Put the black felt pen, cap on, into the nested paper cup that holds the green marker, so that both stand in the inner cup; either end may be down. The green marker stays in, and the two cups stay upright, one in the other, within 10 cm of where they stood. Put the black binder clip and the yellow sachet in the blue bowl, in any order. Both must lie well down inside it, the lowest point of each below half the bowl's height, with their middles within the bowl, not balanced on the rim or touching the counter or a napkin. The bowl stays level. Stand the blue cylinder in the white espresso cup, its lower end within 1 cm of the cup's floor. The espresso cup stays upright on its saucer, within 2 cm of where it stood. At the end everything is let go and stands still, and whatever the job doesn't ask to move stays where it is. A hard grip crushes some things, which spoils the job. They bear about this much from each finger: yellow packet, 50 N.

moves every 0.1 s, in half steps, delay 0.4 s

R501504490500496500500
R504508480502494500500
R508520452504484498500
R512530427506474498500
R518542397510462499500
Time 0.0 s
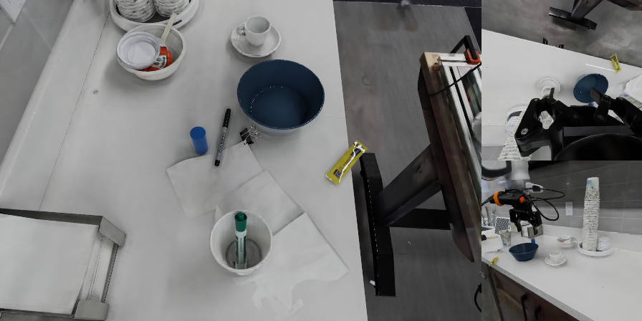C563 R541597395488599491516493402088e655493361

R524550379512456499500
R529554366512452499500
R531556362512452499500
R531556362512452501464
R531556366510454501464
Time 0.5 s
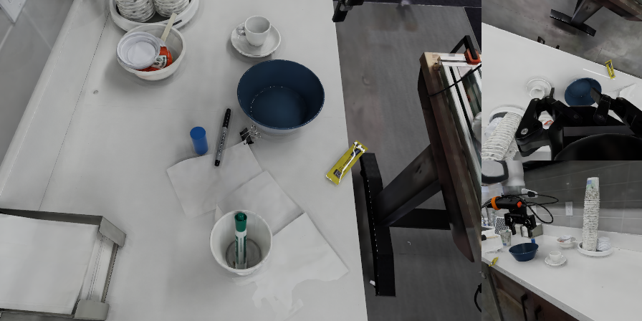C563 R542603383492599491528494404088e655493360

R531558366508456501467
R527560368508456499477
R522566371508460499486
R518570375508462499495
R512566395506474498500
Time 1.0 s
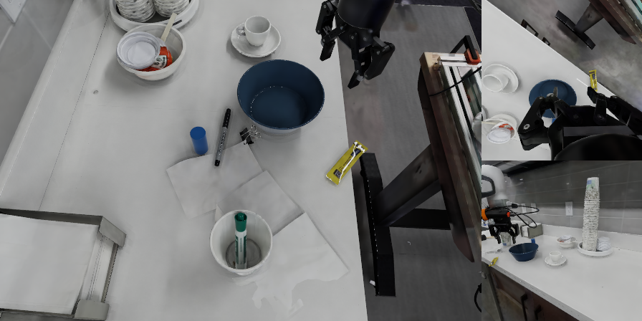C563 R548614355497600496555498416071e654493357

R509562412504486500500
R502550444502494502500
R497540468
R495526488
R494512496
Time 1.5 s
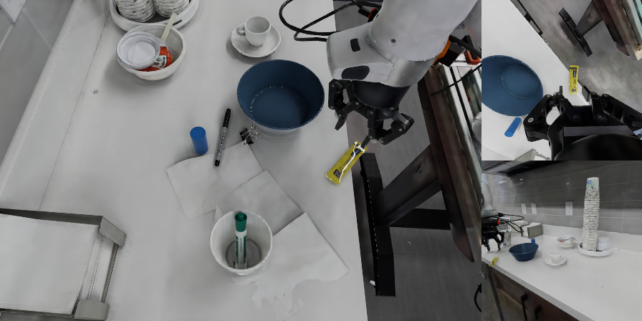C563 R553626330501600499573499432052e648493353

R494504498
R494500498
R494500498
R494500498
hold
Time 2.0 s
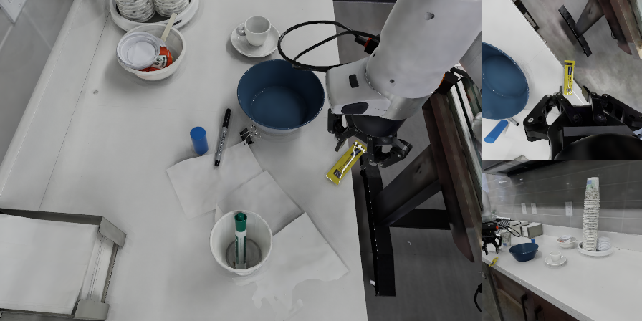C563 R554632325501600500575499433052e642493351

hold
hold
hold
hold
hold
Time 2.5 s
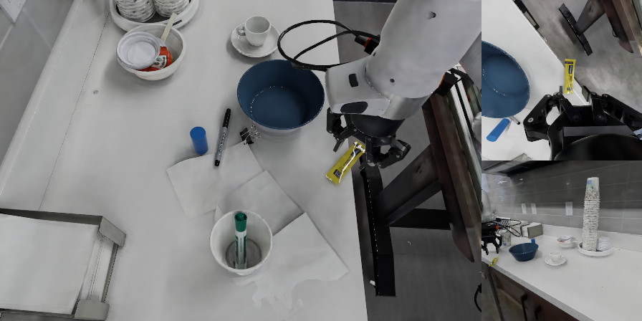C563 R553632325500600499574500433052e642493351

hold
R500516500
R500530500
R500540502
R498542502
R498536502
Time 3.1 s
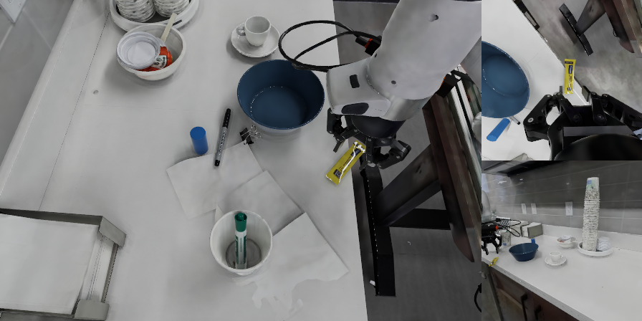C563 R553632325499600500574500433052e642494351

R496530502
R496524502
R496520502
R496518502
R496518504
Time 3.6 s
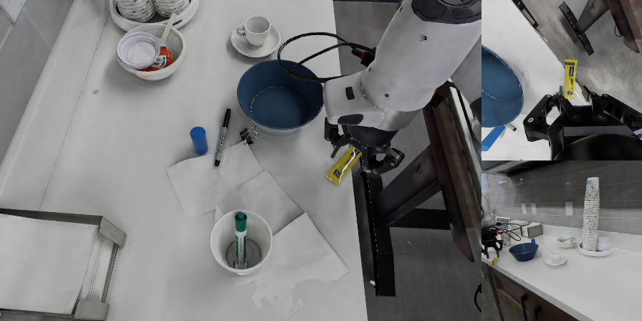C563 R553639324499600500574500433052e637495349

R496512504
R496508504
R496502504
R496500504
R496498504
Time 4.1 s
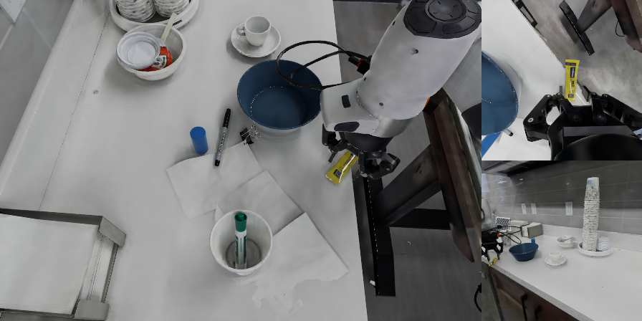C563 R553643324499600500574500433052e633495348

R496498504
R496498504
R496498504
R496498504
R496498504
R496500504
R498500504
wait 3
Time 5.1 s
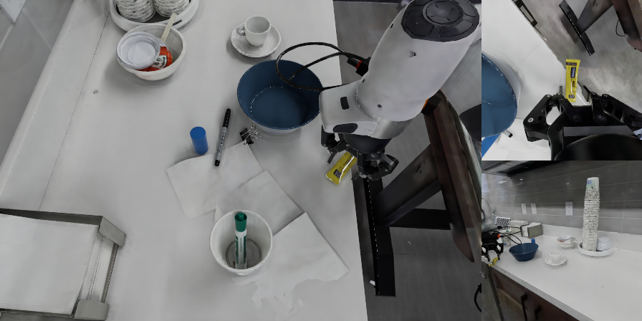C563 R553643324499600500574500433052e632496348

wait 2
R500500500500500498460
R500500500500500498460
R502500500500500498460
R502500500500500498461
R504500500500500498470
R506500500500498498477
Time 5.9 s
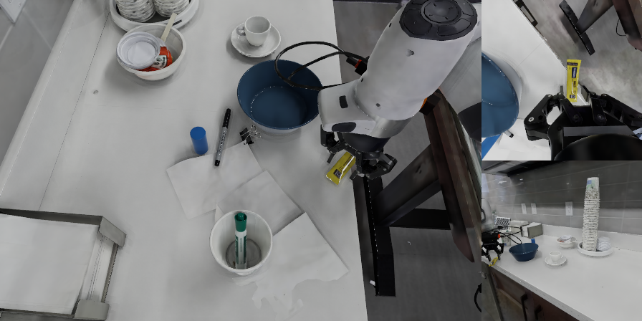C563 R553643325499600500574500433049e632496348

R504500498500498498478
R504500498500498498479
R504500498
hold
hold
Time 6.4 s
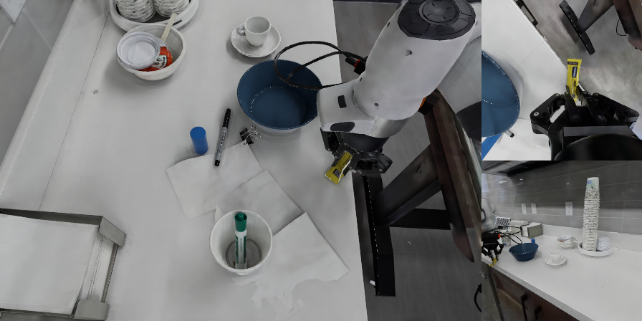C563 R552643325499600500574500432021e632496348

hold
R502486498
R502474498
R496436504
R487400507
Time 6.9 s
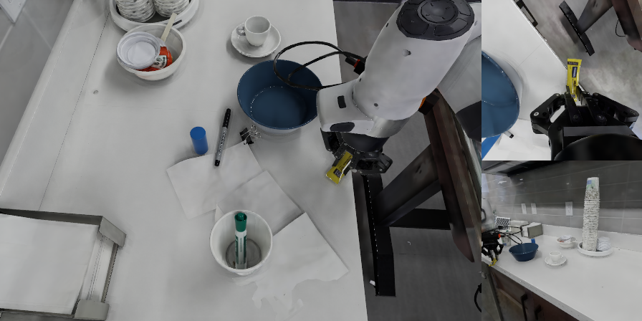C563 R553643325500600500574500433021e632496348

R461374533
R437362557
R409386589498502506490
R389414608
R381460615
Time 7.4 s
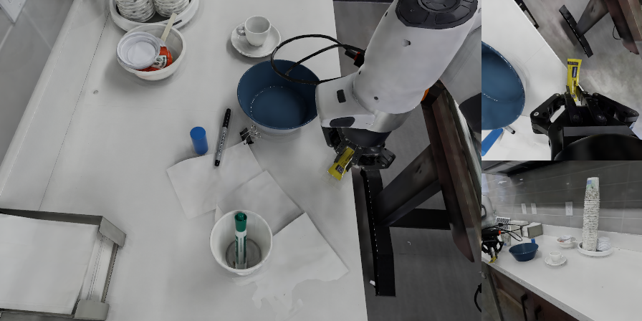C563 R552637325502600501575499434021e635495349

R375496614
R386538593
R398564574
R422578544
R438580525
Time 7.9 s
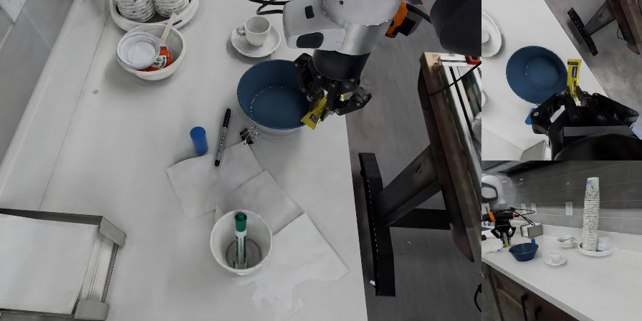C563 R537619340499600500574501433021e641494353

R453570512
R463558505498502506490
R470544504498502506490
R474534502497502508490
R476524502497502508490
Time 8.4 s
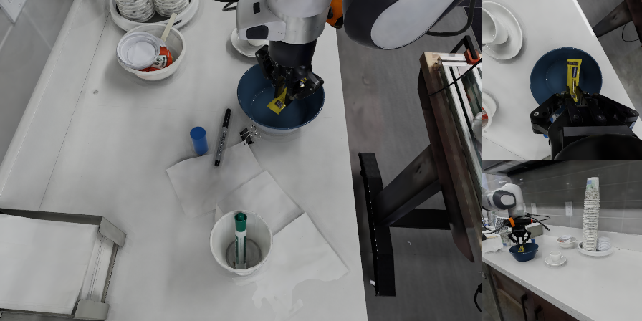C563 R523629355503600501575499433021e622499353

R478520502497502508490
R480514502497502508490
R480512502497502508490
R480508502497502508490
R480504500497502508490
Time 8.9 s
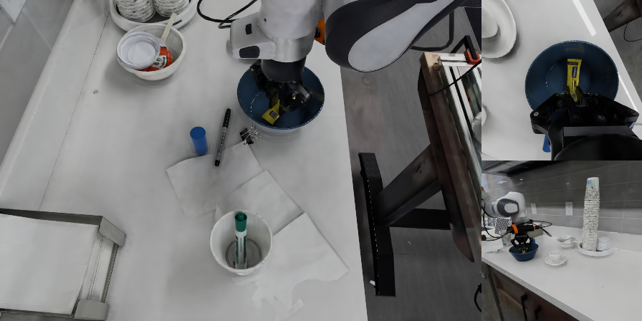C563 R522637356503600501575498433021e616502353

R480502500497502508490
R480500500497502508490
R480500500497502508490
R480500500497502508490
R484502501500502506490
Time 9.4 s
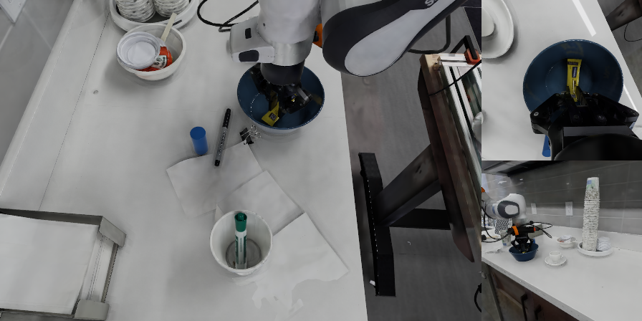C563 R522639356504600501575498433021e614503353

R490502501
R494502500
R498500500
hold
hold
hold
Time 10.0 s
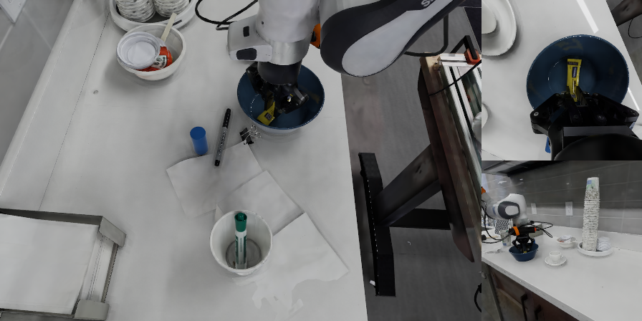C563 R519639356500600500574500433021e614503353

R502498500500500500515
R502498500500502500515
R502498500500502500515
R502498500500500500508
hold
hold
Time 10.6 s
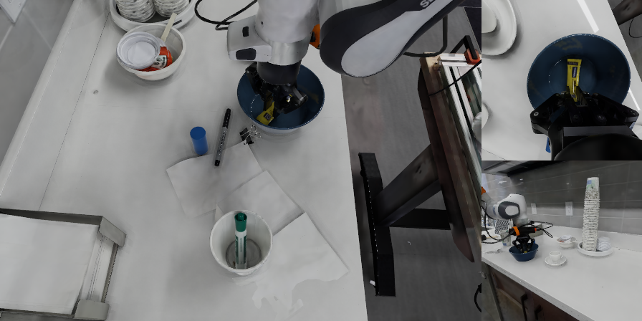C563 R519639356500600500574500433024e614503353

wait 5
R502486500
R502474500
R496440496500502500500
R494410494
R472390480500504498500
R449382466500506496500
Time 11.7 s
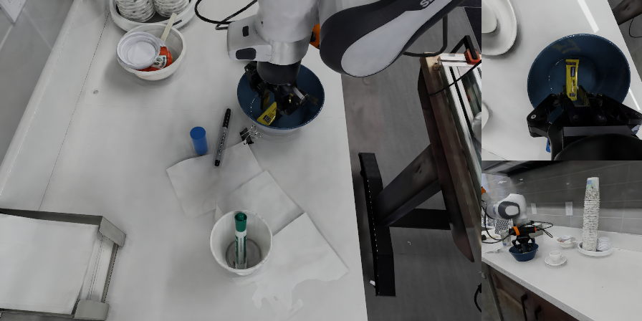C563 R519639356500600500574500433036e614503353

R414404445500508496518
R389432431502508494518
R370470421502508494515
R356500418503510492507
R365528429503510492500
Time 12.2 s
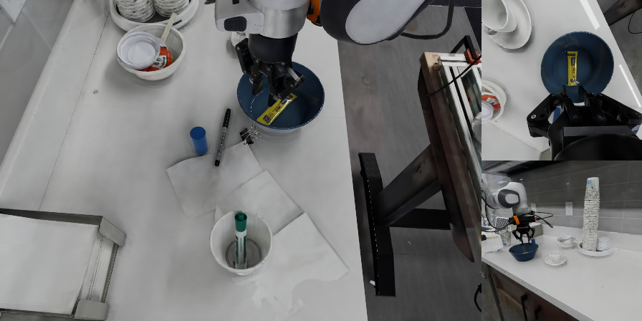C563 R512623353498600499573501431037e618501353

R378542440503510492500
R413546459501508492500
R442544473501506492500
R467530485501504492500
R485516491500504494500
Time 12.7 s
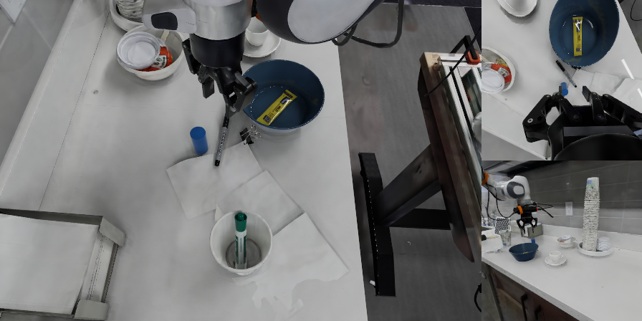C563 R491614340497600500570502428054e607508348

R494506494500504494500
R500504494500504494500
R502504494500502494500
R502506494500502494500
R500508494
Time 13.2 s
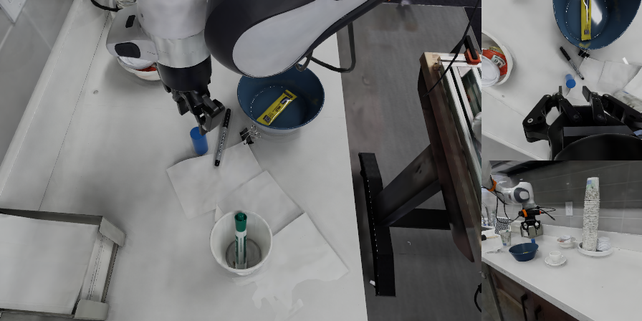C563 R482620336498600500568502427054e597517346

R500508496
R498504498
R500502500
hold
hold
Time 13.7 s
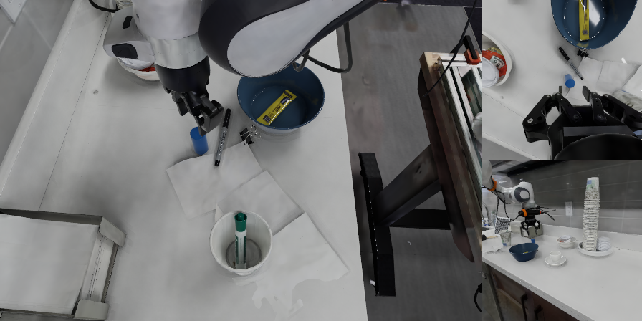C563 R482620336499600500567501426054e596517346

hold
R502516500
R502530500
R502540502
R500542502
R496538502
R494532502
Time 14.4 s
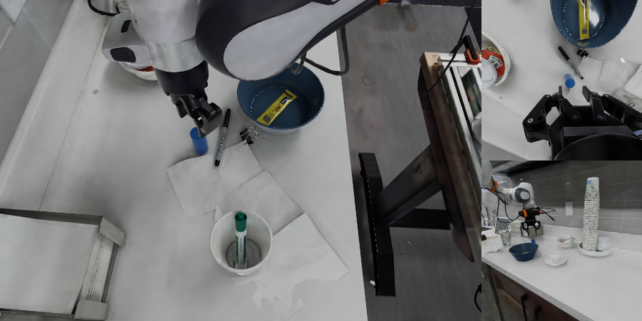C563 R482621335501600500567500426054e595519345

R494528502498500506500
R494524500498500506500
R494524500498500506500
R496524500498500506500
R496518500498500506500
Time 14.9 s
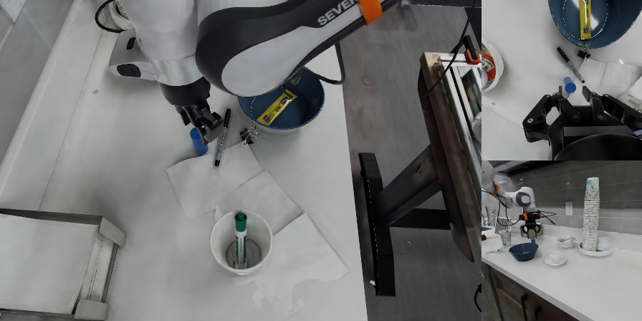C563 R483628335503600501567499426054e593521345

R496514500498500506500
R496508500498500506500
R496506500498500506500
R496504500498500506500
R496504500498500506500
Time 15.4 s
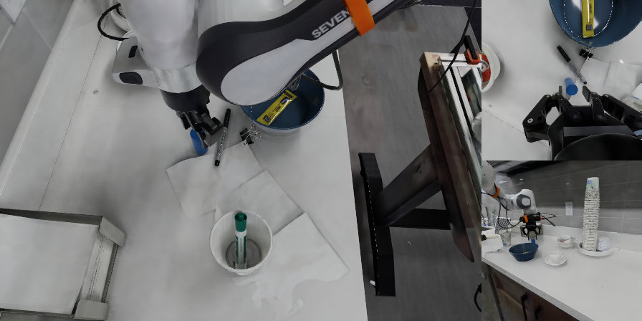C563 R482631335503600501567499426054e592522345

R500504500
R504502502
R504500502
R504496500
R504494500
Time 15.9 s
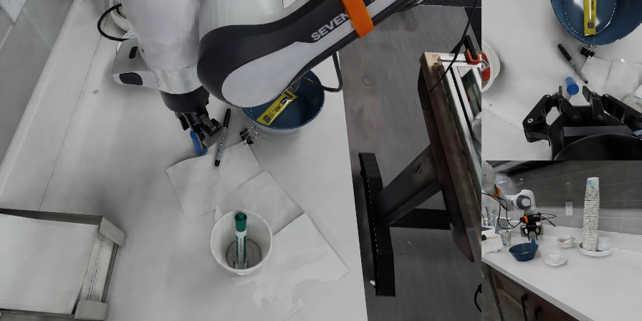C563 R481631335501600501567500426054e592522345

R504492498
R504494500
R504496500
hold
hold
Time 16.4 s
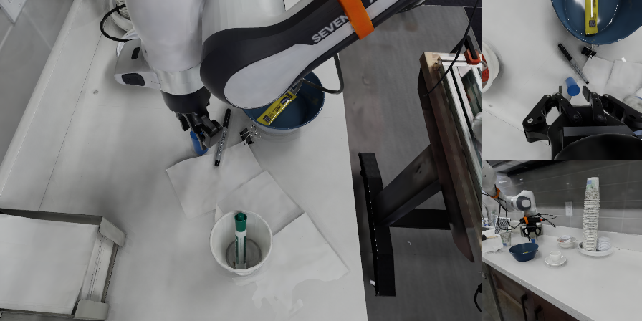C563 R481632335500600500567500426054e592522345

hold
hold
hold
hold
R498500500500500500460
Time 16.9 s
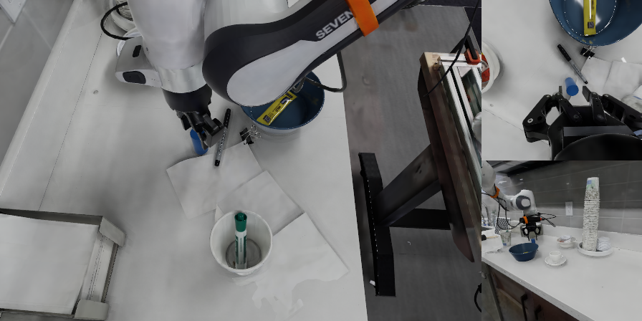C563 R482631335500600500567500426054e593521345

R498500500500500500460
R498500500500500500460
R498500500500500500460
R498500500500500500468
R498500500500500500471
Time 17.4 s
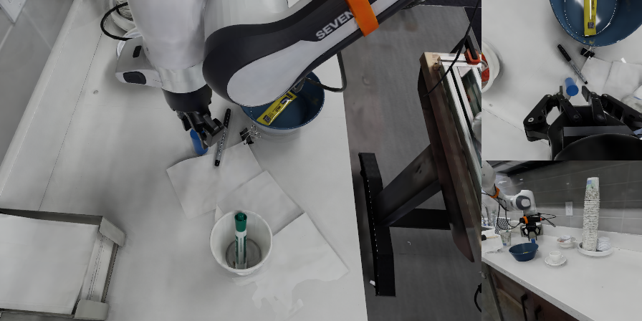C563 R482631335500600500567500426047e593521345

R498500500500500500471
R498500500500500500471
hold
hold
hold
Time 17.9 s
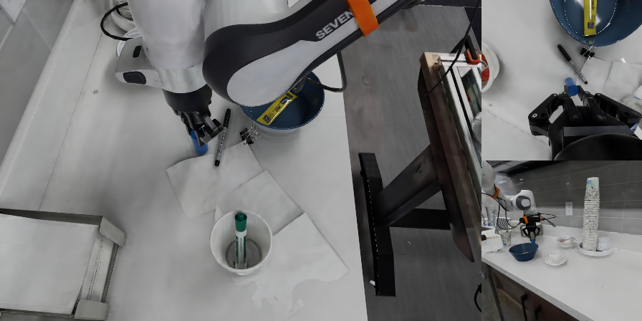C563 R482631335500600500567500426030e593521345

hold
R496490502
R494480504
R504464530
R518454558
R540446601
R562442631
R580446651
R592448654
R596454650
R599458644
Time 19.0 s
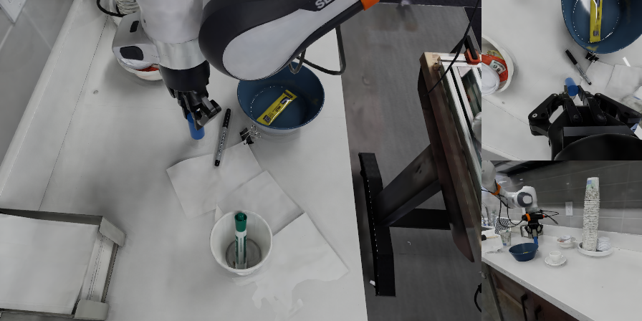C563 R481626344498600500567501426030e595518348

R597462642
R595464640
R591468638
R588470633
R577478614
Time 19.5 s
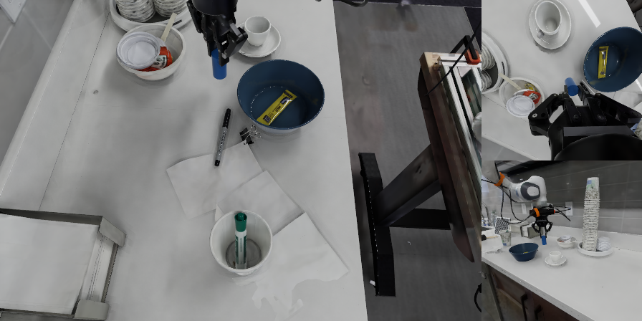C563 R493617375499600501567501426030e605510357

R569486596
R552498558
R536508529
R524508506
R514506497
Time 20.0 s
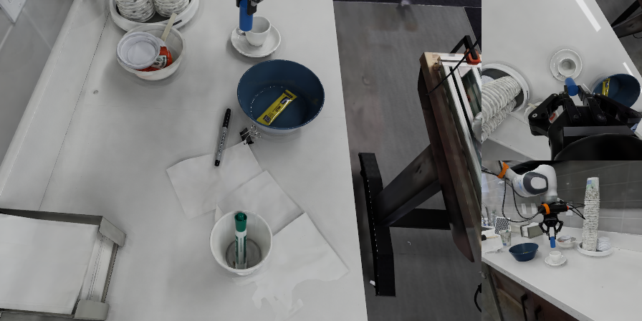C563 R506612404499600501567502426030e613505364

R510502495
R508498497
R506498496
R506498496
R506498496
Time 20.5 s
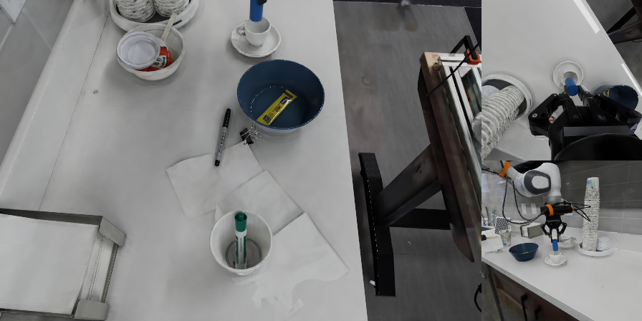C563 R511613410500600500567500426030e614504366

R506498496
R504498496
R504498498
hold
hold
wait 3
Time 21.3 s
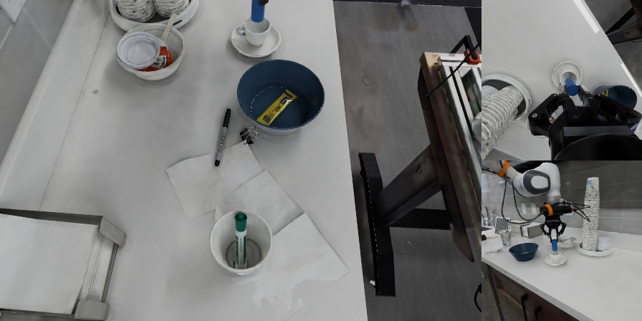C563 R512613410500600500567500426030e615504366

R498526500
R498546500
R498558502
R492552505
R487548507
R483544507
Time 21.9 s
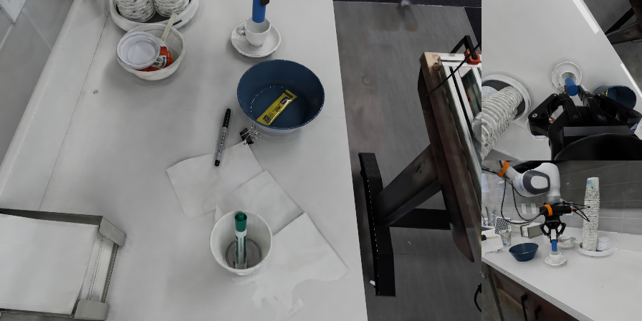C563 R512613410500600500567500426030e615504365

R483540507
R483538507
R483536507
R483534507
R483532507
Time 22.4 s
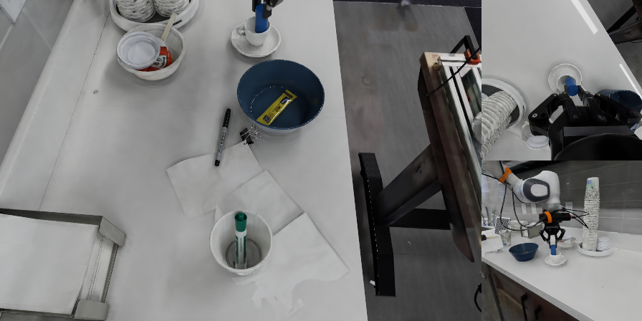C563 R514621409501600499567498426030e613505366

R485532507
R486528505
R486522505
R486518505
R484514505
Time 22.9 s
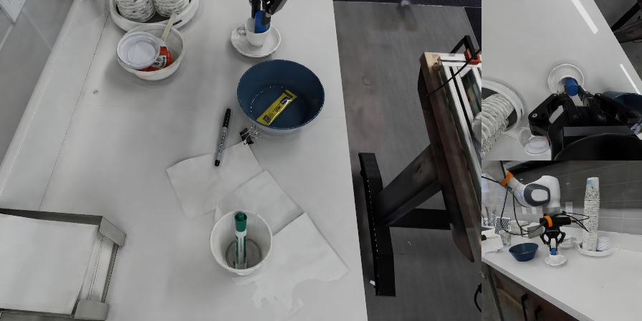C563 R514625409501600499567498426030e611506366

R484512505
R486512505
R490508503
R492504501
R494500502
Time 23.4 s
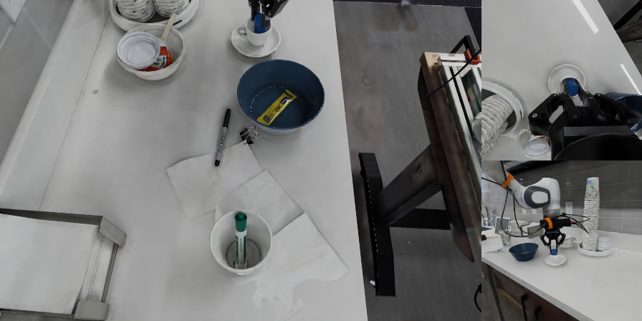C563 R513627409501600500567499426030e610507366

R494496502
R498498504
hold
hold
hold
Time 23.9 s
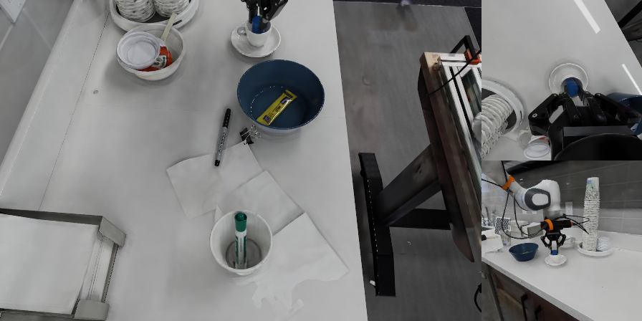C563 R512628409500600500567500426030e609507366

hold
hold
hold
R500498498500500500515
R502498498500500500515
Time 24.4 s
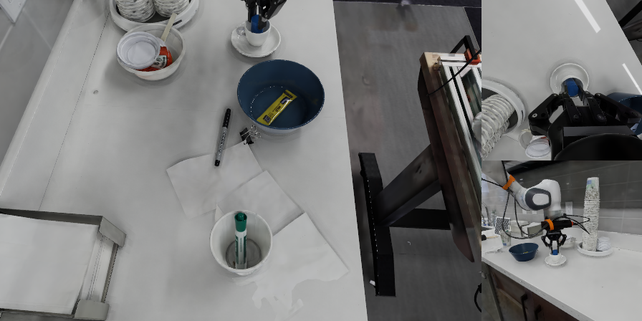C563 R512628410500600500567500426030e609508367

R502498498500500500515
R502500498500500500508
hold
hold
hold
hold
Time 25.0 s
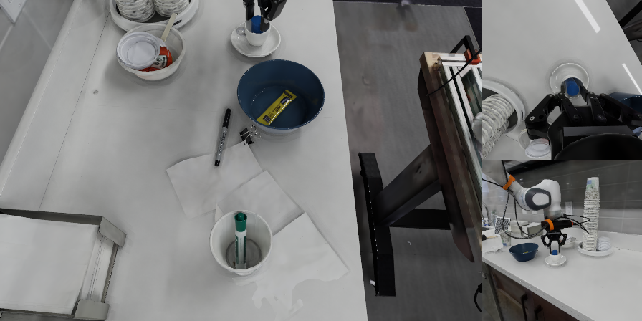C563 R512628410500600500567500426044e609508367

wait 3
R502486498500502498500
R502474498502502496500
R501450482507506489500
R501428468512510479500
R496426427518516471500
R488434393525520466500
R485458366529520466500
R481480356529520468500
R477502356528518470511
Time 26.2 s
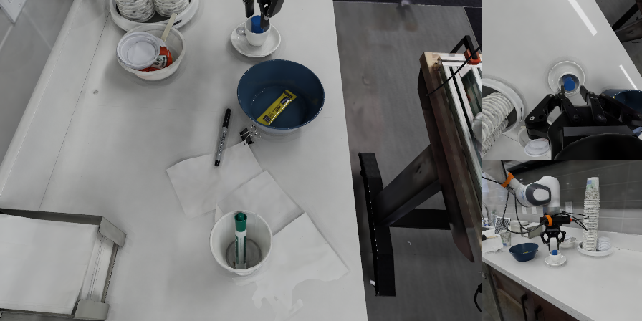C563 R511623406505600501566497425045e609507365

R475514362528518472511
R471522365530516474508
R469526365530516476500
R466528367528514478500
R464530369527514482500
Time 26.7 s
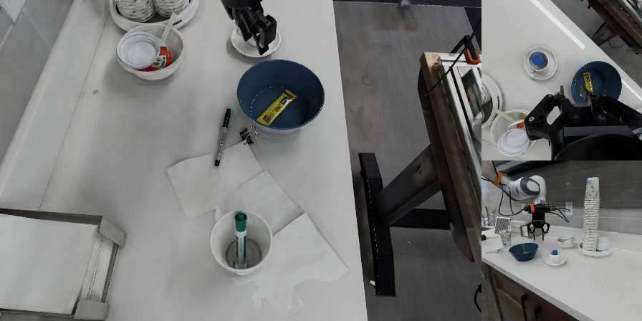C563 R510616376525596511558494419051e605510355

R467532391521512488500
R469532407517508493500
R476530446512508497500
R484526473510508499500
R489514493508508499500
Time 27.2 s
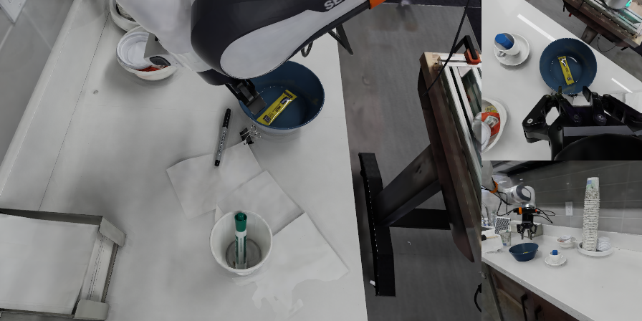C563 R507621347539590519553496415056e594520343

R494504502506508498500
R496498504506508498500
R496496504506506498500
R498496504506506498500
R498498504506506498500
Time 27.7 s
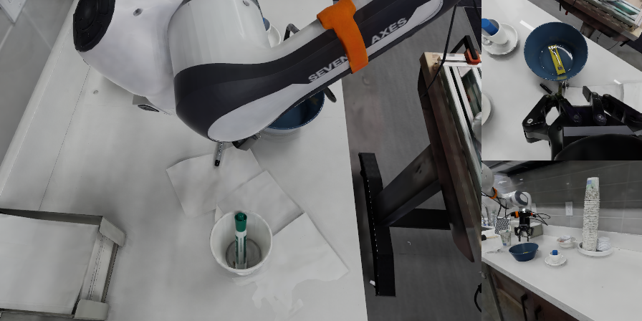C563 R504627337541588523552498415056e589528338

R498500504504506500500
R496502504
R498500504
hold
hold
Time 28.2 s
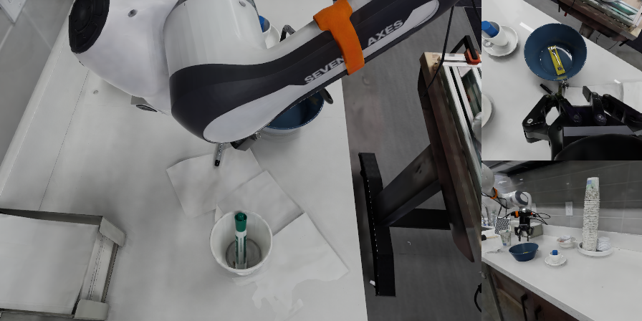C563 R504626336542588523551499414056e588529338

hold
hold
hold
R505524508
R511542517
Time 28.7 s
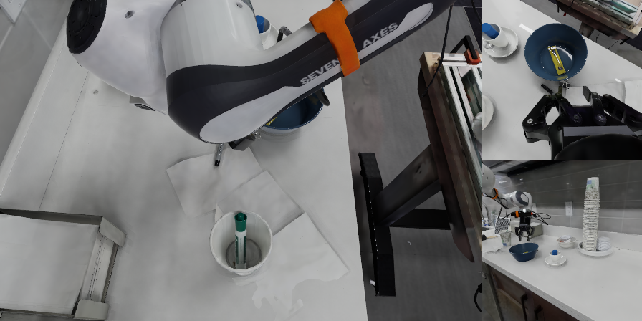C563 R504626337542588523549500413056e588530338

R512556521
R509550517
R507546515
R505540512
R503536512
R503532510
R503530510
R503528510
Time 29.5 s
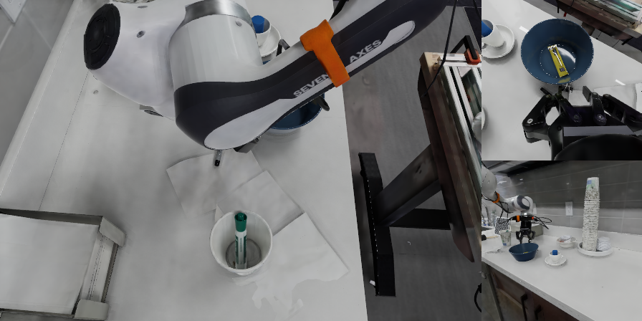C563 R506634340544587524548500413056e587532338

R503528510
R501526510
R501524508
R500518506
R500514504
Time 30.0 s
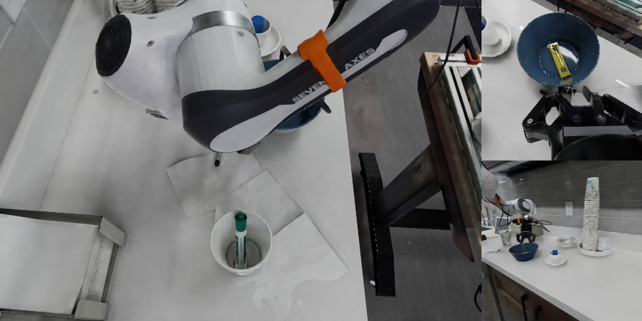C563 R507638341544587524548500412056e586532339

R498510502
R498510502
R498510502
R498510502
R500506502
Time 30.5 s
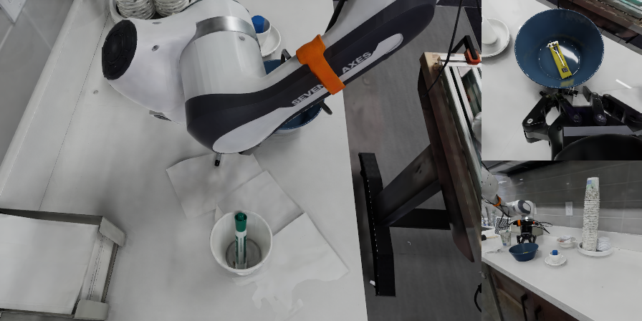C563 R507640342544587524548500412056e586532339

hold
R504496502
R504494502
R504492502
R502492502
R502496502
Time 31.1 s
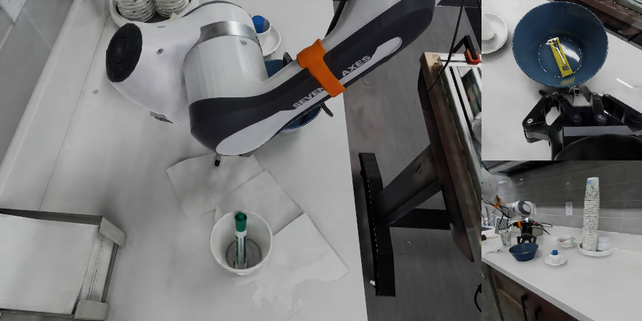C563 R507642342542588523548500413056e586532339

hold
hold
hold
hold
hold
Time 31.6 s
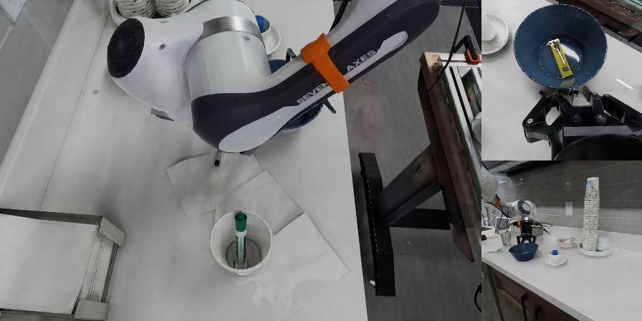C563 R507641342542588523549500413056e587531339

hold
R498500498500500500460
R498500498500500500460
R498500498500500500460
R498500498500500500460
R498500498500500500466
R498500498500500500467
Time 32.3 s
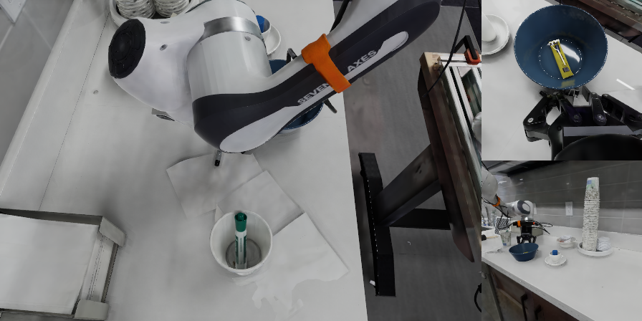C563 R507641343542588523549500413048e587531339

R498500498500500500467
hold
hold
hold
hold
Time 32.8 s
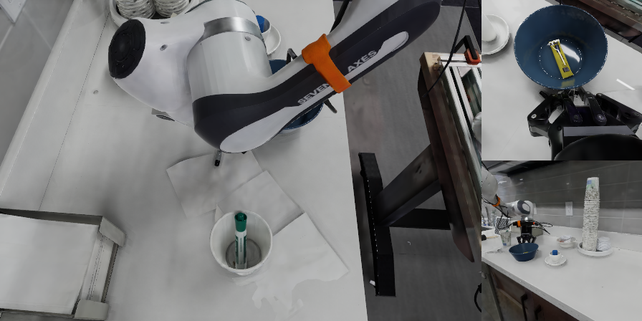C563 R507641342541588524550500413034e587531339

R492492493
R487484489
R470460474
R459438459
R450412448
R445396439
R461400455502504496490
R478410472502504496490
R517434511502504496490
R551452544502504494490
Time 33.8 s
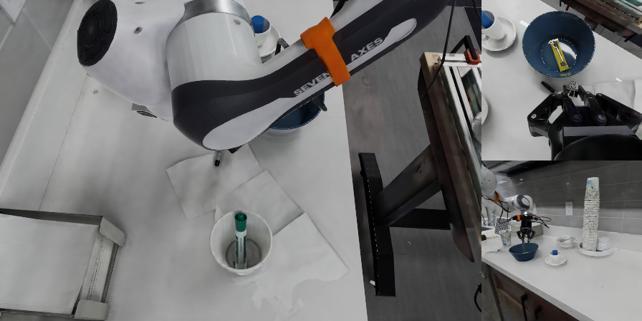C563 R501630337540589523551500414034e586532338

R588476581502504494490
R618492608502502494490
R630518613
R634538607
R620554582
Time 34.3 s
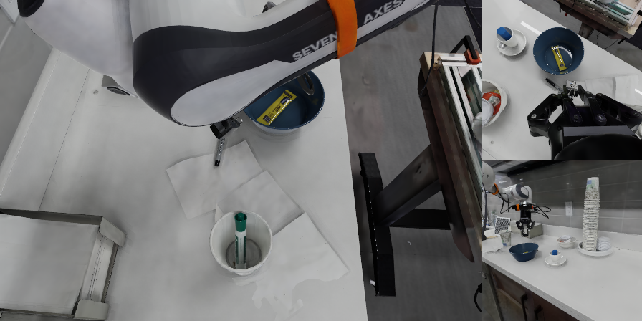C563 R499615336540589524550501413034e587531338

R603564562
R577564538
R556562525
R537552515
R523542512
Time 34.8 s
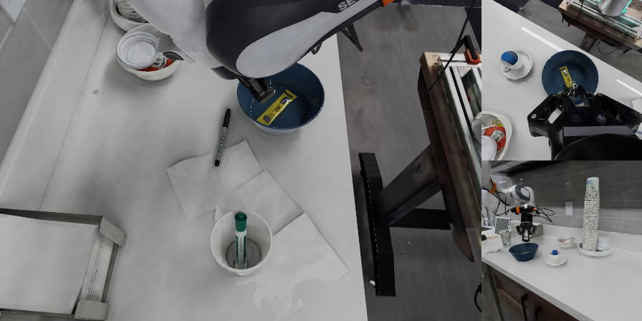C563 R515620355542588524549501413034e597517344

R515532511
R509528511
R507524511
R505522510
R503520510
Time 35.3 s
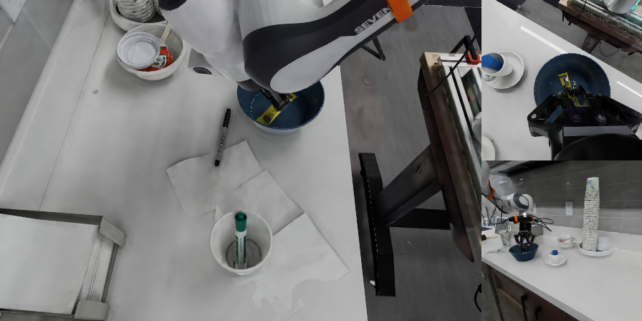C563 R522631358542587524549500413034e599514346

R501518510
R501514508
R501512508
R501510508
R501508508
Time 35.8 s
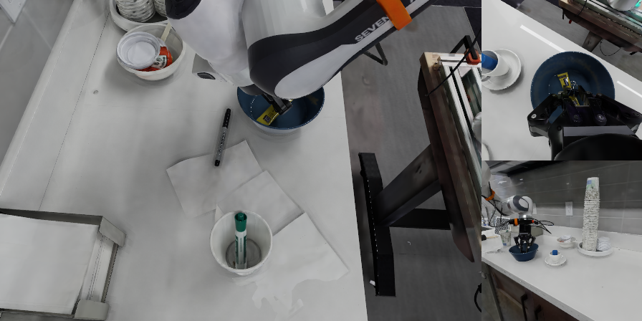C563 R523635359542588524550500413034e599515346

R501508508
R501506508
R502504506
hold
hold
hold
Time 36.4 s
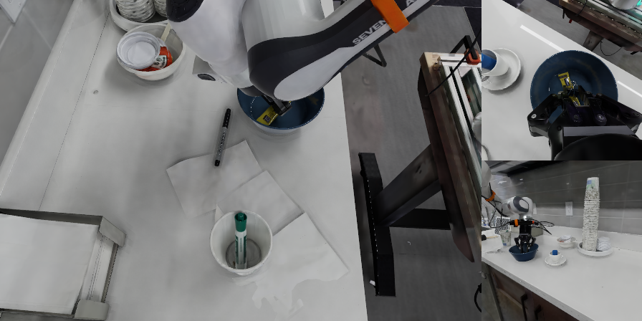C563 R523636359542588524550500413034e599515346

R500500496
hold
hold
hold
hold
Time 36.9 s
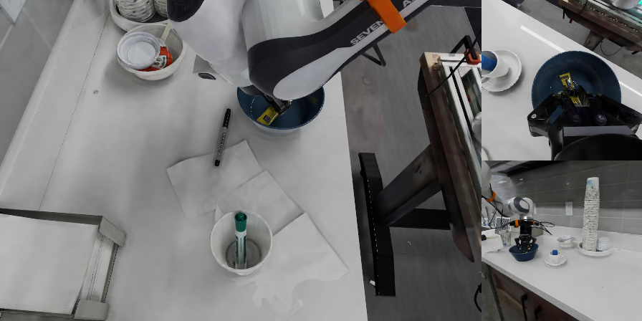C563 R524636360542588524549500413034e599515346

hold
R500500498498500500515
R500500498498500500515
R500500498498500500515
R500500498498500500509
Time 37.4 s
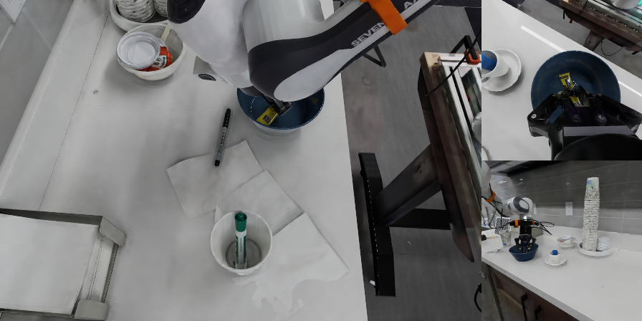C563 R524636360542588524550501413034e599515345

hold
hold
hold
hold
hold
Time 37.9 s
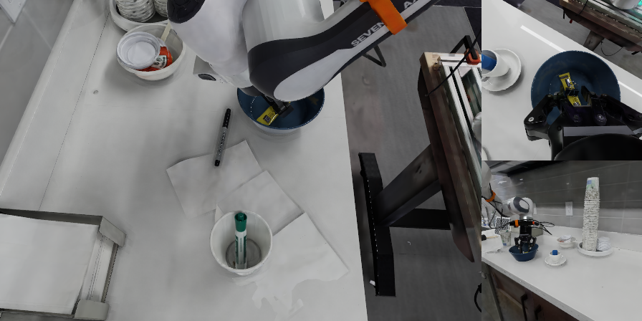C563 R524636360542588524550500413049e599515345

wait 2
R498486500
R494474498500498500500
R483442489500488502500
R474410480500478502500
R455392456502462502500
R441388437504450500500
R427412414508442499500
R417440403510438497500
R410476401512438495485
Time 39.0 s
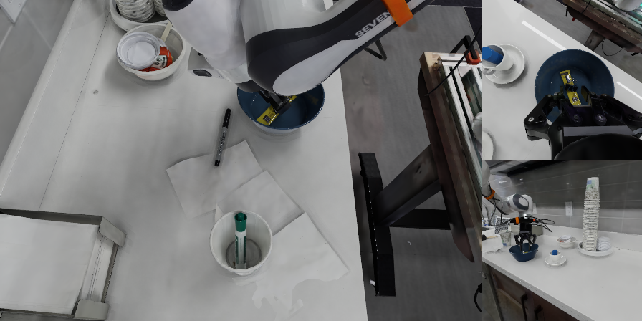C563 R520631358538589524555499417049e600514345

R401502402517438493485
R402528414519438489489
R406544422521438490500
R424552450521444488500
R440556471521452490500
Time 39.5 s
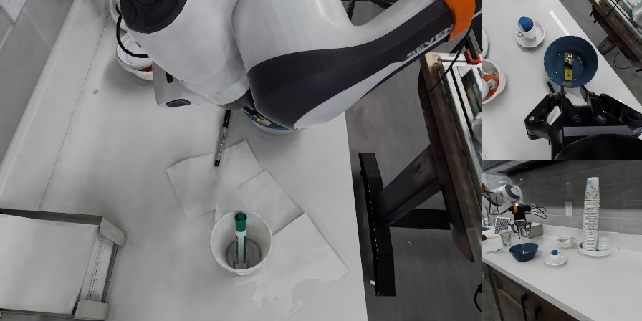C563 R506618340523590537582502443041e600515338

R458546493517466491500
R469536506512476495500
R477516508508486499500
R481502507504492500500
R484494503504496502500
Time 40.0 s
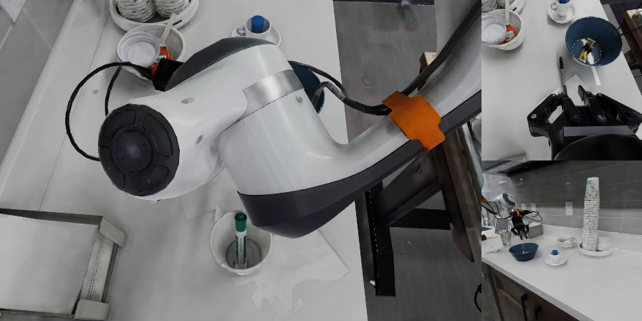C563 R494627327512585551597500477034e593527329

R484492503
R486494503
R488494505
R490498503
R494500500
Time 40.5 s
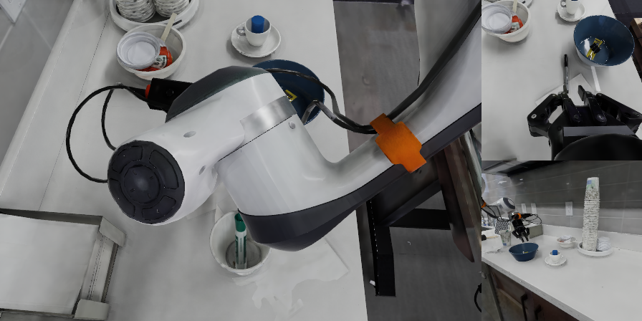C563 R493631327510583554599498484034e591530328

R496502500
hold
hold
hold
R504498500
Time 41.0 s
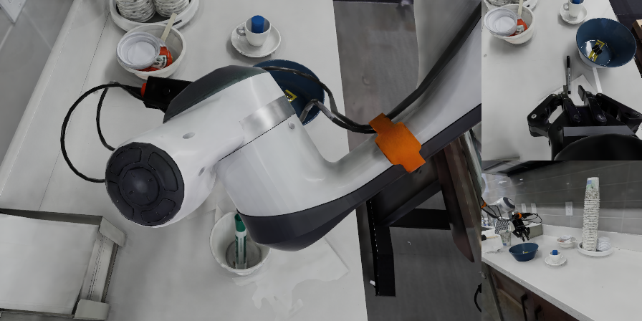C563 R491630328508583556599500485034e591531328

R504498500
R504498498
R504498500
R504498500
R504498500
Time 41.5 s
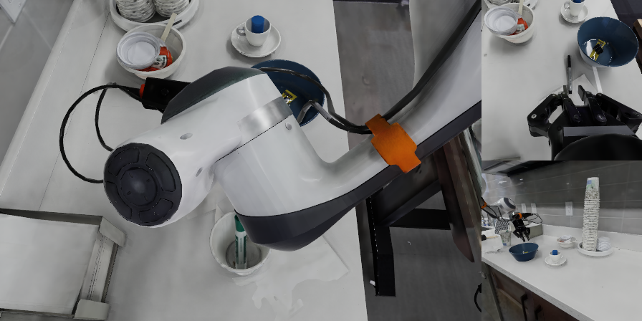C563 R490630327508583556599500485034e590531328

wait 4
R502516506
R501530510
R503540512
R501544514
R499542514
R495536512
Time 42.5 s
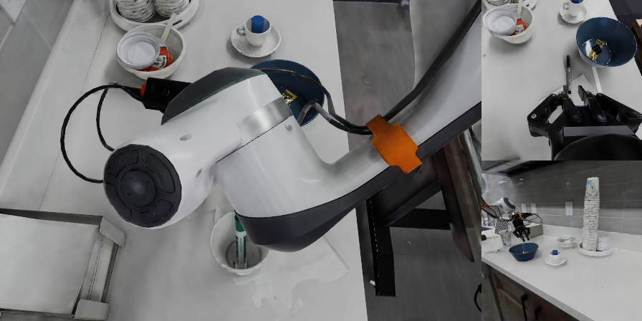C563 R491631328509582556599500484034e590532328

R495530510
R493528508498496504500
R495526508498496504500
R495528508498496504500
R495522508496498504500
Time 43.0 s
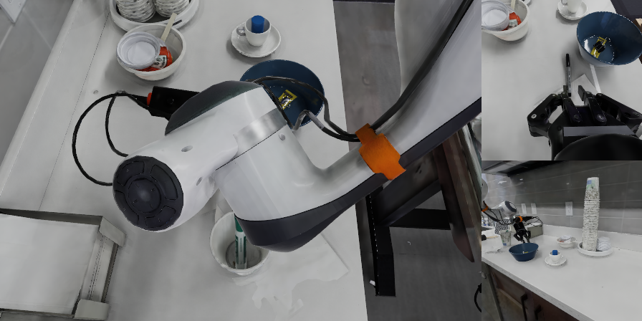C563 R492636329511582557599498483034e589534328

R496516506
R494512506496498504500
R494510504498498504500
R496510502498498504500
R498508502
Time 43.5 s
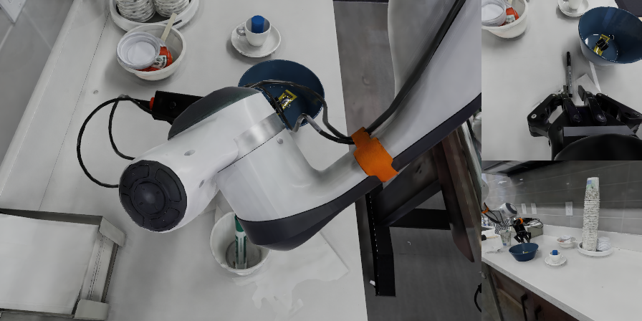C563 R492639330511582557599498484034e588535328

R500504504
R500500504
R502496502
R502496500
R502494500
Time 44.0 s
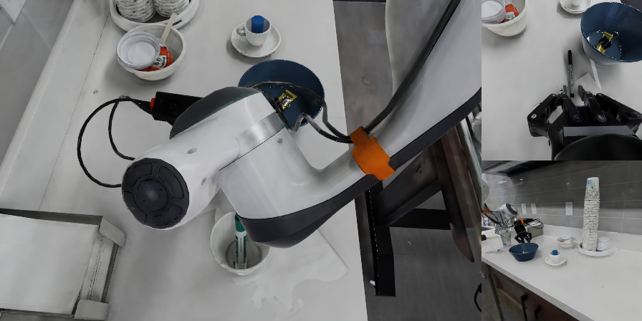C563 R491641330510582556599499484034e588535328

R502494500
R502494500
R502496498
R502498498
hold
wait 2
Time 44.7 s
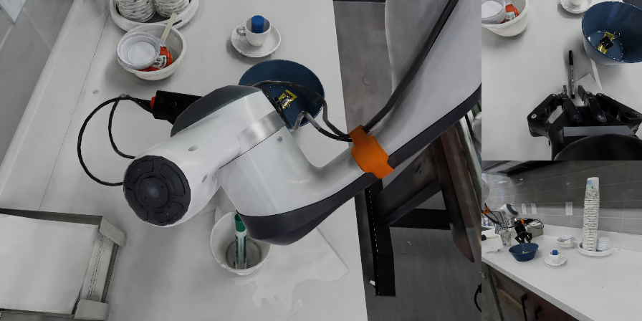C563 R491641331509582556599500484034e588535328

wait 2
R502500500500500500466
R502500500500500500466
R500500500500500500469
R500500500500500500479
R500500500498500500488
R500500500500500500492
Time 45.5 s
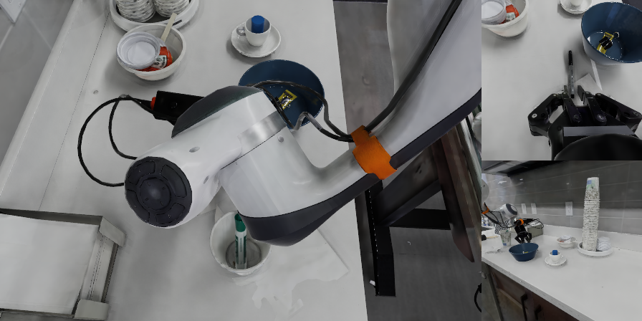C563 R491641331509582556599500485026e588534328

R500500500500500500492
R500500500500500500492
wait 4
R500490500496500502492
R500478500492500501492
R501454492478500504492
R503432484463500505492
R509406469445498506492
R514386453435498505492
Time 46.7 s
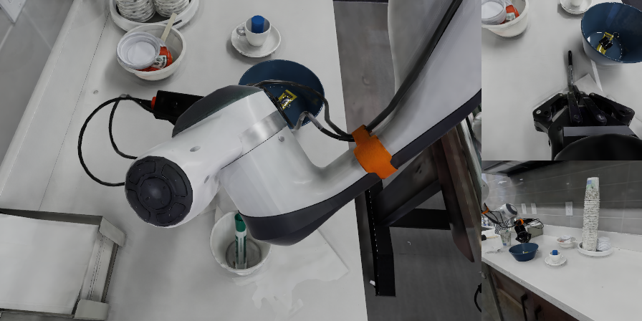C563 R491640331509582556599500485009e589533329

R519374437431496507492
R522372426431494507492
R523376416433494509492
R523380410435494509492
R521384407435494509492
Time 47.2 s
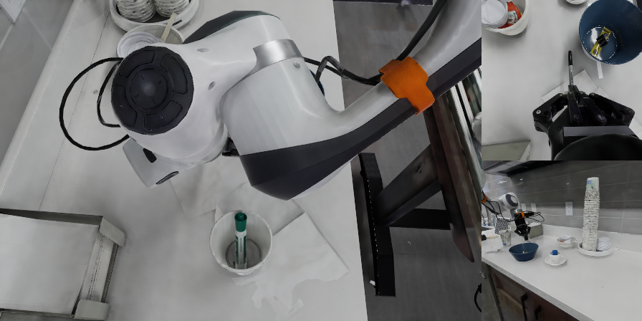C563 R490629327505593537599502483009e594523335

R518386405435494509492
R516388405435494511492
R511390407435494513492
R511394407433494515492
R511398409431494515492
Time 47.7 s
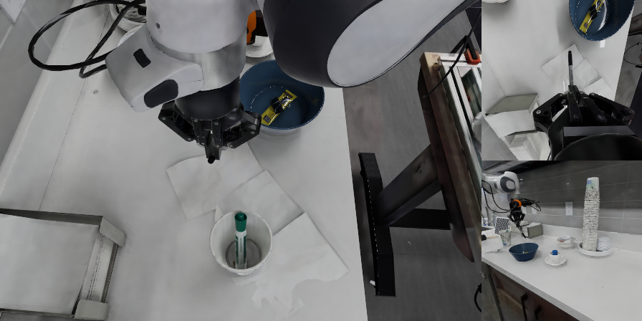C563 R492604312499600496598500482009e606509344

R509414416428494516492
R506430424426494516492
R502464446435496515492
R499490464445496516492
R496506480461496513492
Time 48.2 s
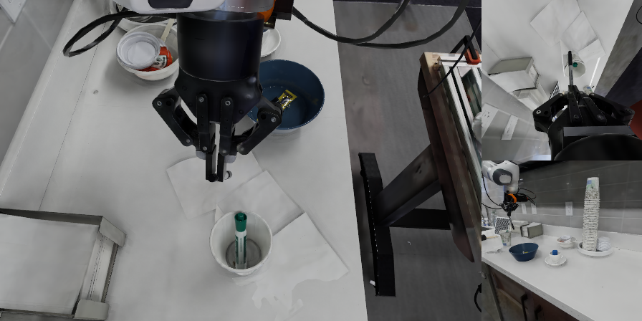C563 R495582291493586450598498482009e615503349

R495510488471496512492
R491502489481496511492
R487494489487496509492
R485488489491496509492
R483486487493496509492
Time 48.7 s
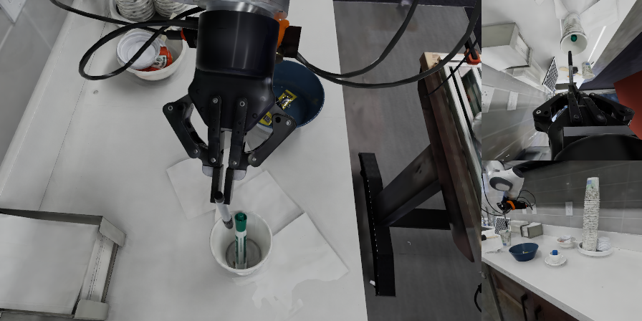C563 R497577283489563423599497483009e618501351

R483486489493496509492
R483486491493498508492
R485488493496498506492
R484492495
R486496495
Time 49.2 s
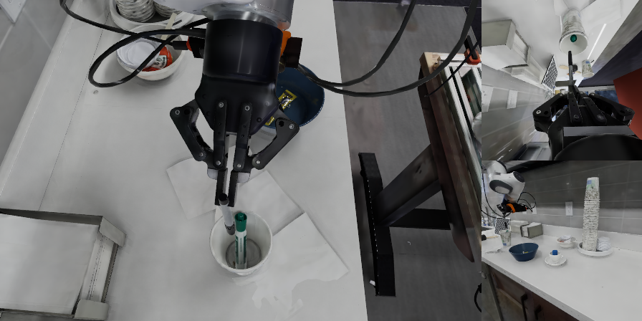C563 R498579283488559420599497484009e618501352

R490498495
R494500498
hold
hold
hold
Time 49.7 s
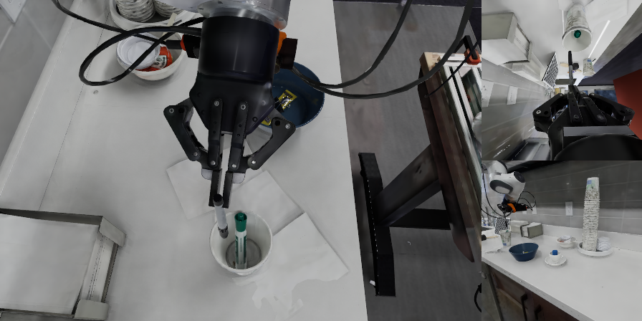C563 R497578282487557419599500484009e617502353

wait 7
R504530500
R506560500
R506578500
R506594500
R504598500
R504590498
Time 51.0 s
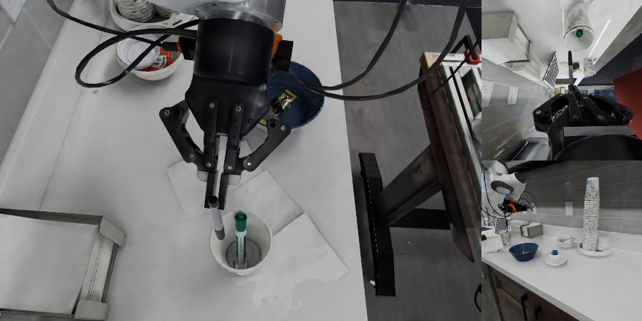C563 R496578282487556418599500485009e616502353

R502564498
R502554496
R502544496
R502542496
R502540498
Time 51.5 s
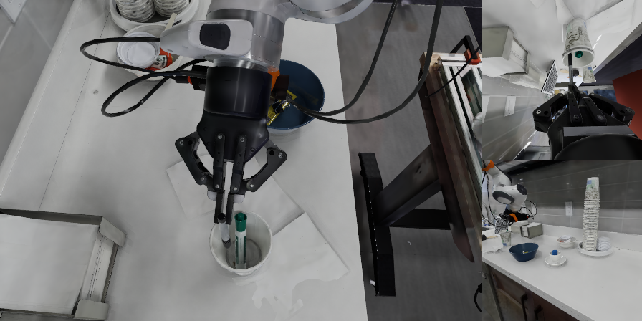C563 R497594282488556418599499485009e611505353

R502536498
R502532498
R502530498
R502528496
R502528496
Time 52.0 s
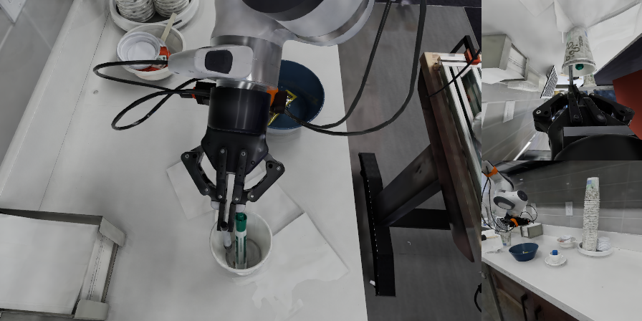C563 R497602282488556418599499485009e608507353

R502524496
R502518498
R502514498
R502510498
R502508498
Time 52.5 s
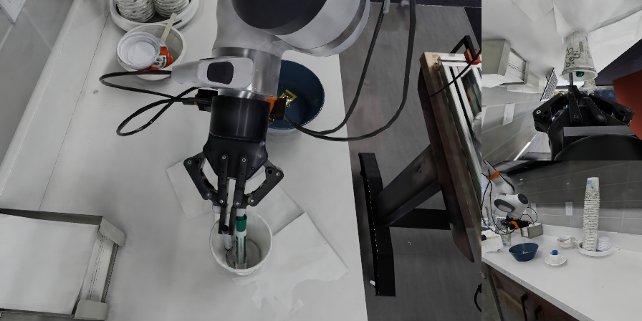C563 R498606282488556418599499485009e606508353

R502508498
R502508498
R502506498
hold
hold
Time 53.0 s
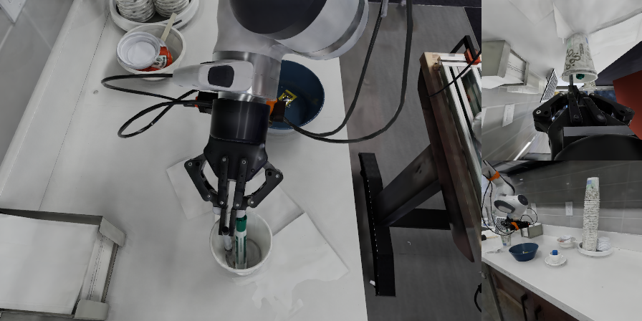C563 R498607282488556418599499485009e606509353

hold
hold
R500498502502500500520
R500498502502500500520
R500498502502500500519
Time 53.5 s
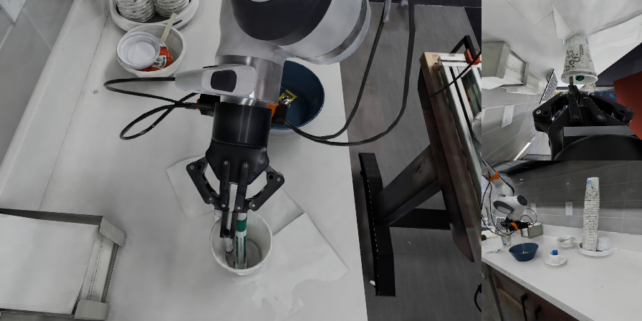C563 R498608282487557418599500485009e606509353

R500498502500500500510
hold
hold
hold
hold
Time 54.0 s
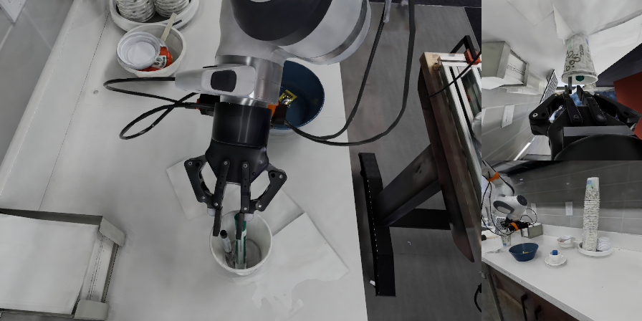C563 R498608282487557419599500484028e606509353

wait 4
R504486506
R505474512
R517442533
R534414551
R555404567500498496540
R574406574500498494540
R571430564503498492540
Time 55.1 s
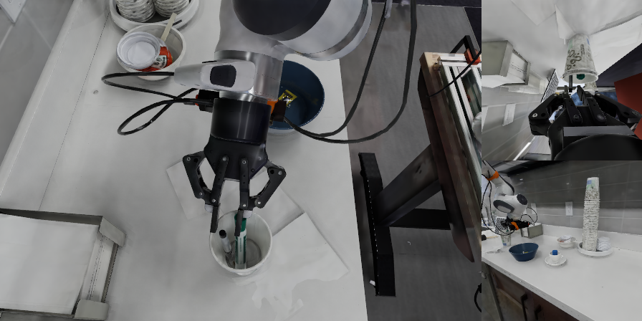C563 R497606283486557419599501484028e607508353

R564454547503498492540
R548480528503498492539
R535498513503498492530
R526508506503498492522
R520510506501498492513
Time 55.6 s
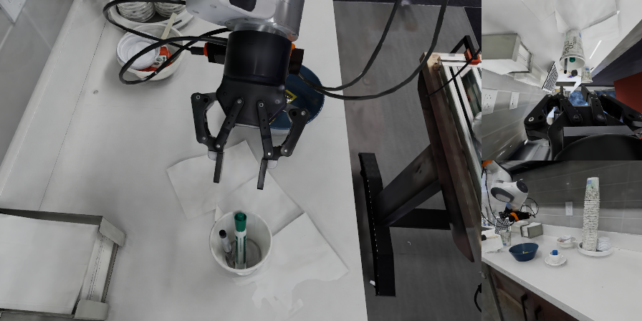C563 R501590292485555418599503484049e618501354

R516510505501498492500
R516508505501498492500
R512504505500498494500
R508502503
hold
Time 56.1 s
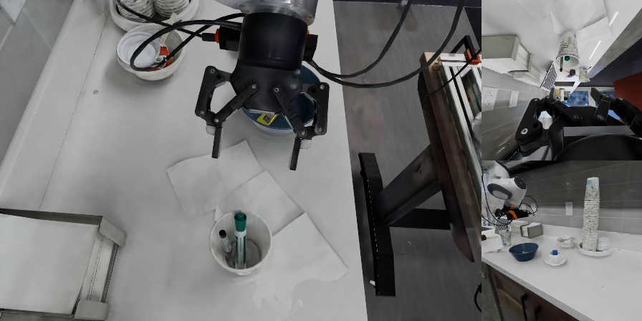C563 R506587295485556419599503484088e623499354

hold
hold
hold
hold
hold
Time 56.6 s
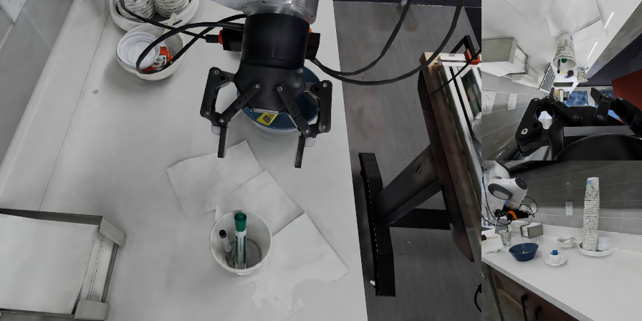C563 R507588296488557419599500485088e623499355

hold
hold
hold
hold
hold
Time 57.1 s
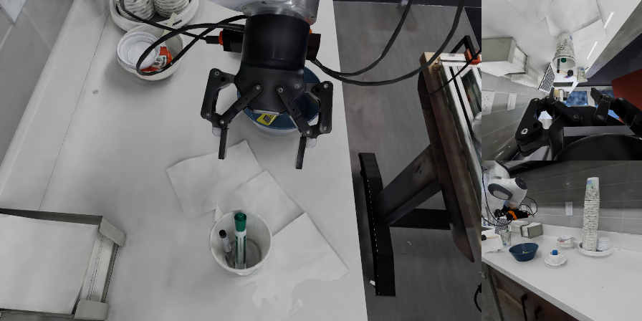C563 R508588296488557419599500485088e623499355

hold
hold
hold
hold
hold
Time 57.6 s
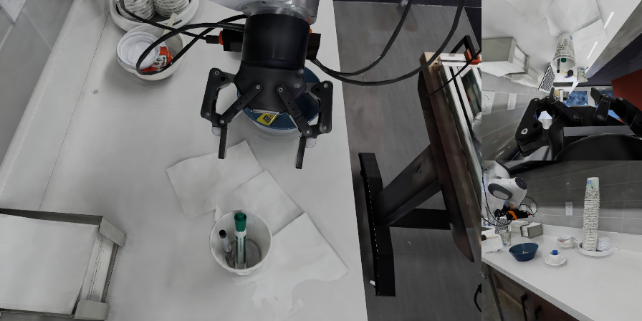C563 R507588296488557419599500485088e623499355

hold
hold
hold
hold
hold
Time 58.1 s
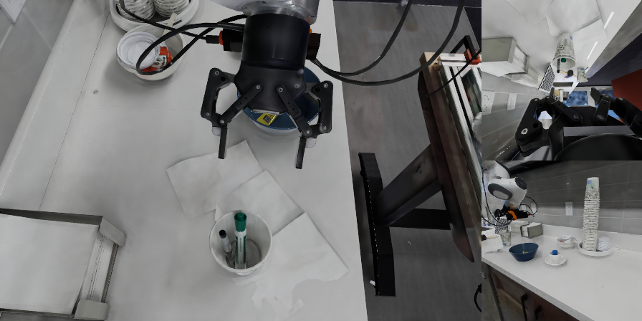C563 R508588296488557419599500485088e623499355

done
